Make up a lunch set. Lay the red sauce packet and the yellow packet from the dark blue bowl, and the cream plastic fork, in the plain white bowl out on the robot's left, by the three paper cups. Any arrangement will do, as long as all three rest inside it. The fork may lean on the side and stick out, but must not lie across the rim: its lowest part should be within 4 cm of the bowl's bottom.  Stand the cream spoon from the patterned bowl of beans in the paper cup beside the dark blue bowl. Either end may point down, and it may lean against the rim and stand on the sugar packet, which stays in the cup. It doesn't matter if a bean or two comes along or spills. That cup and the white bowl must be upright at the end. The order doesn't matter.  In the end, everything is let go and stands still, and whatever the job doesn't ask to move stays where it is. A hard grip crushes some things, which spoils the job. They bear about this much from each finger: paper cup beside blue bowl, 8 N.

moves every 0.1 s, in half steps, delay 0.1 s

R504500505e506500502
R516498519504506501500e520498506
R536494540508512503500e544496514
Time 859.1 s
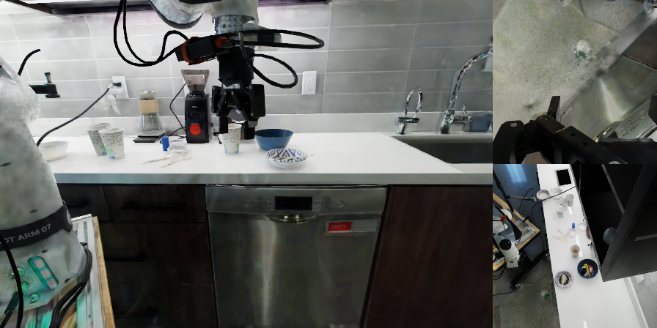C520 R492533375496600493437503578088e389428339

R561490567512522504500e574496527
R590490592515530506500e605498546
R614492613516536509500e630502566
R634498630514542507500e647512590
R649506647512546508500e654524614
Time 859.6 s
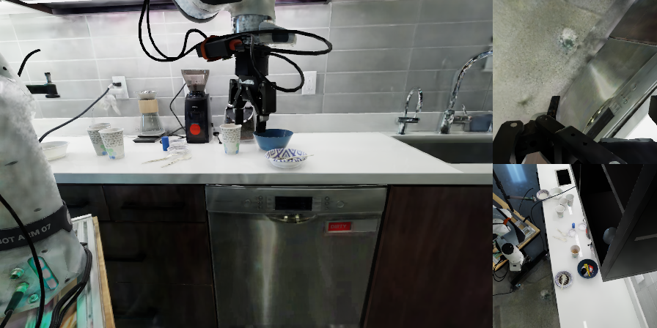C520 R504530390493600504452493587088e402428346

R658512666508548506500e653540638
R659518686508546503500e645558656
R652518705504544498500e628576674
R642516723500540493500e603592688
R622512738497536486500e578606693
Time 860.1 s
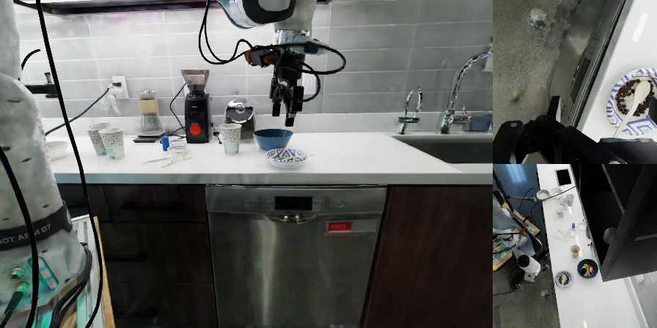C520 R525532419494599514476485596088e421434365

R595510749497528483500e553618690
R565508754496522481500e530624681
R533508754498514479500e511628666
R503508745498508479500e498626647
R480508725498502482500e488618626
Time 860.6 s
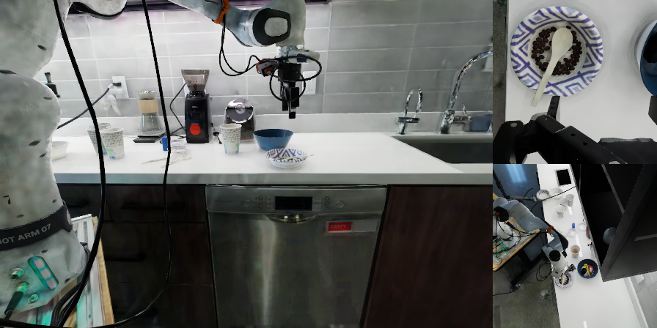C520 R535535465506598516490484598088e428451394

R467508694497498483500e485606602
R467506650497498486500e488590577
R479502600497498491500e495566550
R496498551e502544528
R506492519
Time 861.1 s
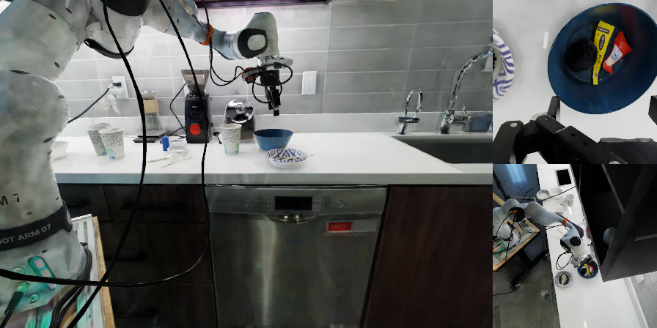C520 R527537498515597517487485598088e424465410

R510490502
R508488498
R504490501
R503492502
R502494504
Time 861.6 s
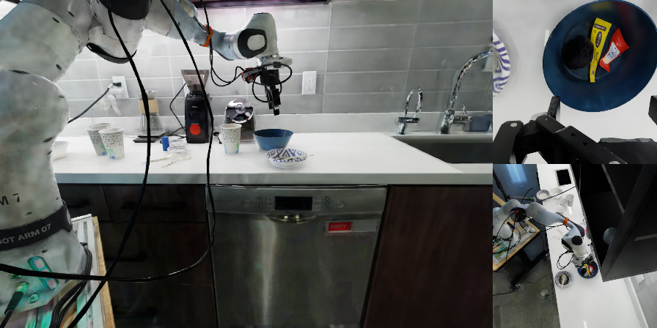C520 R527537499516597516487486598088e424467412

R503498502
R503500502
hold
hold
hold
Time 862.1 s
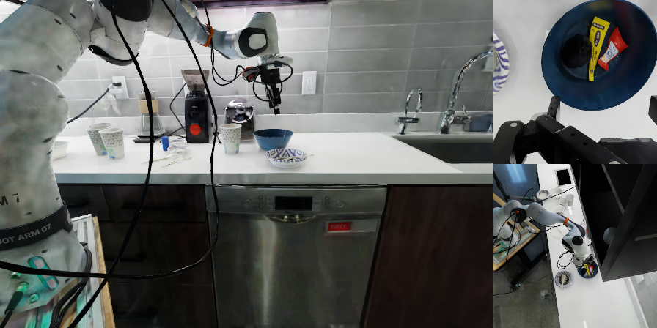C520 R528536499515598516488486598088e425468412

hold
hold
R507528505503502499460
R515556510503502499460
R518568513504502498460
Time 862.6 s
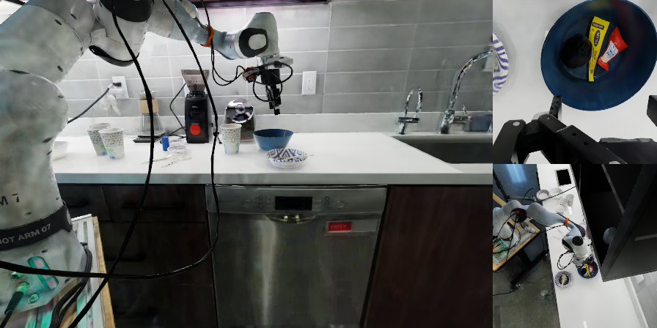C520 R528537499515598516488486598080e425469412

R526582518505502496460
R529588525506502495460
R526576525506500495469
R527578528506500495479
R524574529506500495489
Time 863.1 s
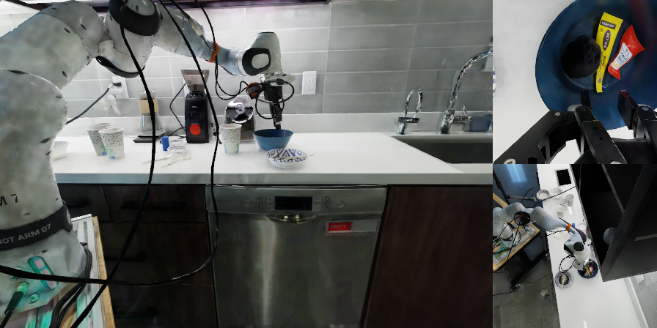C520 R531552500515598516490485598030e428476415

R522570528505498496500
R517548524505498496500
R517540524505498496500
R516530523505500496500
R514528522505500496500
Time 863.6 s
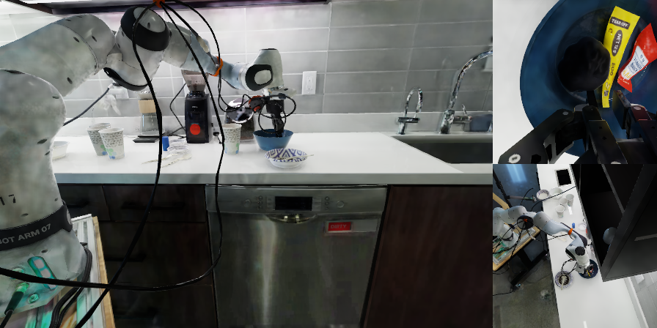C520 R533564503516597516490485598024e431484417

R514526522505500496500
R514524519505500496500
R512522518507500497500
R512518518507500497500
R512518518507500497500
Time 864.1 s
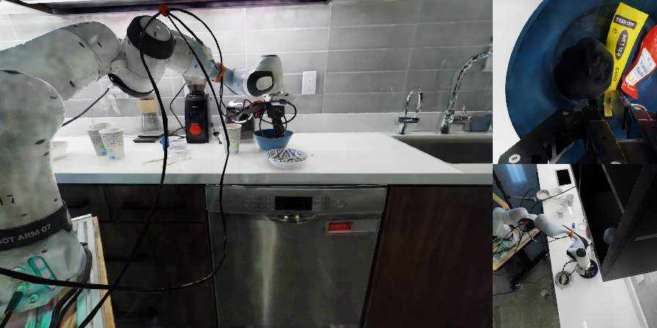C520 R534569504516597516490485598024e433488417

R510518517505500496500
R510518514505500496500
R506518512
R505518511
R505518511
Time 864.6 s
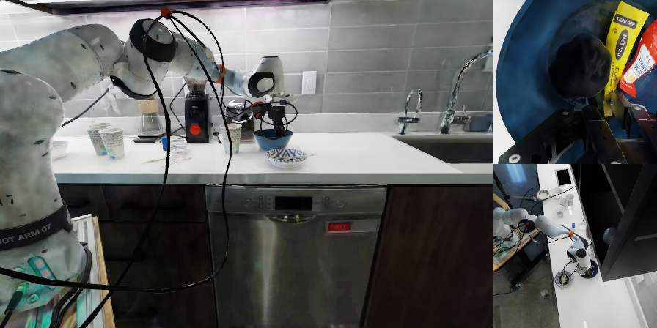C520 R535570505516597517490485598024e434490417

R505518511
R503518509
R503516507
R501514503
R500510500
R498508499
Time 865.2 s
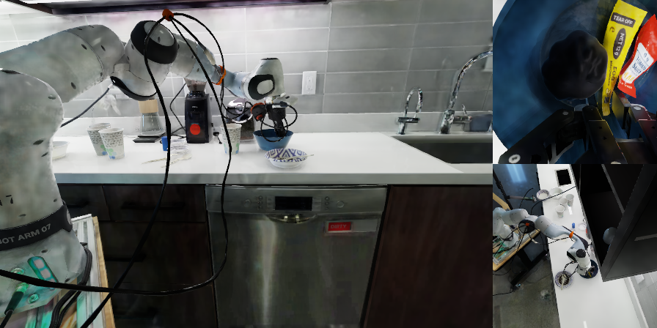C520 R536571506517597519490482598024e435490417

R498508496
R498508496
R498508496
R498508496
R498508496
R498508496
R498508496
R498508496
hold
R501498496
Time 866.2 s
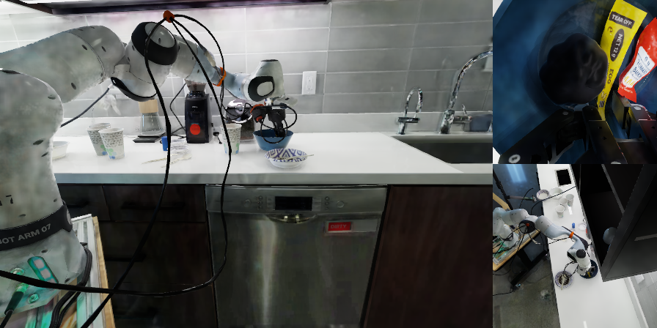C520 R536572507517597519490482598024e435491417

R501498496
R501498496
R501498496
R501498496
R501498496
R501498496
R501498496
R501498496
R501498496498500499476
R501498496498500499476
R499498497500500500479
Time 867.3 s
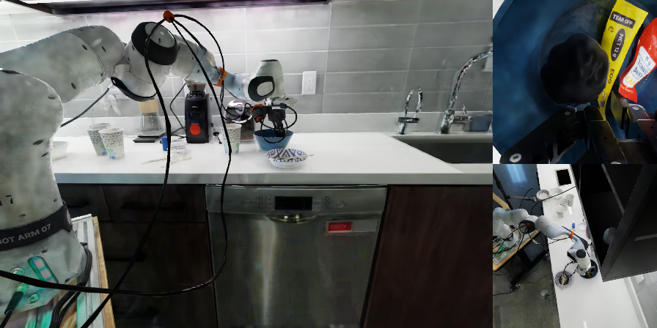C520 R536572506517597519490483598016e435491417

R497496501500500500490
R497496501500500500491
R497496501500500500491
R497496501500500500491
R497496501
R497496501
R497496501
R497496501
R497496501
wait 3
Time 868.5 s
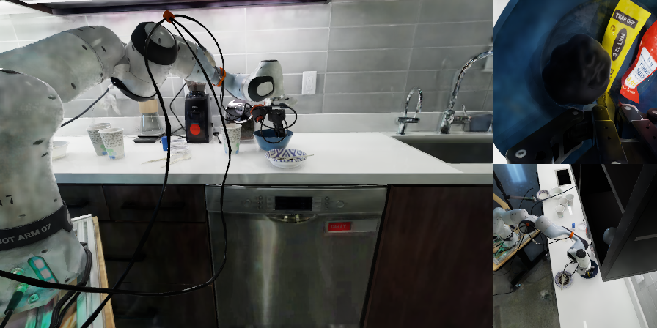C520 R536572506517597518490483598009e434491417

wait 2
R498482496
R495466494
R491446492
R486432488
R478408480
R470390469
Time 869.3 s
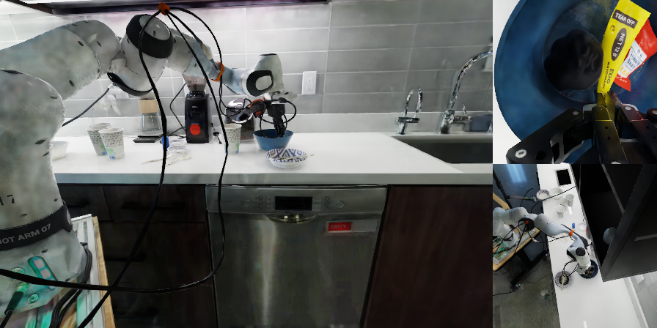C520 R536565505519596519490483598009e432486417

R457364460
R447346454498496506491
R422354455497492508491
R398370461497490508491
R361412476494484508491
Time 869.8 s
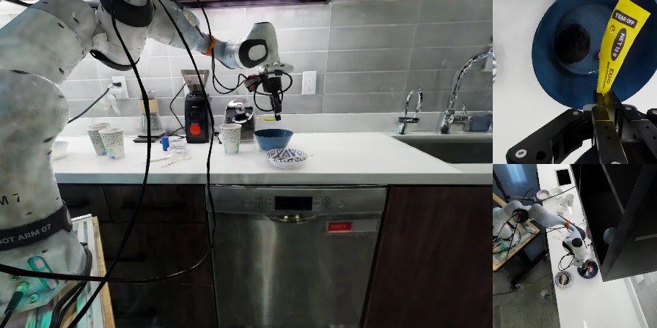C520 R530540500520596519491483598009e423469413

R334448490492478509491
R315476500492474509491
R311488503490474508491
R317490504491474506491
R323486506495476504491
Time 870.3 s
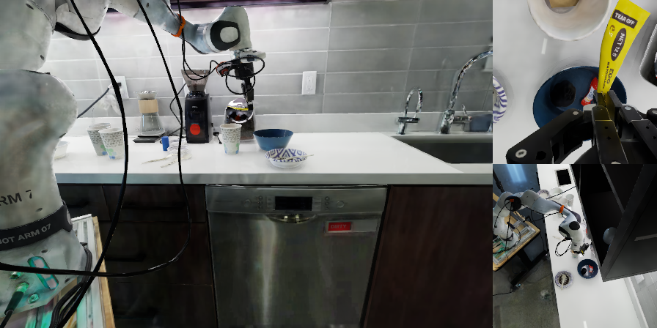C520 R499531501514598515479488597009e406454407

R329482508496478502491
R332478510496478502491
R333476513498478503491
R336474515498478503491
R336472515499478502491
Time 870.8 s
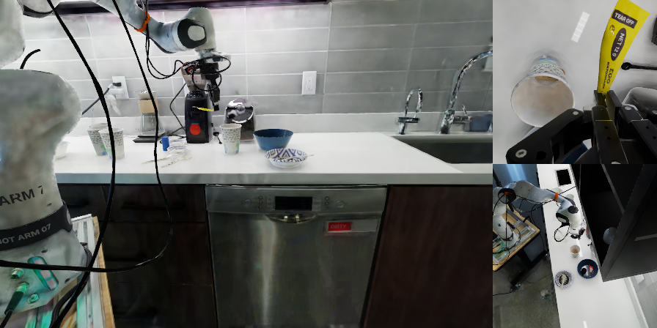C520 R464531503508599511465492593009e392445398

R339470515497480501491
R338470512497480501491
R339470510496480502491
R338470505495480504491
R338470502495480504491
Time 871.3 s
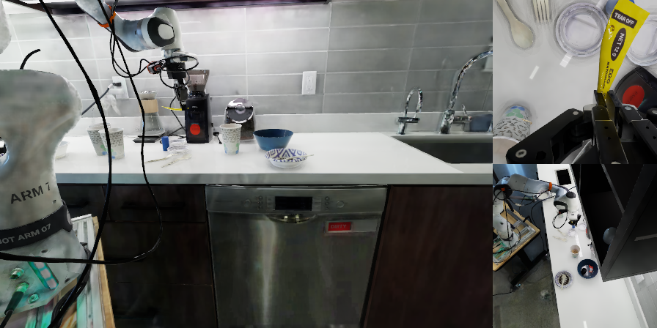C520 R430530505505600508451495587009e384440390

R337470499496478502491
R336470498500478500491
R335470492502478501491
R334470490503480499491
R337470486504480501491
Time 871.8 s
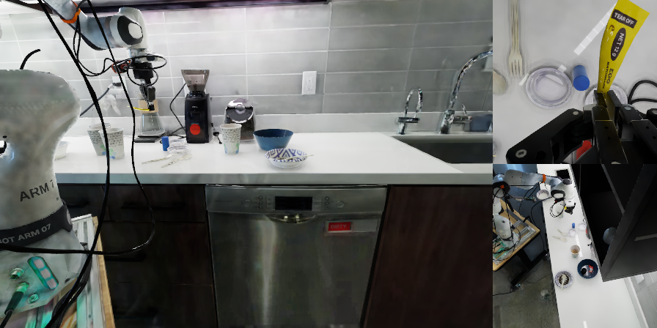C520 R397530503504600506438498579009e379437384

R339470486504480501491
R339470486506478499491
R341470484507478500491
R341472484507478500491
R339472486507480500491
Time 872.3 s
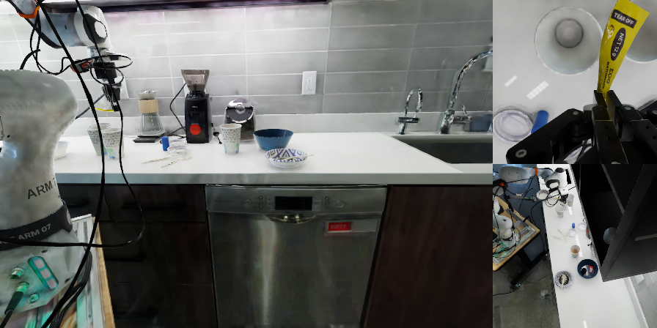C520 R363529497503600505427498568009e375435378

R340474489507480500491
R340474491508480498491
R340472496508484498491
R336472501509490497491
R337478506512496496491
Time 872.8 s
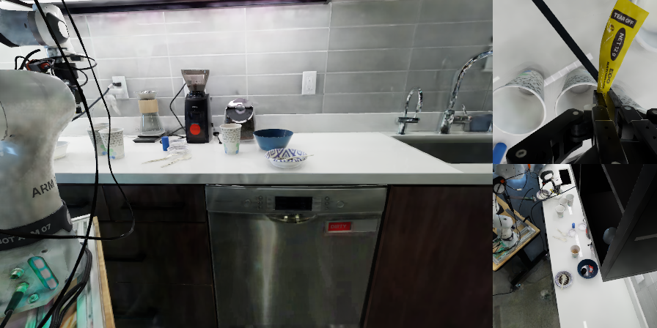C520 R331528488500600506418497557009e370435374

R336486508512500494491
R348500512512502494491
R360512515512504494491
R395530525508504496491
R422542531507504497491
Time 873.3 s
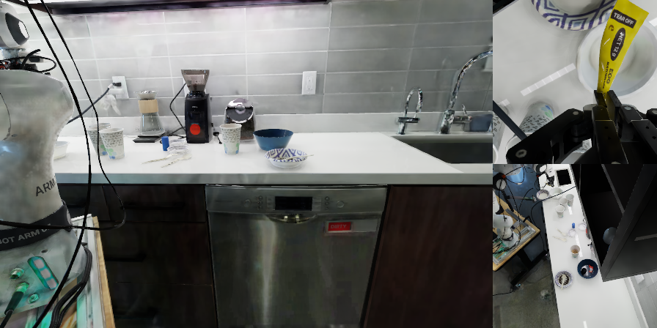C520 R303530482502599510416496554009e361439373

R454540539507504500491
R471532541506504502491
R481512538505504503491
R483498535505504503491
R484488533504504505491
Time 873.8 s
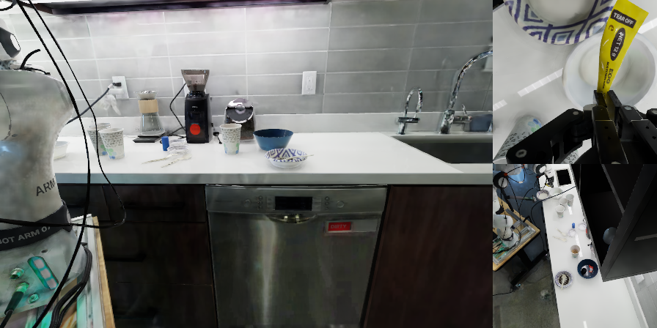C520 R297539482504599511416497554009e354443375

R483486532504504505491
R484486530504504505491
R484486530504504505491
R485488529
R487492522
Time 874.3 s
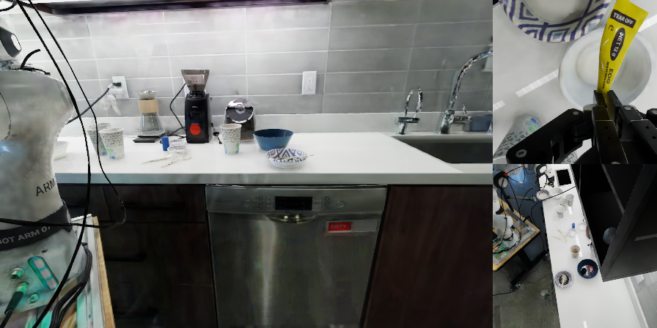C520 R296538484503599512417496555009e354443375

R490498515
R494500505
hold
hold
R503498495
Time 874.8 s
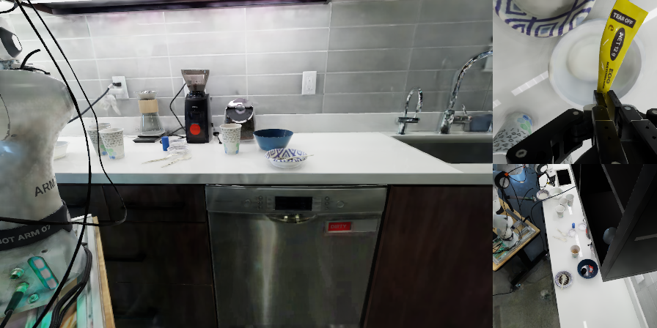C520 R295537486502599514417494556009e353445377

R503498495
R503498495
R503498495
R503498495
R503498495
R503498495
R503498495
R502498497
R502496497
R502496497
R509516508
R514536519
R521570536
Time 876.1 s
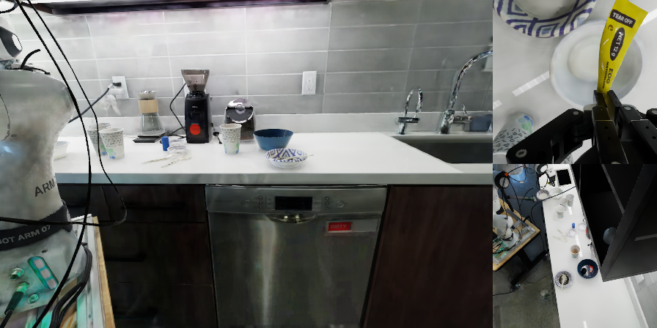C520 R295537486502599513417495556009e353445377

R525602552
R518620554
R513628551504496498491
R504620537504494498491
R495610528506494499491
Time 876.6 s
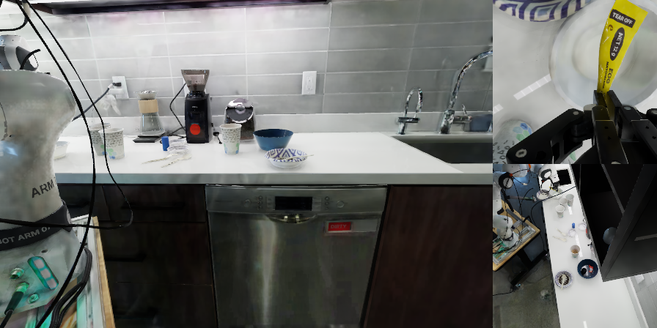C520 R300553492503599511418496558009e349451383

R491586523504494501491
R492566519506494502491
R495540518506494502518
R494522515506494502518
R495512514503496502518
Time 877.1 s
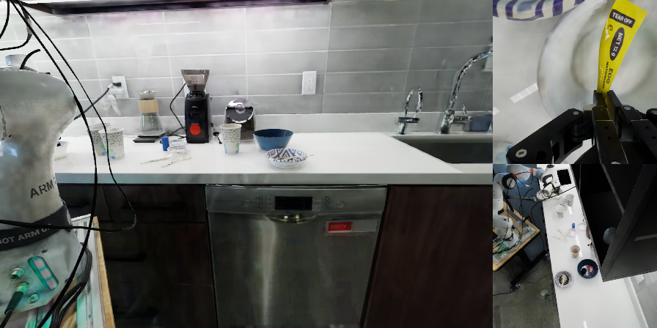C520 R300566494504599511418497557018e346456386

R494510513503496502509
R496510512503496502500
R495510511503494502500
R495510511
R497510508
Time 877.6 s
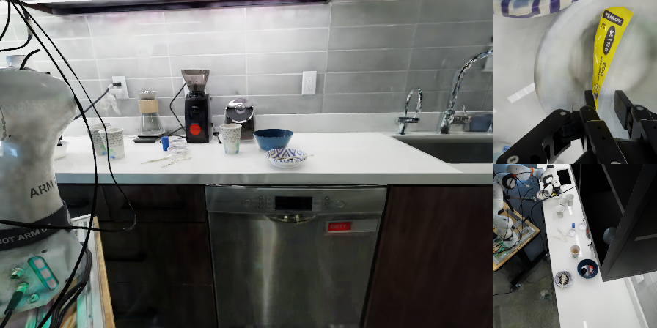C520 R300566494503599512418495556027e346456386

R498508506
R499504504
hold
hold
hold
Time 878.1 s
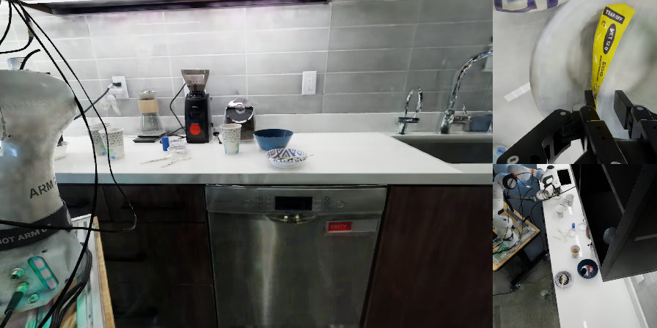C520 R300567495502599513417495555027e345457387

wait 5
R501480496
R501458496
R501416491
R505378486
R510340478
R512316472
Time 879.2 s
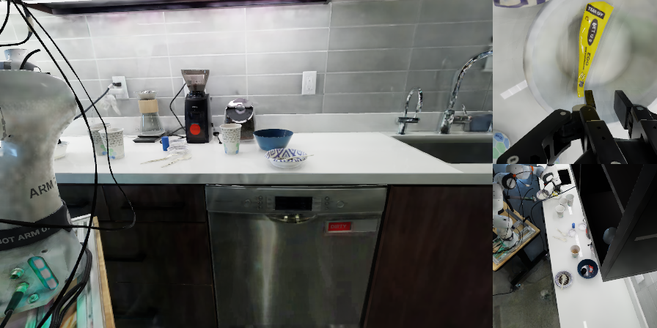C520 R298558497501599514416493554027e347455386

R525320471498504496500
R537334472499506494500
R574378481496506495500
R604414487495506494500
R644460496492504494500
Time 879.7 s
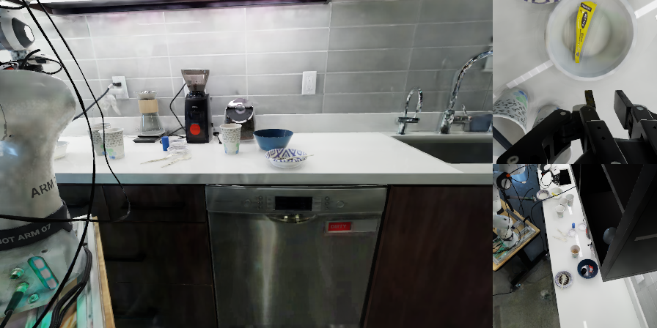C520 R301527496500599514416492554027e356445381

R671490499492502494500
R690510496491492496500
R695514492491482496500
R691512489491468496500
R685508490493458495500
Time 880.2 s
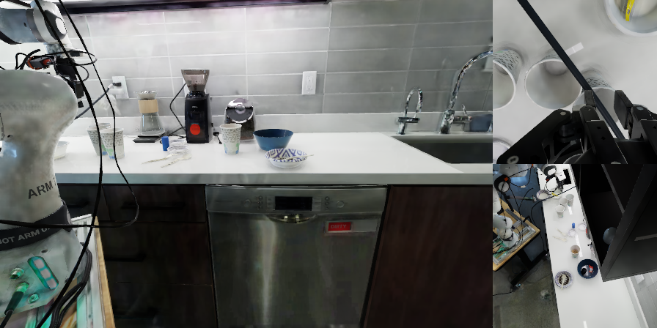C520 R332524501502600509414497552027e366440381

R681506489493452495500
R679506491496450495500
R678506492496450495500
R678506492496450495500
R677508494496450495500
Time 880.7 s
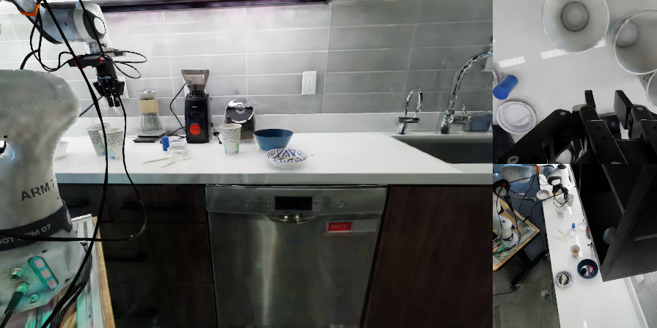C520 R367525503503600506403501525027e377437382

R677510494495450494500
R674512494495450494500
R674516494495450494500
R673518496494450491500
R674522499494452491500
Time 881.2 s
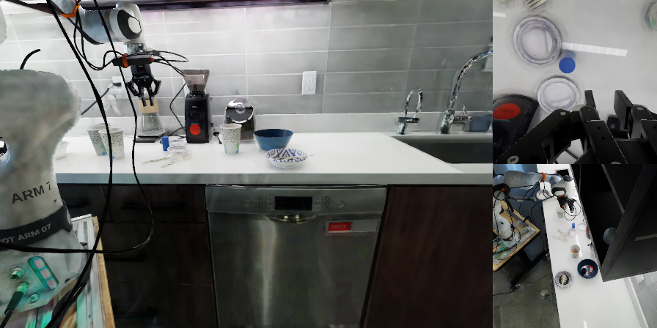C520 R401526505504600504400504493027e385437385

R675526504495450487506
R675526512497450483506
R676526517498450482509
R674526519496450481500
R676528517496450481509
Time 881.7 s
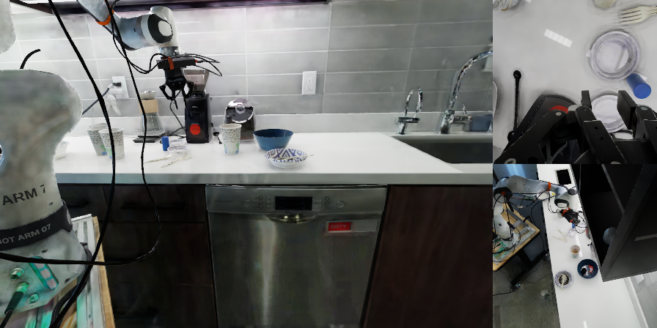C520 R435529505509599504408510461035e391439390

R674530519496450481505
R674532519497450483508
R673532520497450483500
R673530520497450483507
R675530522498450482500
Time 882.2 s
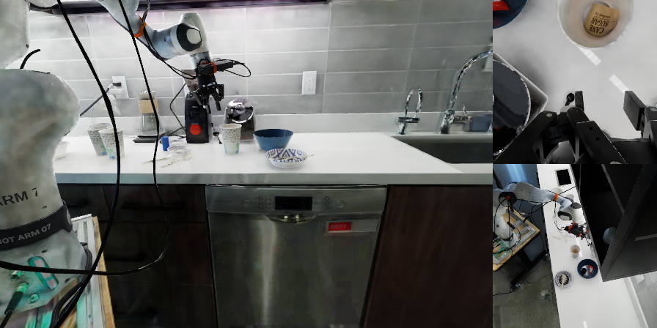C520 R469535505518598506427517434046e399445399

R672530522498452482500
R672530522497452483500
R659526523499454484500
R648524525499458484500
R621518526499464487500
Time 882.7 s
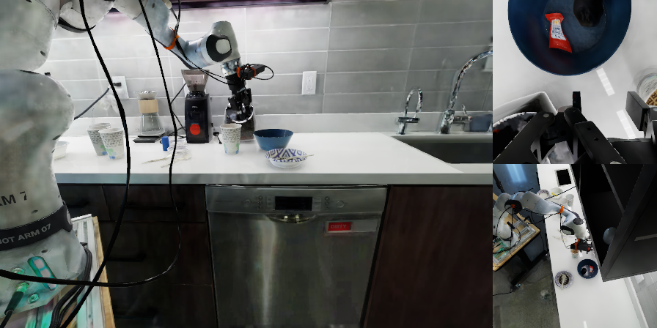C520 R504541506525596511454522414050e412455407

R601514526501470488500
R571508527501478491500
R551504525500484493500
R528500522502490494500
R514498519502494497500
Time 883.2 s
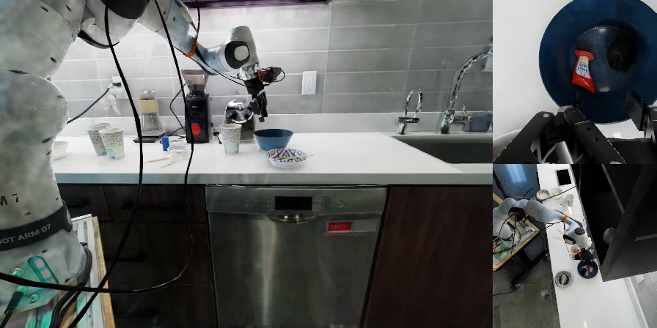C520 R518543507527595514467523408050e421462409

R504496515
R501494513
R500494510
R502496508
R500498507
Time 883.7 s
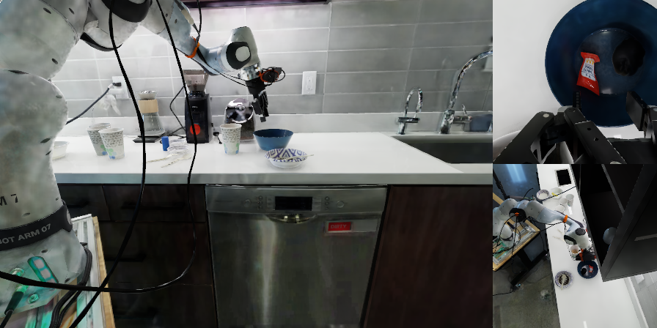C520 R519543508527595515469523408050e422463410

R501500506
hold
hold
hold
hold
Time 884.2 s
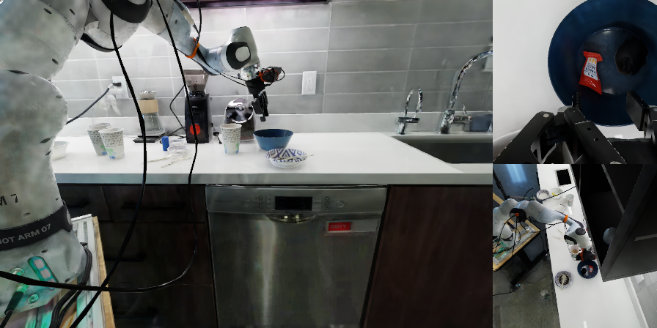C520 R519543509528595515469524408050e422464411

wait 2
R510526507496504502485
R522552513492508504485
R529570518489512505488
R533586518488512504500
R534590521491510503500
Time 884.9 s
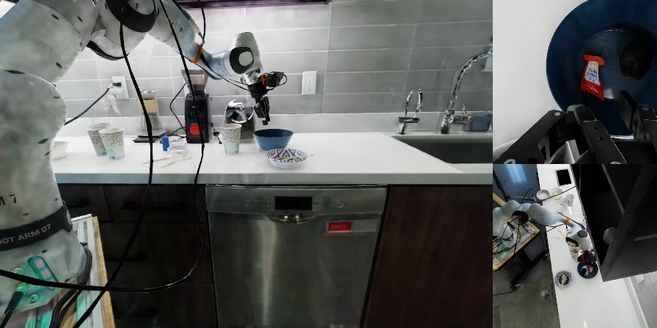C520 R521549510527596513467521408035e425470413

R530582521492510502500
R521556515494508501500
R515544513496506502500
R510534510497506501500
R507528507
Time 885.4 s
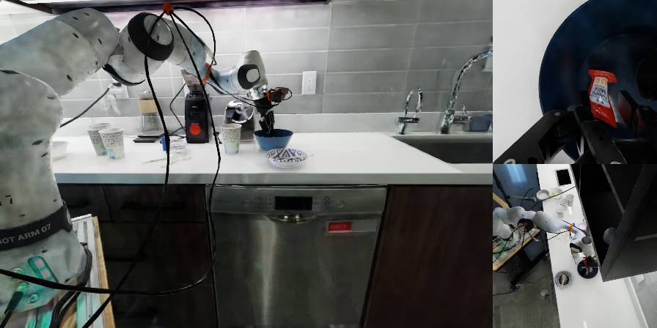C520 R527564513526596509464518408035e432484416

R505526503
R502522504
R502520501
R502516501
R502516501
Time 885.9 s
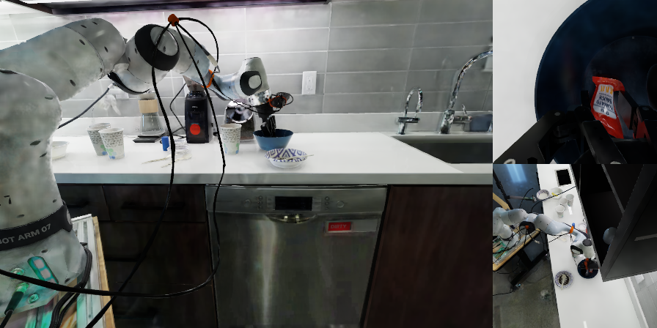C520 R528569514527596509464518409035e434490417

R501516503
R499512502
R496508502
R494502501
R494498501
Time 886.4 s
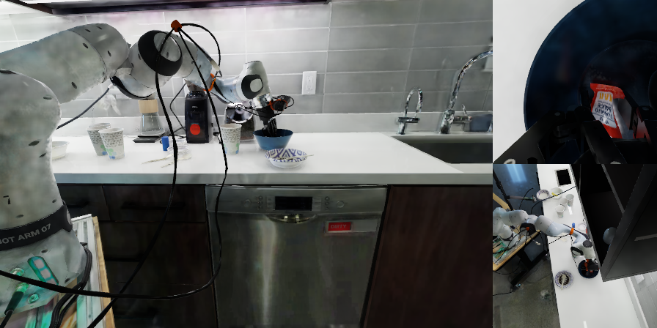C520 R529572514527596509464518409035e435493417

R494498498
R494500498
R494500498
R497498498
hold
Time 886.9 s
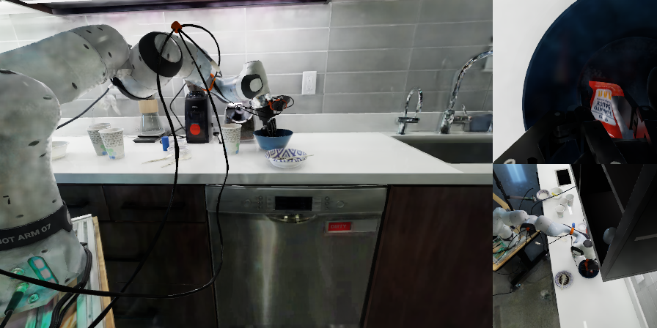C520 R529572514526596508462518409035e435493417

hold
hold
hold
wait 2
R501500498498498499465
R501500498498498499465
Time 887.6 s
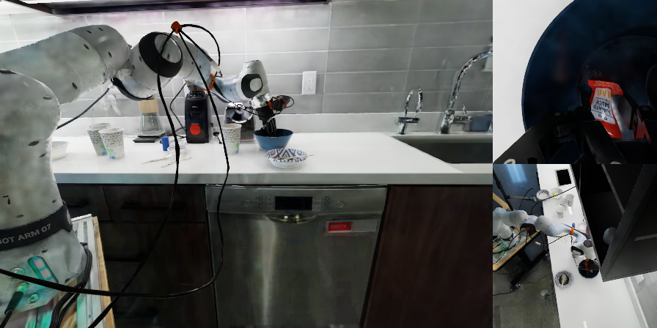C520 R528572514526596508462517409032e435493417

R501500498498498499468
R501500498498498499478
R501502498500498500483
R501500498500500500483
R501500498500500500483
R497484498
R492470497
R486450495
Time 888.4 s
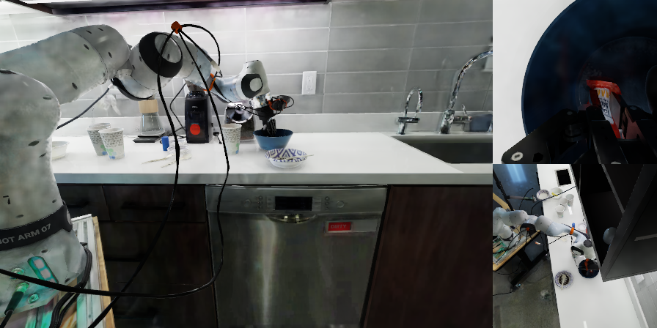C520 R529571514526596507462517409018e435493417

R479434492
R467406484
R456388476
R441362466
R431346459497500505490
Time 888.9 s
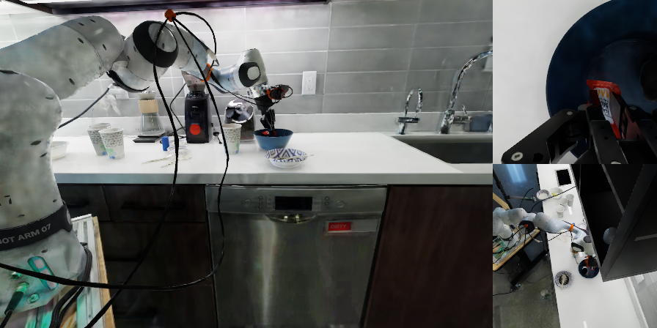C520 R527556515529595509463519409018e431484416

R404352455497506508490
R384366453498510510490
R350408457501524513490
R325446461503536517490
R308478464505542518490
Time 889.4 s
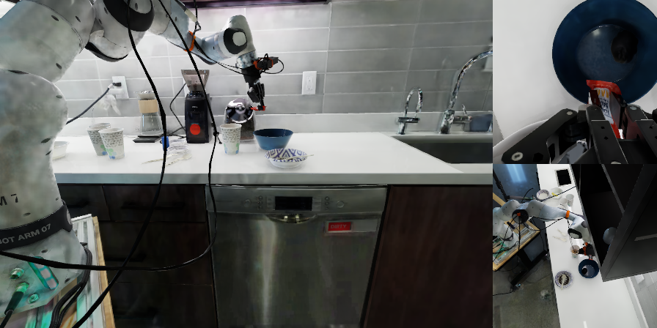C520 R513532513528596507458519411018e421467413

R301496464504546519490
R300502461504546519490
R303502461505548518490
R307500459505548518490
R309498460505548518490
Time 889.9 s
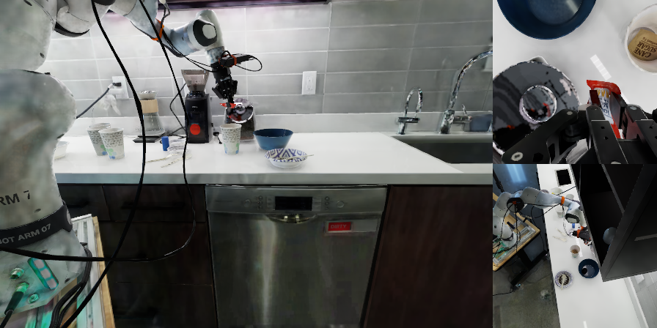C520 R479529514521598503434517427018e404454407

R310496458505548518490
R312496459503548517490
R314496459504548515490
R314496459504548515490
R316498457506548516490
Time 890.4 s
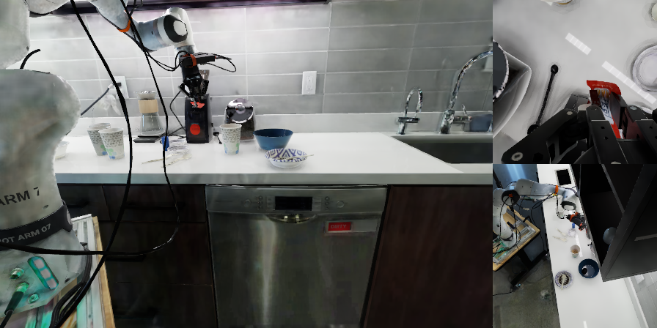C520 R445527513515599501414513450018e393446400

R317498455505548518490
R321498453504546515490
R322498452504546515490
R320500451504546512490
R320500451503546509490
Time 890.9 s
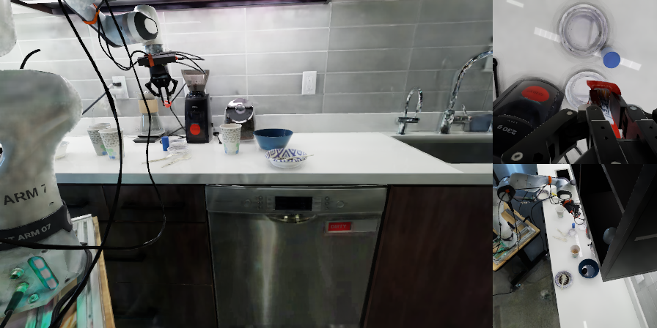C520 R411526511508600502403508478018e385441393

R323502450504546508490
R323502450505546506490
R326504450505546506490
R324504451507544507490
R326504452507544507490
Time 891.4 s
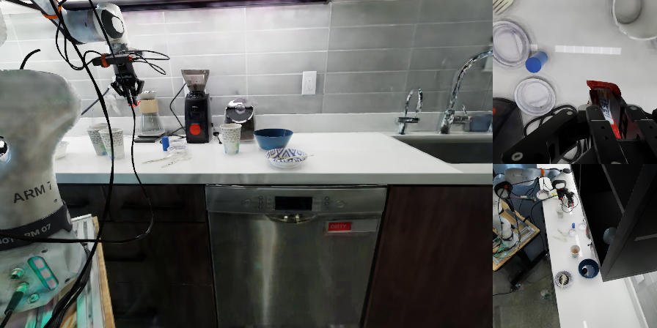C520 R377525506506600502400506507018e378439386

R328504453507546507490
R331506453507546507490
R331504456507546507490
R332504459507544505490
R332502461507542505490
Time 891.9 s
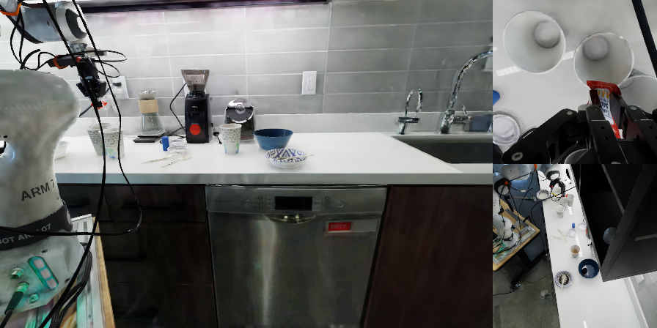C520 R344525500504600504406503535018e371438382

R330506465506528502490
R330510467506516499490
R333516467504508498490
R334518465504506498490
R352528468
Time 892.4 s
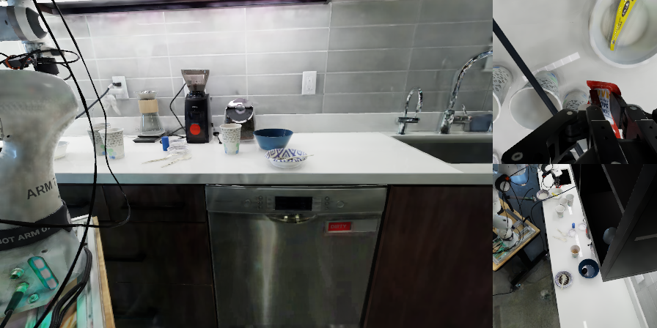C520 R312524493504600508412499547018e363441380

R367536471
R403550479
R430562485
R459558489
R476550493
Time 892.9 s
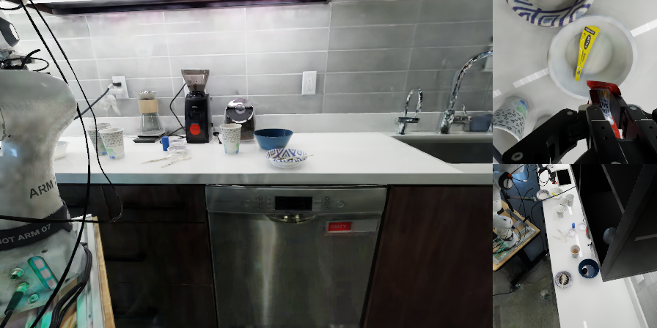C520 R292531489506599510412501548017e353448382

R482530495
R483516496
R485508494
R485504494
R485504494
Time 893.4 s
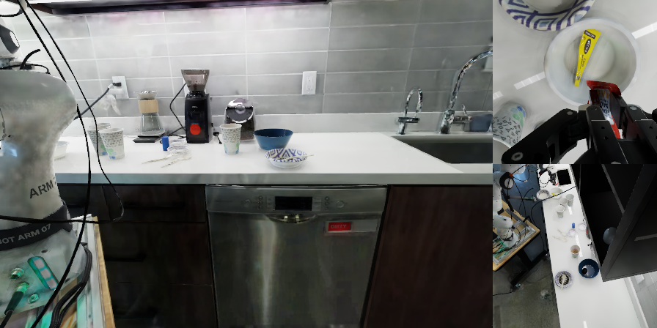C520 R292536489508599509412502548017e351450383

R486506493
R487506494
R492506494
R496506495
R501506496
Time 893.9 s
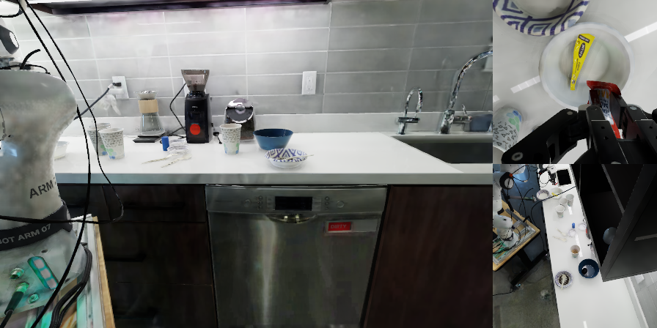C520 R289536488505599509413500549017e351450383

R502504497
R504502498
R504500498
R502500497
hold
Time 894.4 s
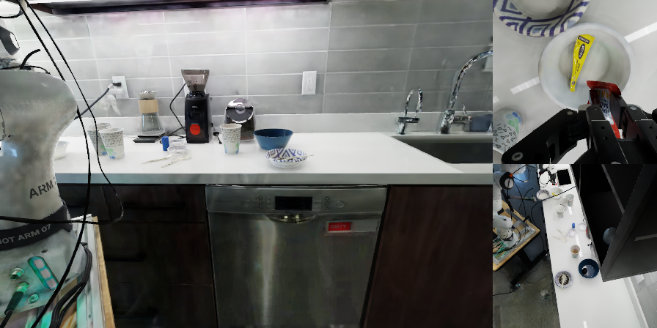C520 R289537488505599509413500549017e351450383

R501498496
R502496497
R502496497
R501496498
R499516497
R499538497
R497570498
R496598499
R495610504
R497614508
R499604512
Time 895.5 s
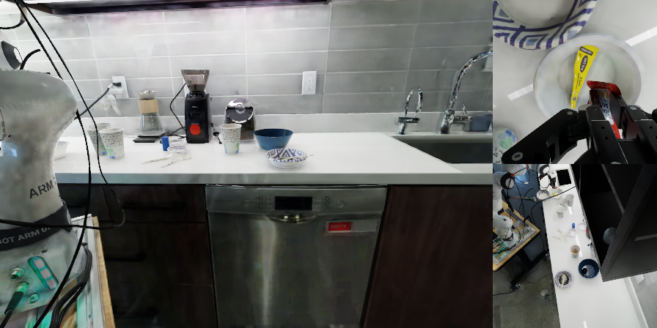C520 R289552487504600508413499550017e349452384

R500594514
R500570514
R500554514
R499532512501496498517
R498516510501496498517
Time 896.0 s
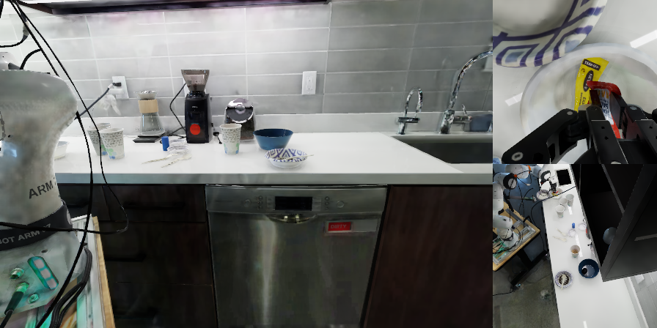C520 R289564487505600508414500550017e345456386

R497508508501496498517
R497506508501496498509
R497506508
R497506508
R497506508
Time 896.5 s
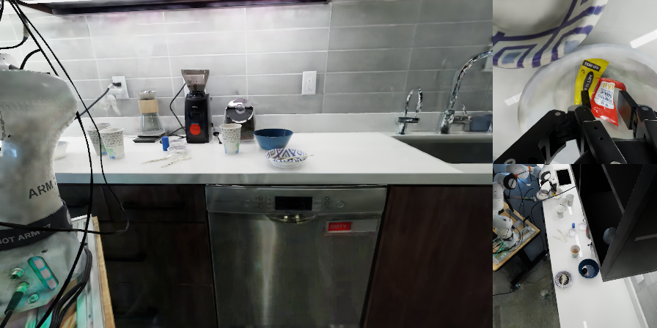C520 R289565488505600509414500550034e345457387

R497506508
R497504508
R497500508
R497498508
R498498506
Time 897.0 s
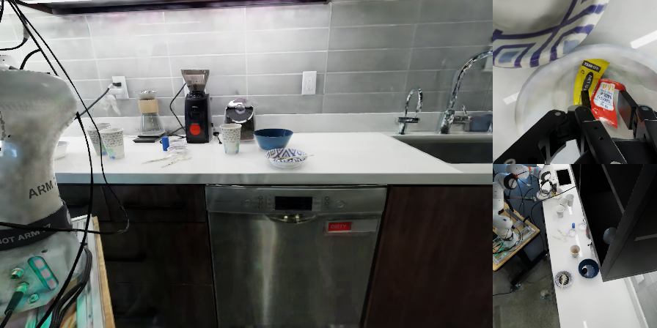C520 R289566488505599509413500549034e345458387

R502498504
R503498502
R504498501
R504498498
R502500497
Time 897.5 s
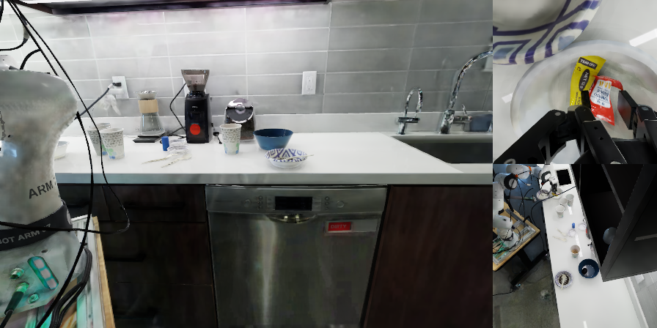C520 R289566489505599510413500549034e344458387

R502500497
R502500497
R502500497
R502500497
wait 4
R499478497
R498456496
R496416495
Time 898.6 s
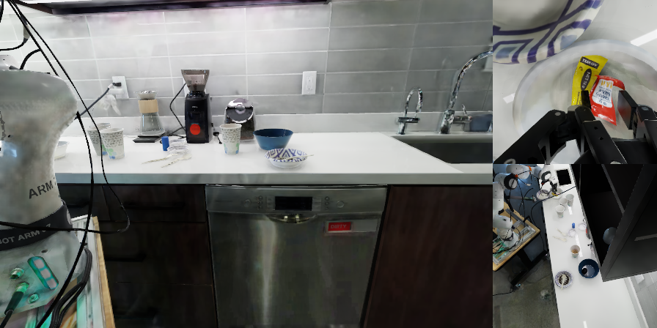C520 R289565489506599509413500549034e345458387

R497380491
R497346486
R501324484
R517328485
R531340490
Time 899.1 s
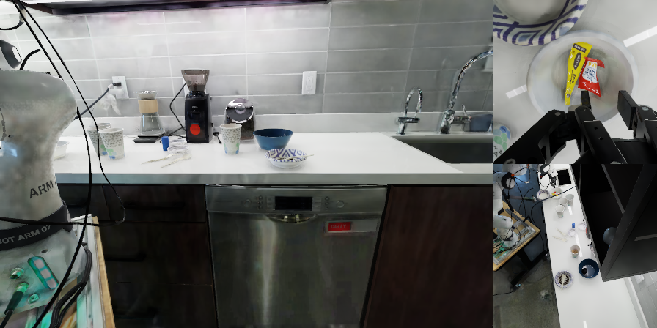C520 R287543488504600508412500548034e348453384

R568382504
R599418512499502497500
R637462524
R663492528498500499500
R681510523497500501500
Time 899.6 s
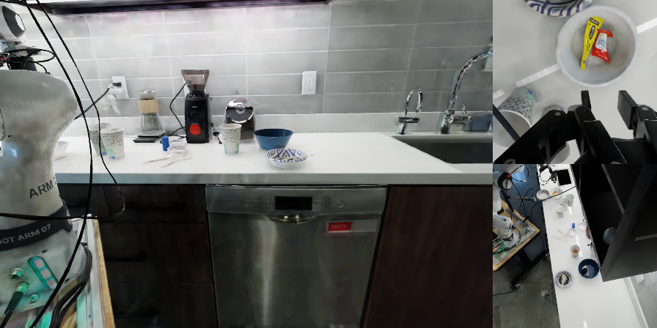C520 R304523493505600508413501549034e358445382

R684514516
R681512506499504504500
R675510497498508506500
R673508486497512508500
R672508480499516509500
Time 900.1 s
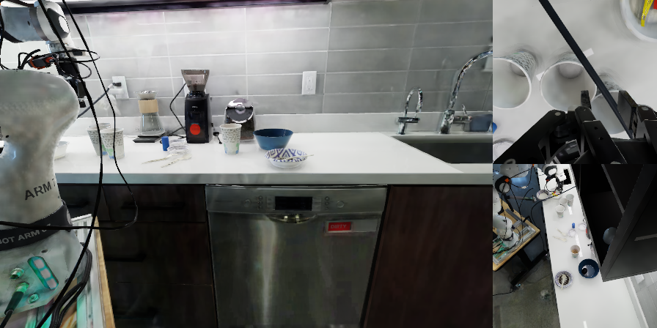C520 R335525498505600503415502553034e368440382

R671508475500518507500
R669510471500518507500
R667518463500518507500
R664524456500518507500
R661534446499520509514
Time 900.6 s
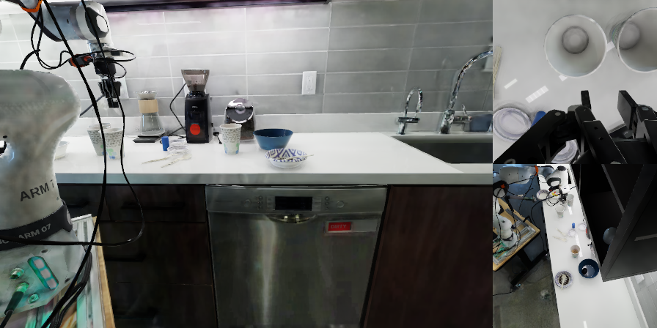C520 R369526496501600499423501563034e380435379

R657542439496522509514
R647552429494524513538
R638558423493526514528
R618560424493526517535
R602560427495524518528
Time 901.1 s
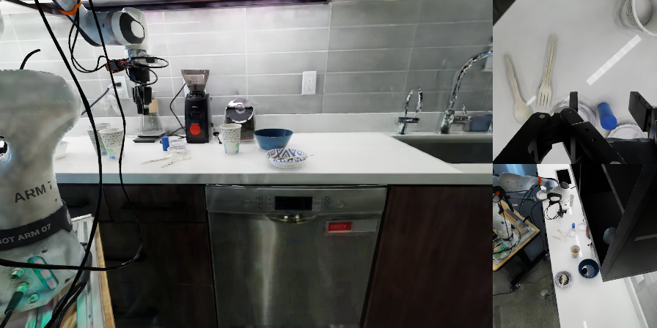C520 R401533485494600492434502575061e390432376

R576554436497520515519
R559548446499518512509
R537538460500514507500
R522530472501510506500
R507520483504506505500
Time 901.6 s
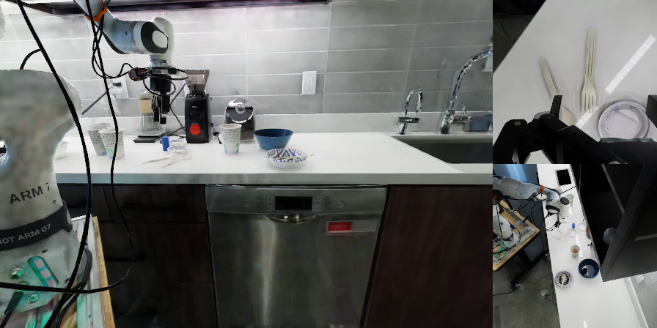C520 R417541475486598487444502583084e394432376

R500514490
R499510494
R498508496
R498508496
R498508496
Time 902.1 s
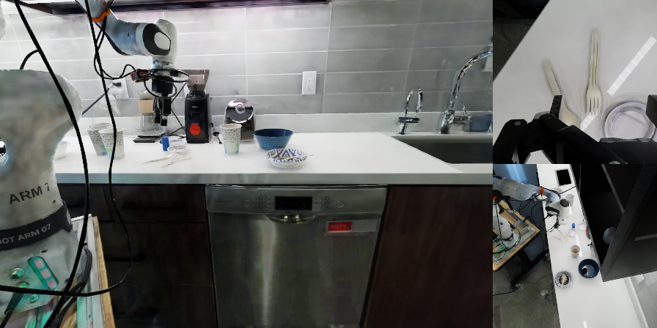C520 R417542474484598487445502584084e395432376

R496506495
R496504495
R495500497
hold
hold
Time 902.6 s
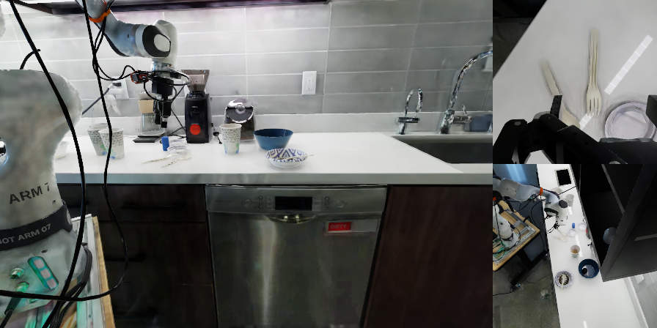C520 R417543473483598490446499584084e396431374

hold
hold
R504502501
R507502500
R507502500
R504502501
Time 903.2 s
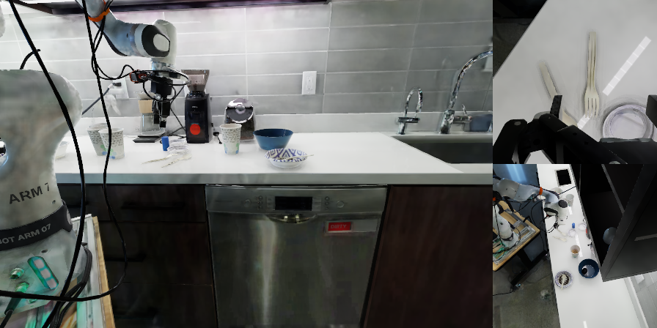C520 R417543473483598490446499584084e396431373

hold
hold
hold
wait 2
R496530499499502497460
R487558498499502497460
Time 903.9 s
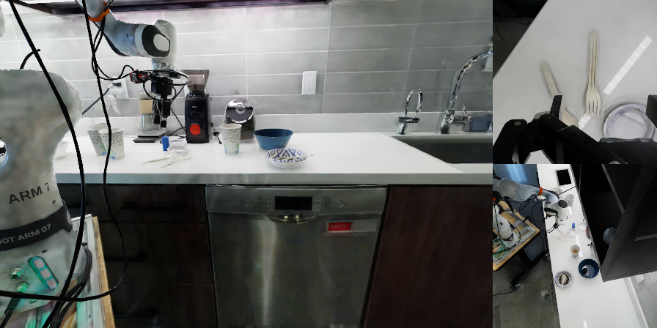C520 R417543473483598490445499584083e396431374

R481580496498504499460
R476594493499504502460
R477598494499504502463
R482592495501502503473
R490566498501500503483
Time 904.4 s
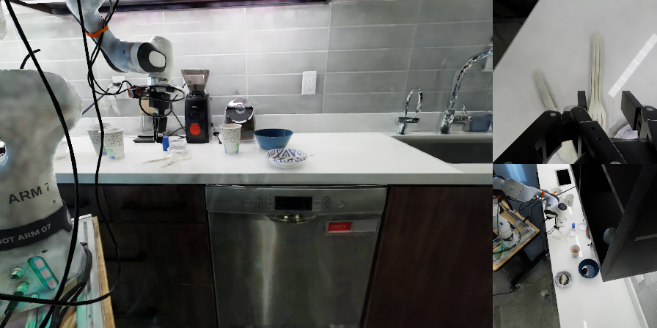C520 R414557471485598489448501585036e392433379

R491554499502500504493
R492544502
R492540502
R493536500
R493532500
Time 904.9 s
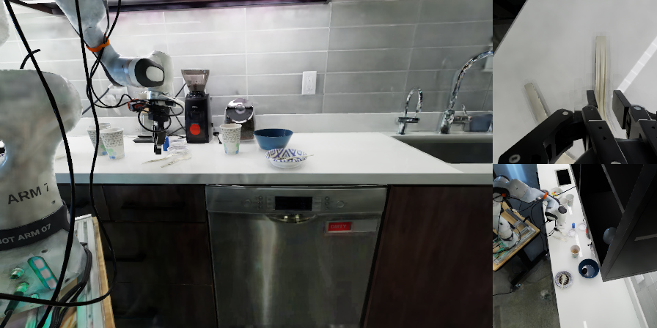C520 R412567471485598489448502586024e389436384

R494528501
R493524503
R493522503
R493520503
R494518501
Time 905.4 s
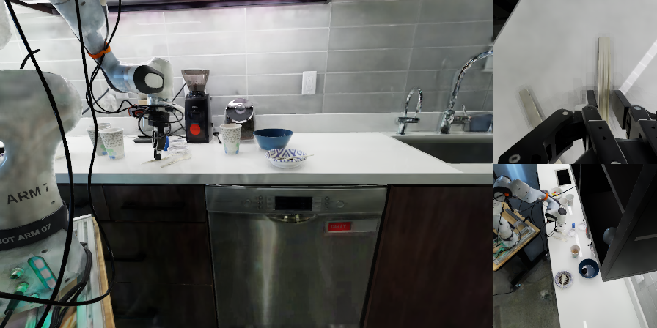C520 R411572470485598489448502586024e387437387

R496512502
R496508502
R496504502
R496504502
R496504502
R496504502
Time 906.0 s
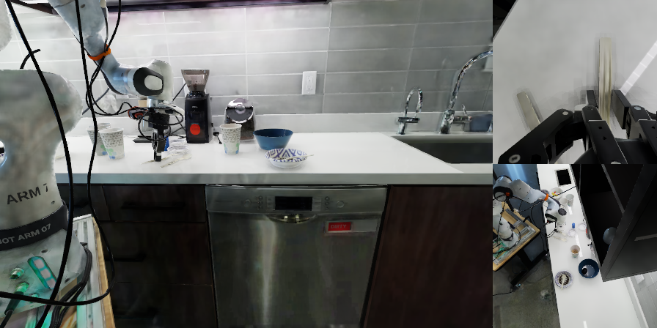C520 R411574470485598489448502586024e387438388

R497504501
R497504501
R498504499
R498504499
R498504499
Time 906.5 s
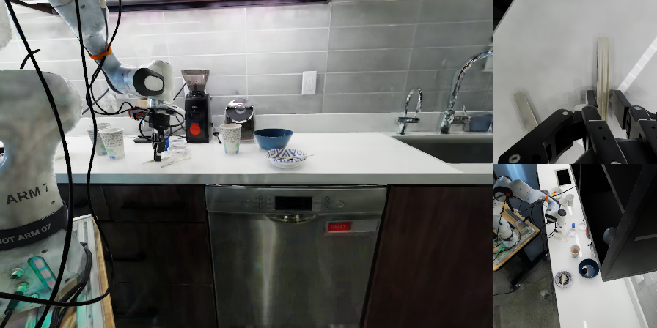C520 R411574470483598490448500585024e387438388

R498504499
R498504499
R498504499
R498504499501500498476
R498504499501500498476
R498504499498500499479
R498504496498498499489
R498500496498498499489e496502502
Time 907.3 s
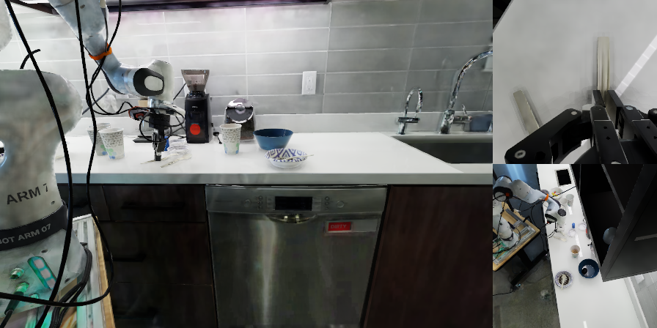C520 R411573471483598490448499585011e387438387

R498500496498498499489
R498500496
R498500496
R498500496
R498500496
R498500496
R498500496
R498500496
R498500496
R498500496
R501480498
R504460501
R510422502
R517382507
R514340515
R511314520
R488312538500496500490
R468322553503486495490
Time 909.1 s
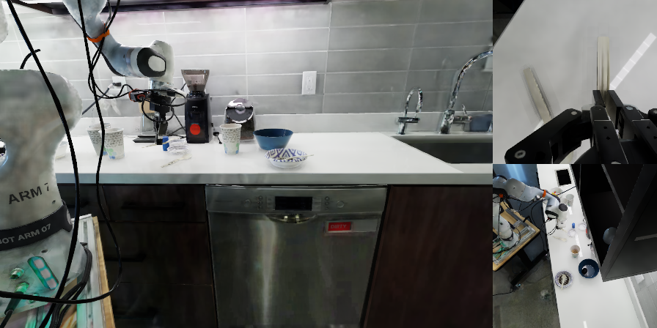C520 R413555475484598491445499584011e391434381

R438354572505476489490
R418382587506470485490
R395412585506466480490
R384430580505466479490
R373446563502466480490
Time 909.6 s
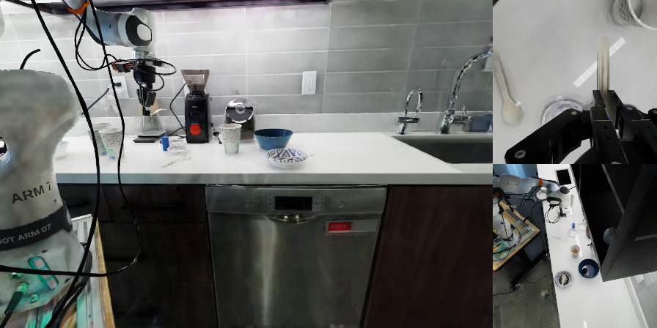C520 R397532490488599498431493572011e390432376

R368454550501468481490
R363458532500472486490
R363460519499474487490
R359462507500476490490
R357464498500478490490
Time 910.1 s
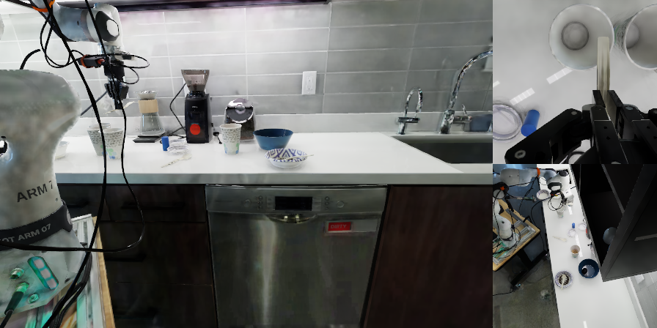C520 R367527498492600501416493554011e381435380

R355466495500480490490
R355466492500482490490
R355470492501480491490
R353472491502478490490
R354476489506470487490
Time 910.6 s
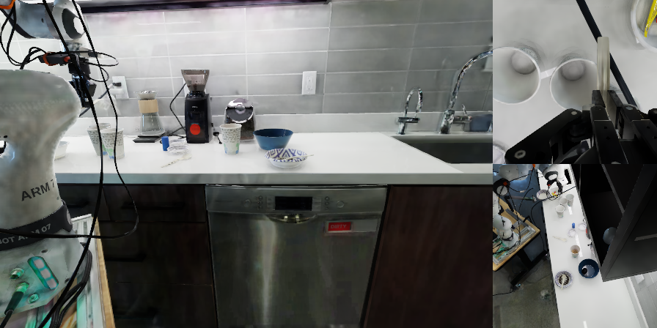C520 R335524495493600502408492539011e373437380

R354480486510462485490
R367484485511456484490
R379488489514454483490
R406494498515458486490
R429498504515462486490
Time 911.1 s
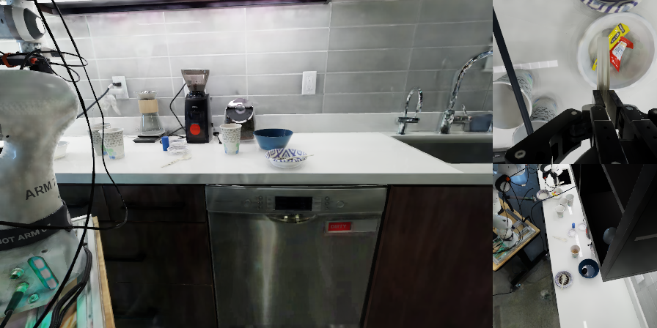C520 R304524489496600507401495510011e364441380

R450506509512472489490
R460512511510482490490
R472524512508490491490
R479536512506496492490
R491532513506498492490
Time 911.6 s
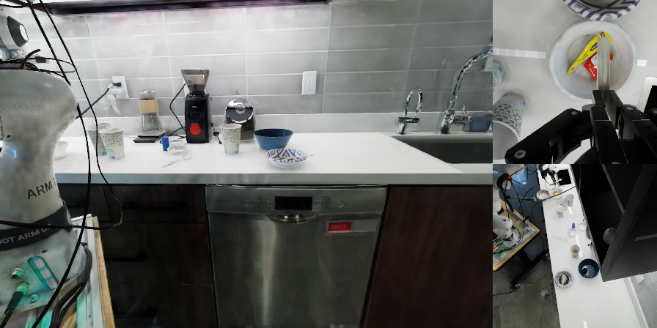C520 R295530488497599510400497497011e359443381

R499526512505500493490
R504508512505500496490
R506492509
R507484505
R508480503
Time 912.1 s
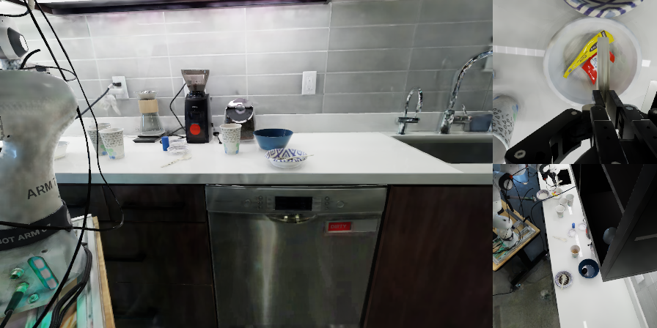C520 R293537489498599511400499497011e356446382

R509480501
R509480501
R509482501
R509482501
R507486500
R507492497
R503498495
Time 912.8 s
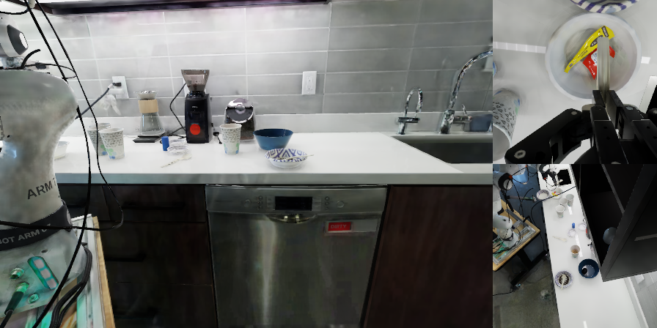C520 R294534490498599513400499496011e357445382

R502502494
R502504494
R502504494
R502504497
hold
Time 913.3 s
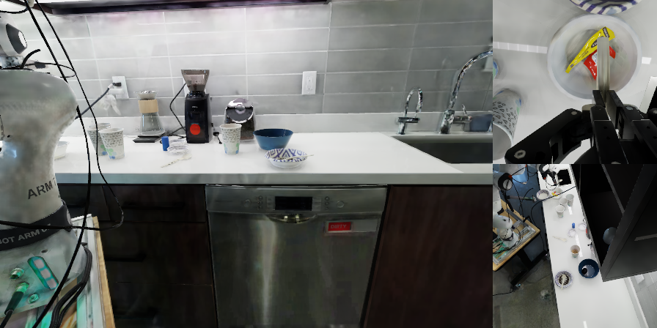C520 R294534490499599512400499496011e357445381

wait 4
R500520507
R498538513
R497570522
R493596534
R490610539
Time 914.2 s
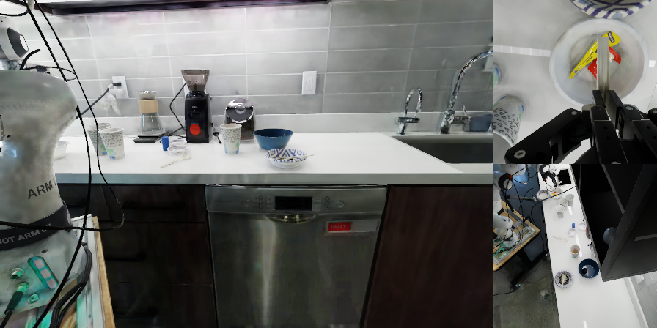C520 R295540490501599511400502497011e355447383

R488616538
R486606531
R483596525501496506490
R484572520500496507490
R483554517500496507490
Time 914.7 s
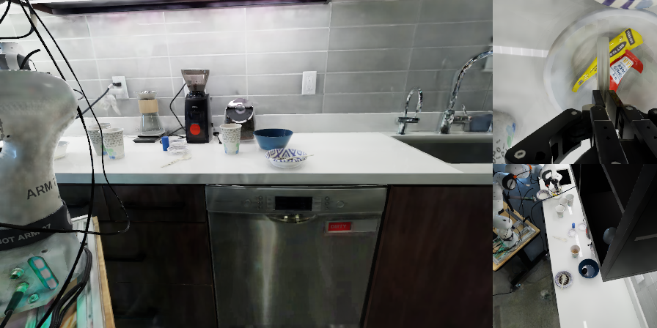C520 R296558493503599512400504498011e350453387

R481532516502496508516
R481518516502496508516
R483510515502496508516
R484508513500496510507
R484508513500496510500
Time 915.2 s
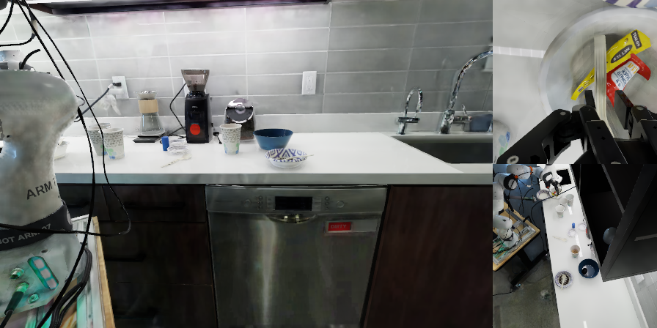C520 R296562493504599512400504498027e349455388

R484508513500496510500
R489508512500498507500
R492506509
R494504505
R495500504
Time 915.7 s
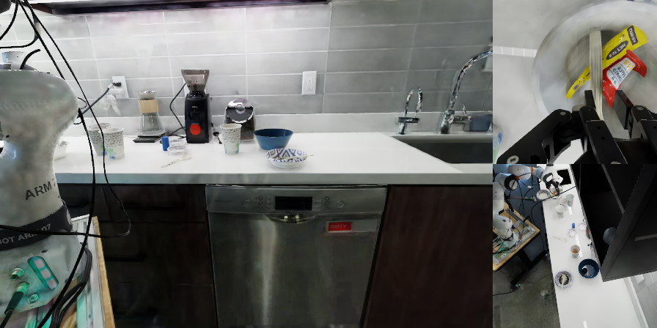C520 R294563494500599512400500497027e349455389

R495498504
R496498502
hold
hold
hold
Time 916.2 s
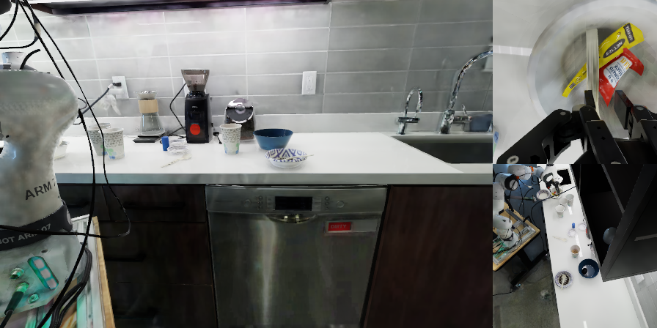C520 R294563495499599512400499497027e349455389

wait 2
R501478498
R502458497
R503416492
R509380487
R514344480
R519320476
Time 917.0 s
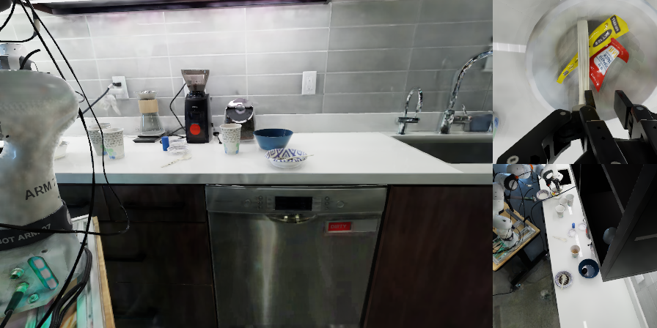C520 R292554496497599512400498496027e351454388

R538330477
R555350480499502494500
R597398490497504493500
R629436500496502492500
R662474505495502494500
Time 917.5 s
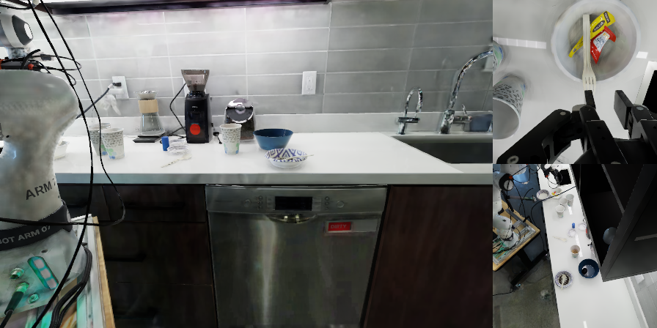C520 R300524496497599512400498497027e360445384

R684500506492500494500
R694510498492506497500
R694510494494510498500
R690508486494520501500
R682506483496528502500
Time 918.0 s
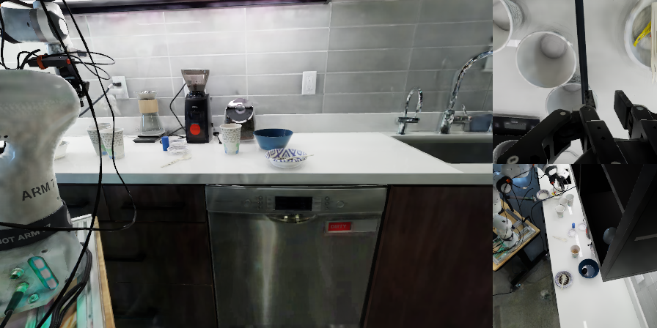C520 R334524502500600508400500504027e369440383

R681504482498532503500
R679506481499536504500
R679506481499538504500
R676506481498538506500
R675508480498540506500
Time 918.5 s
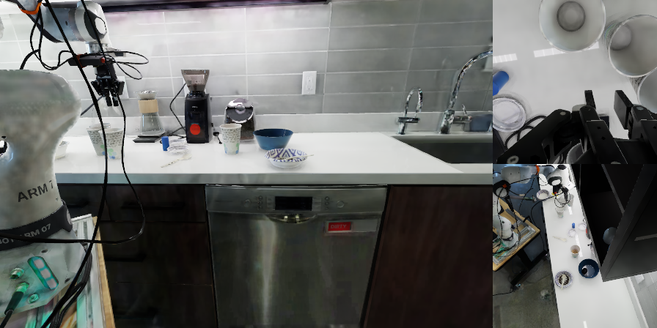C520 R365524503500600506403498523027e378436382

R670508479498542506500
R666510474500542507500
R664512470499542509500
R662514464499542509500
R662514459499544509500
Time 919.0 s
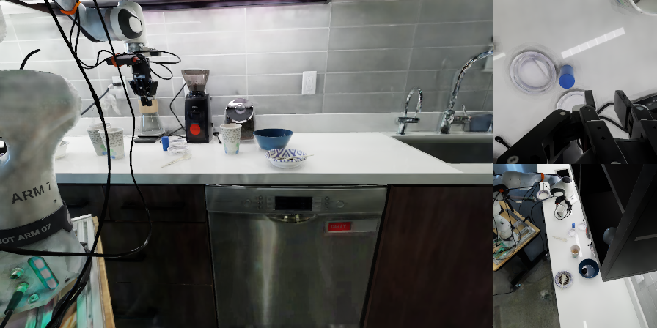C520 R400525503499600505411497546027e386435382

R660516453500544510500
R657516449499546512500
R655518442501548513506
R655520437501548513506
R653524431501548513508
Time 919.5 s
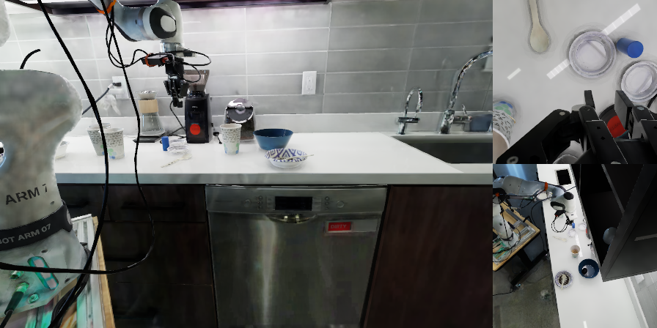C520 R433527496495600506428492569031e393435383

R649526428501548513500
R650528424501548513505
R650530421501546513500
R649532418499546512505
R646532416498544513500
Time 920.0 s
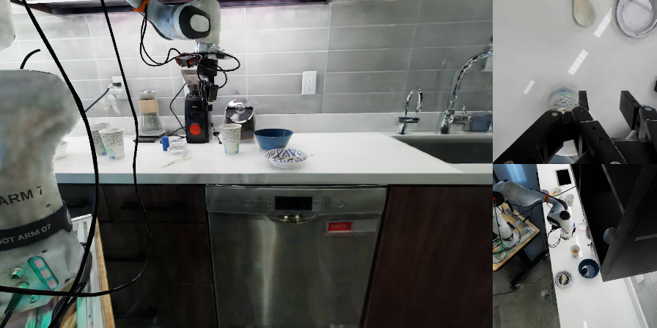C520 R464529484490599511452486587039e401435383

R646532416498544513506
R647528417496542512500
R652524421496542512506
R654522422496542512500
R657524424496542512500
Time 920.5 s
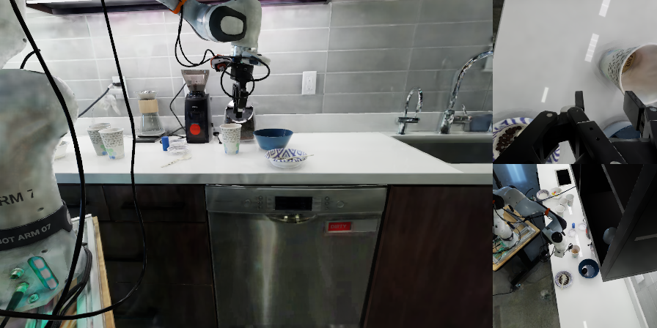C520 R493533468486598516480481596047e409439388

R657524424495542511500
R658526427495542511500
R657526429494542513500
R657526431495544514500
R656526433495544514500
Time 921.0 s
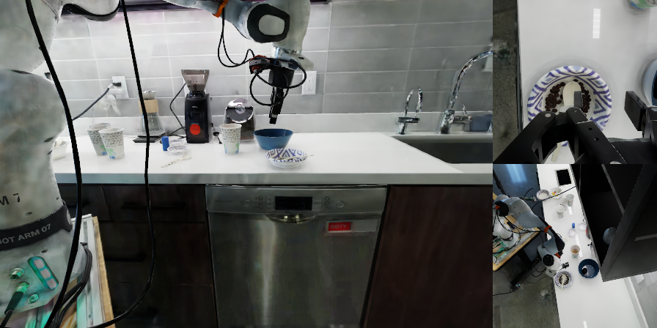C520 R523536453484596522508479598048e424449395

R645524438495542514500
R634520444494540513500
R610516457495534511500
R593512467493528510500
R568506479494522508500
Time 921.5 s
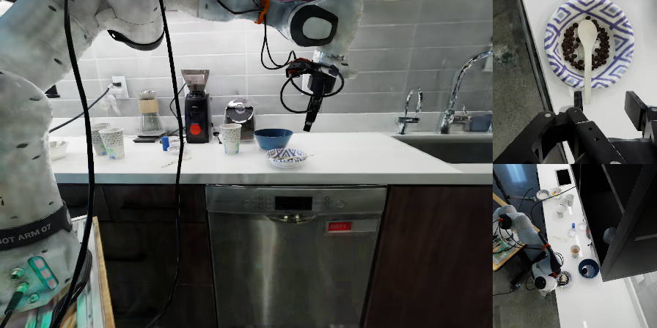C520 R548540441483595526532480593048e444462394

R549502485495518507500
R529498493495512504500
R514496497495508504500
R504494501495506504500
R501492498498506503500
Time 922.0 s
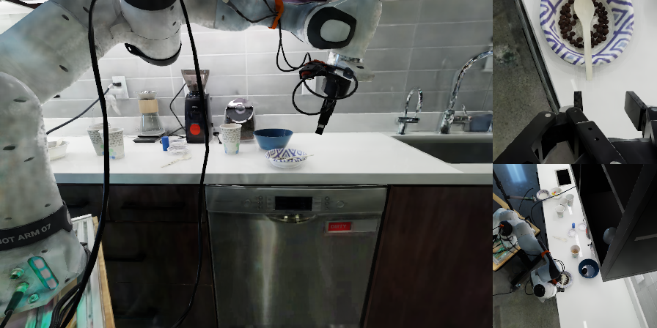C520 R556542439483595526538482591048e452470392

R501492496498506503500
R502492494498508503500
R502494494498506503500
R501496496
hold
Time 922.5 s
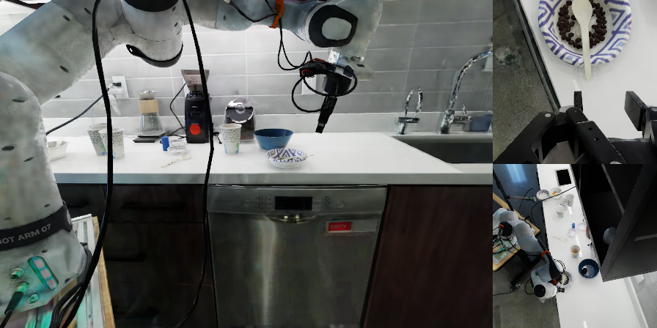C520 R556541438483595526540483590048e452470392

hold
hold
hold
hold
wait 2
R495528504494500501484
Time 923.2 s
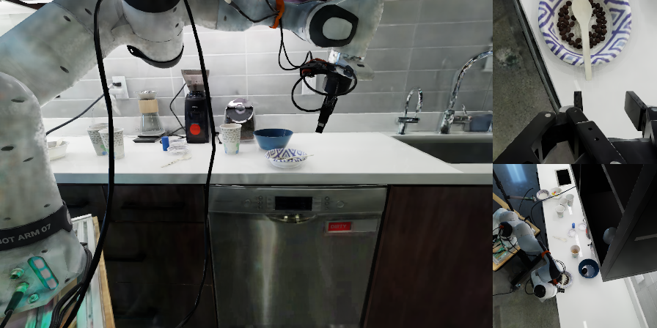C520 R556541438482595526541483590048e453472392

R490558510488500504484
R489566512487500505487
R490578515486498503500
R493578514489498502500
R494570513491500499500
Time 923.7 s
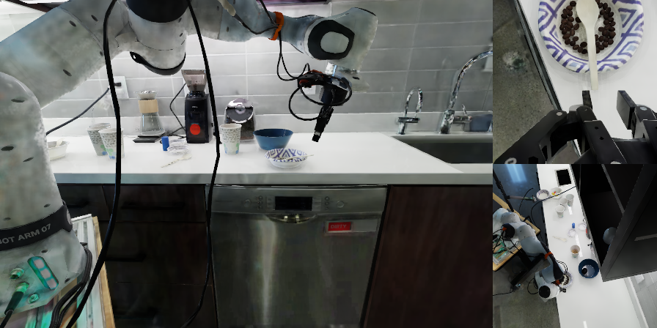C520 R554550440479595521541489591032e454475393

R499548509493500495500
R502538508496500495500
R500532507
R500530507
R499530504
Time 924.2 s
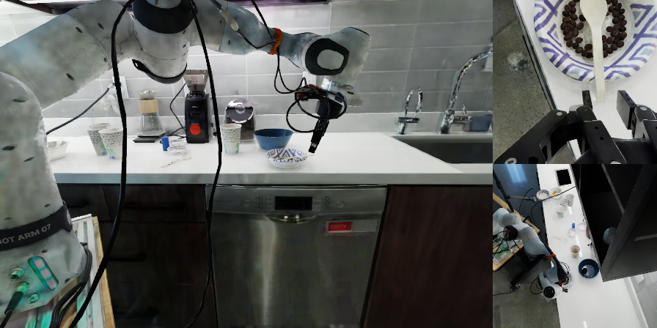C520 R553559442477596518540492591032e454479396

R499530504
R498528503
R497526505
R495524504
R495522504
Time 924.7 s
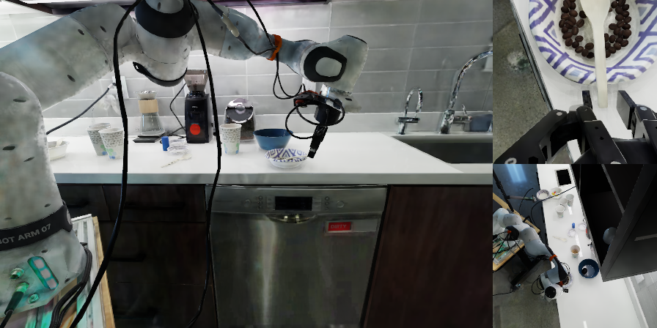C520 R552564443477596517540493591032e454481397

R496516502
R499512502
R499508502
R499506502
R499506502
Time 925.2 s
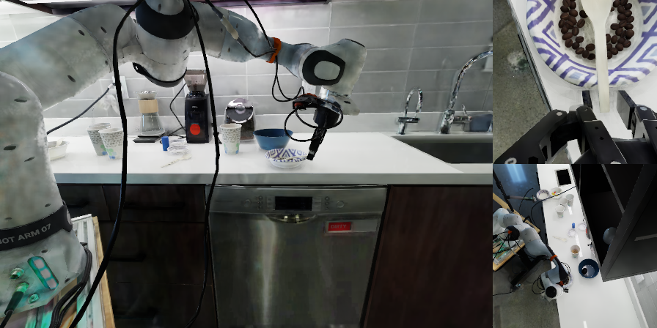C520 R552566443477596517540493591032e454481397

R499506502
R497504501
R496500499
R495494497
R498490496
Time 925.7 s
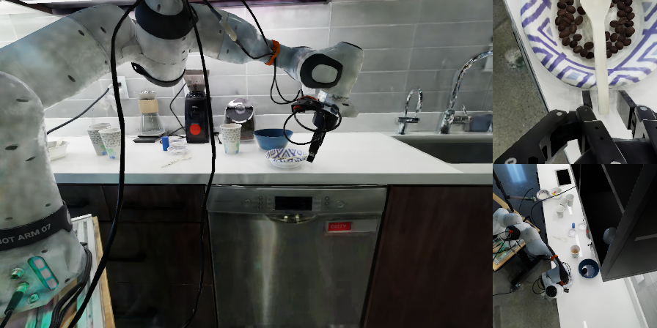C520 R552568444479596517541492591032e453481398

R498490496
R499492497
hold
hold
hold
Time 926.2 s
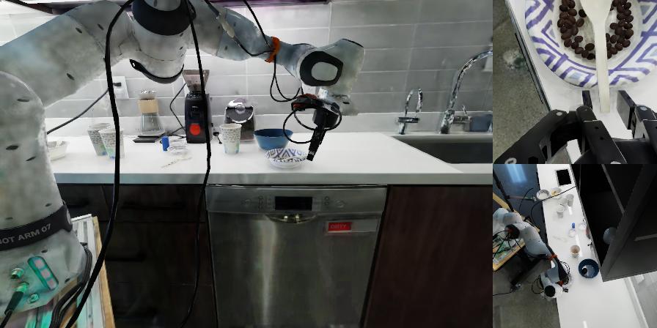C520 R552566443479596519541491591032e452479398

hold
hold
hold
hold
R503504499498500499468
R502504501498500499468
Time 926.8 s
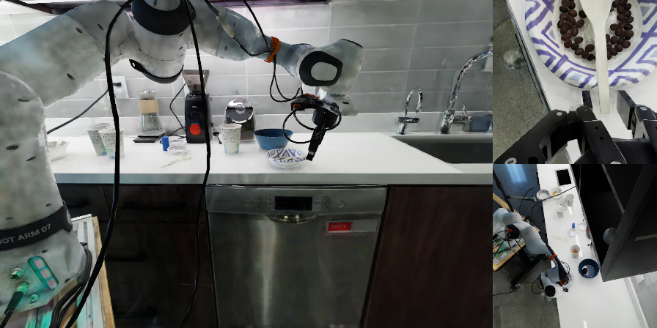C520 R552566443479596518541491591031e452479398

R502504501498500499470
R502504501498500499481
R503504499498500499489
R503504499500500500490
R503504499500500500490
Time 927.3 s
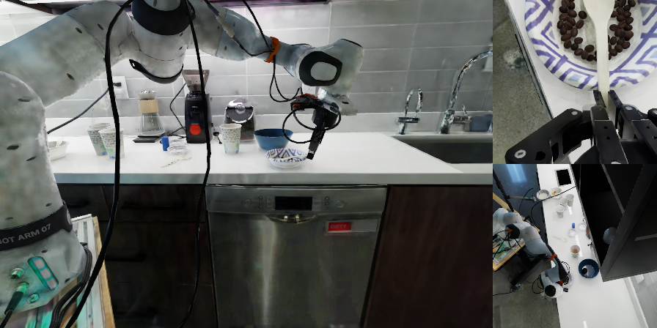C520 R551566443480596518540491591011e452479398

R503504499
R503504499
R503504499
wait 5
R503490499
R503480499
R503468499
R502456501
R498446503
R492440504
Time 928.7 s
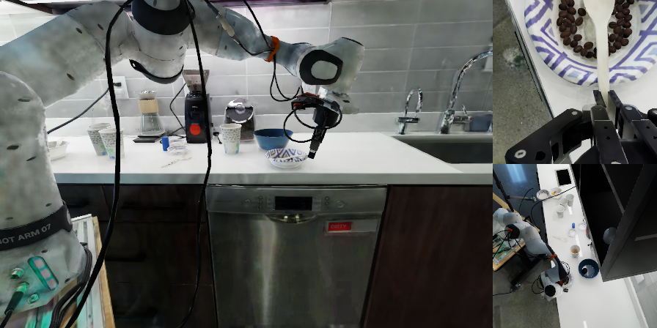C520 R553565443481596518540491591011e452479398

R479430510500492500490
R468420514501484496490
R447400527504466488490
R428382537505454482490
R406372547506444477490
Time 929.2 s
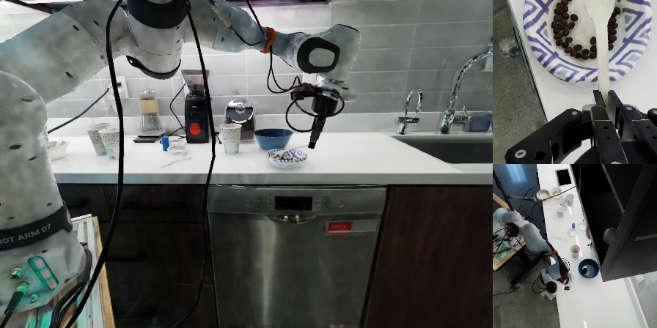C520 R552555447485597517530488595011e449475399

R394370551508438474490
R388386549510438475490
R387406543510440475490
R384426541510436475490
R381438542510432475490
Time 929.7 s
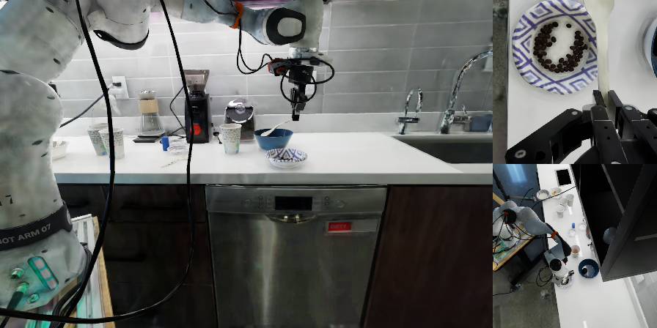C520 R539535461498598517490483598011e431459401

R374444549511430474490
R369446552511428474490
R365448555511428474490
R365448555511426474490
R367450554511426474490
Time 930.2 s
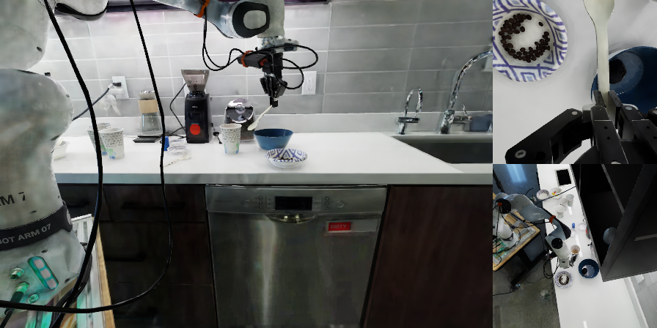C520 R522525475509597523447485583011e415446396

R370452554511426474490
R379456548510432475490
R387460543510436478490
R403466535508446481490
R416470527509452484490
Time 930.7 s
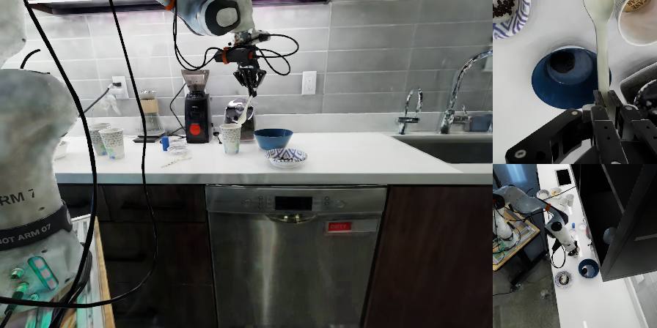C520 R504516488516593532416496555010e407438387

R433476516507464490490
R443480509505472493490
R457486499503480495490
R466490496504486498490
R470494494503490499490
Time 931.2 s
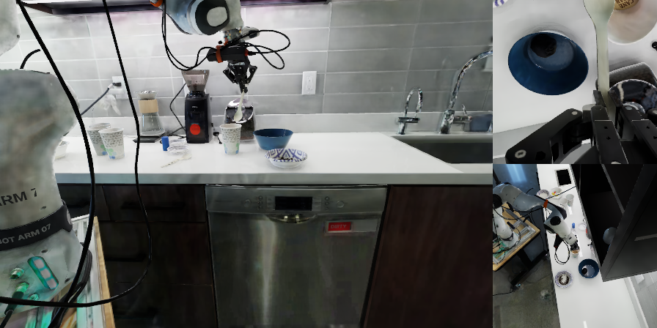C520 R497513492517591537408501540010e405435382

R473494493502492501490
R473494493502492501490
R473492493502492501490
R476492496503494502490
R483492496
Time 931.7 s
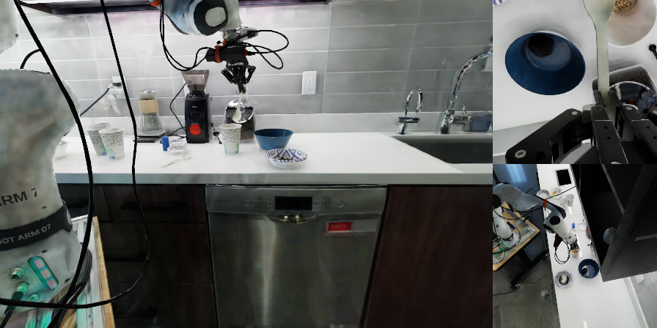C520 R495513492516591538407501538010e405435381

R491494496
R498498496
hold
R503504502
R504504505
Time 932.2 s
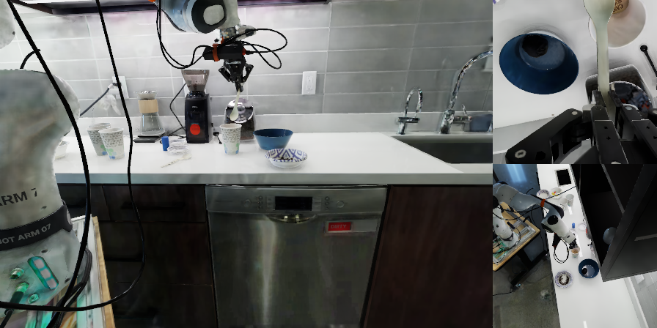C520 R493512491514591540407499536010e406433377

R504502505
R505502503
R506502502
R506502502
R506502502
R506502502
R506502502
R506500502
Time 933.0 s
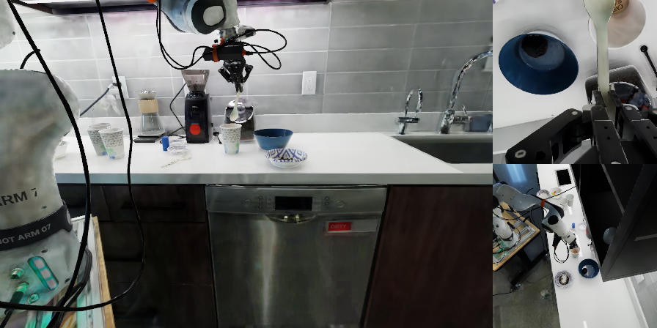C520 R493513491515591539407500536010e406433378

R506498502
R503496502
R503496502
R503496502
hold
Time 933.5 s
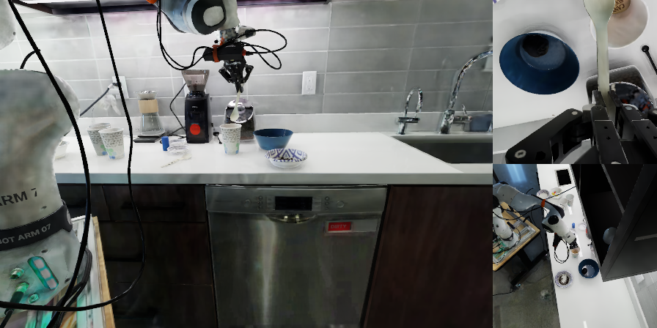C520 R493513491515591539407500536010e405433378

hold
hold
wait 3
R493500517502500501490
R489502534503500499490
R479504561507498497490
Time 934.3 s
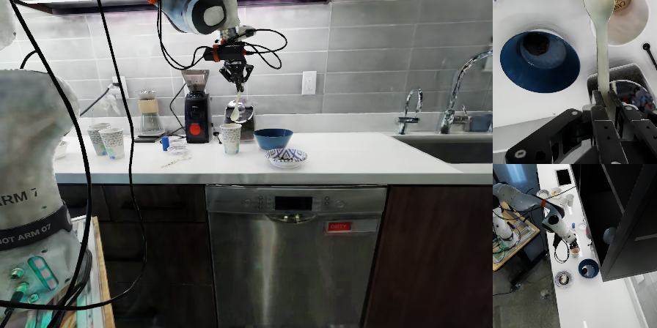C520 R494512492515590540407500537010e405434379

R473508584508498496490
R473524584512498494490
R482540575513500492490
R492560543514500490490
R499572519514498490490
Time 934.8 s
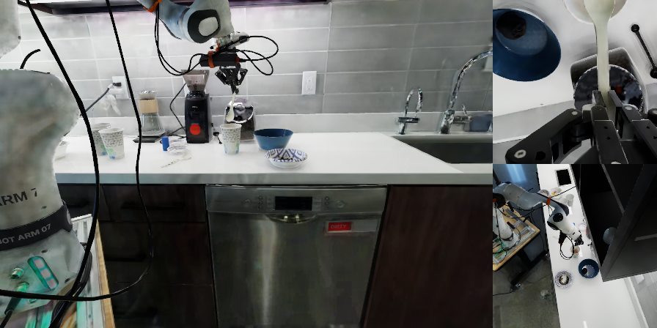C520 R488516505516588545407498537010e403437386

R501578496514496490490
R498578482513496492490
R493572478513496492490
R489566478513496492490
R489552480510496492490
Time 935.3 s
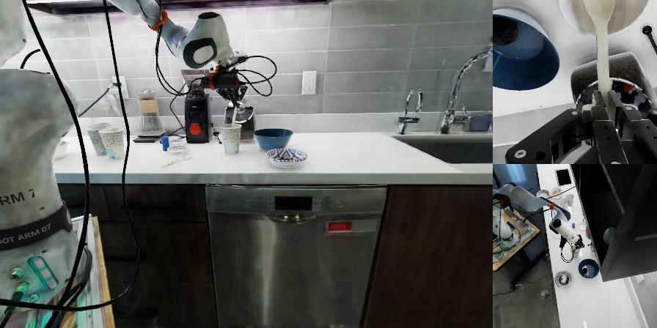C520 R489530506520583552407499538010e403440391

R488540482507496493490
R490520486506496495524
R491506489503496495524
R492498490503496495523
R492494490503496495514
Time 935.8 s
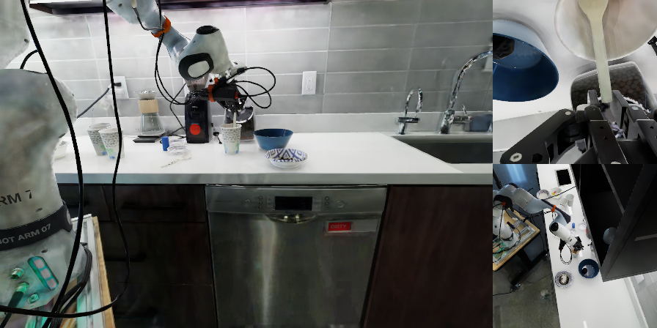C520 R489537505521581555407498538029e404441392

R492496490503496495500
R491496489501496496500
R490496490
R490492490
R491492492
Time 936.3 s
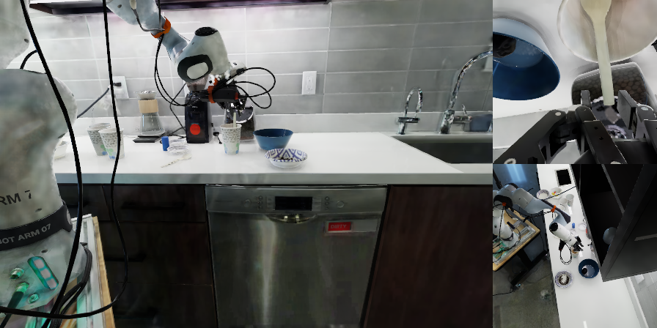C520 R488537505522580555407500537034e404440392

R495492494
R496496495
hold
hold
R502504501
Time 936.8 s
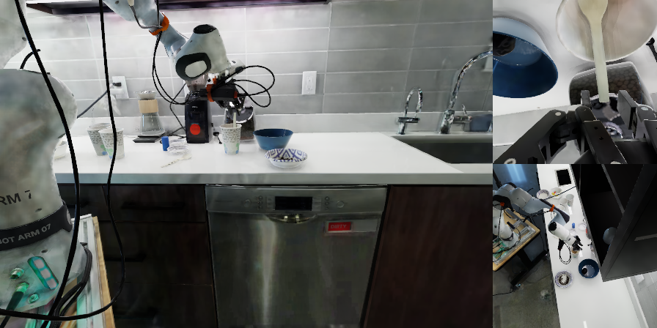C520 R487536504521580556407500536034e405439390

R502504504
R502502504
R502502504
R502502504
R502502504
R502502504
R502502504
R502502504
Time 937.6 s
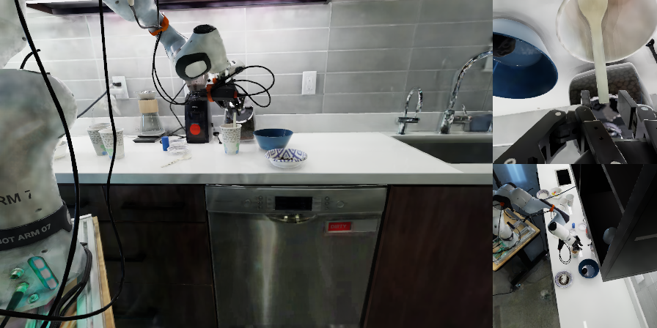C520 R487536503521580556407500536034e405439390

R502502504
R502502504
R502502504
R502500504
R502500504
R499484494
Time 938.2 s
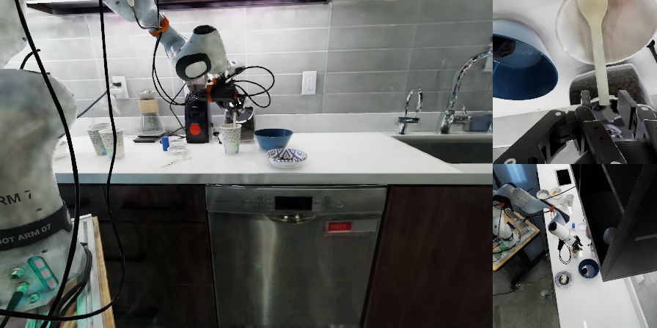C520 R487536503522581555407500536034e404439390

R494472484
R487452469
R480436455
R471426441
R463424428503498507500
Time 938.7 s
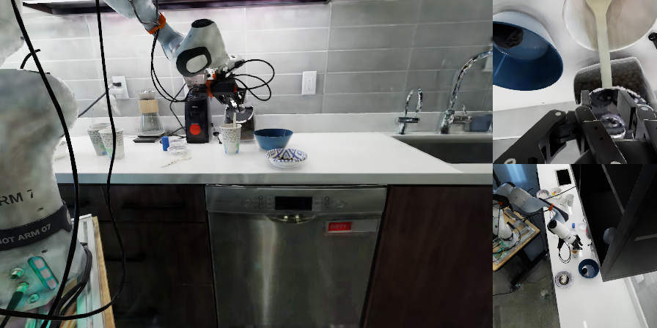C520 R488530503525580554407503537034e404437387

R458434427504498508500
R457444429503496509500
R459462440503496509500
R462474449502496508500
R467490463502496508500
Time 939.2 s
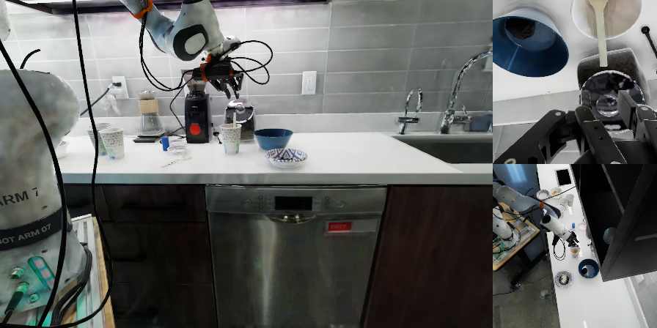C520 R486518495526579555407504538034e405431373

R471500472502496508500
R476506478500496507500
R479506481500498507500
R483506483498498506500
R483504483499498504500
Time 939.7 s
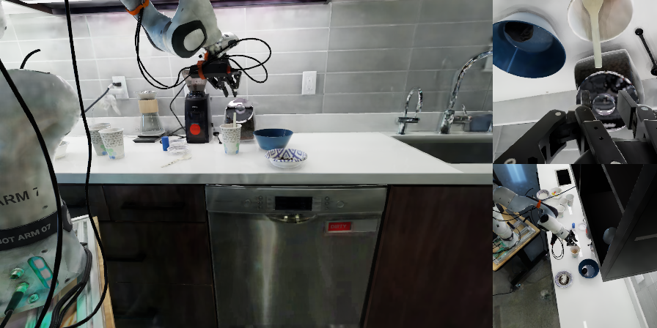C520 R484517493524580555407502537034e406430368

R486502485
R489500488
R493500493
R498500496
hold
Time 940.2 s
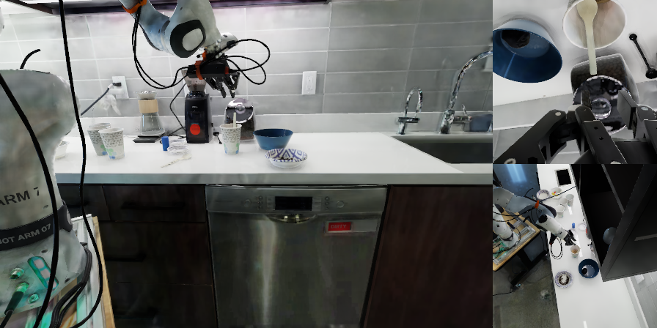C520 R482517490522580556407500537034e406430365

hold
R502500504
R503500502
R505500503
R505500503
R505500503
R505500503
R505500503
R505500503
R505500503
R505500503
R505500503
R503500502
hold
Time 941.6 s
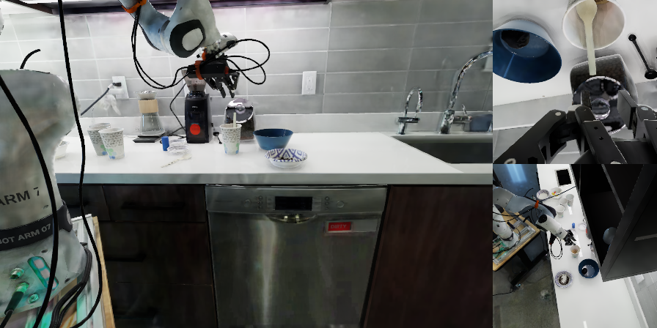C520 R482517490522580556407500536034e407429365

hold
hold
hold
hold
hold
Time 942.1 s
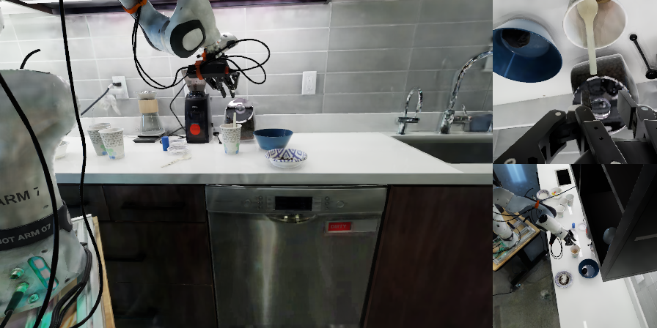C520 R482517491522580555407501536034e406430365

done
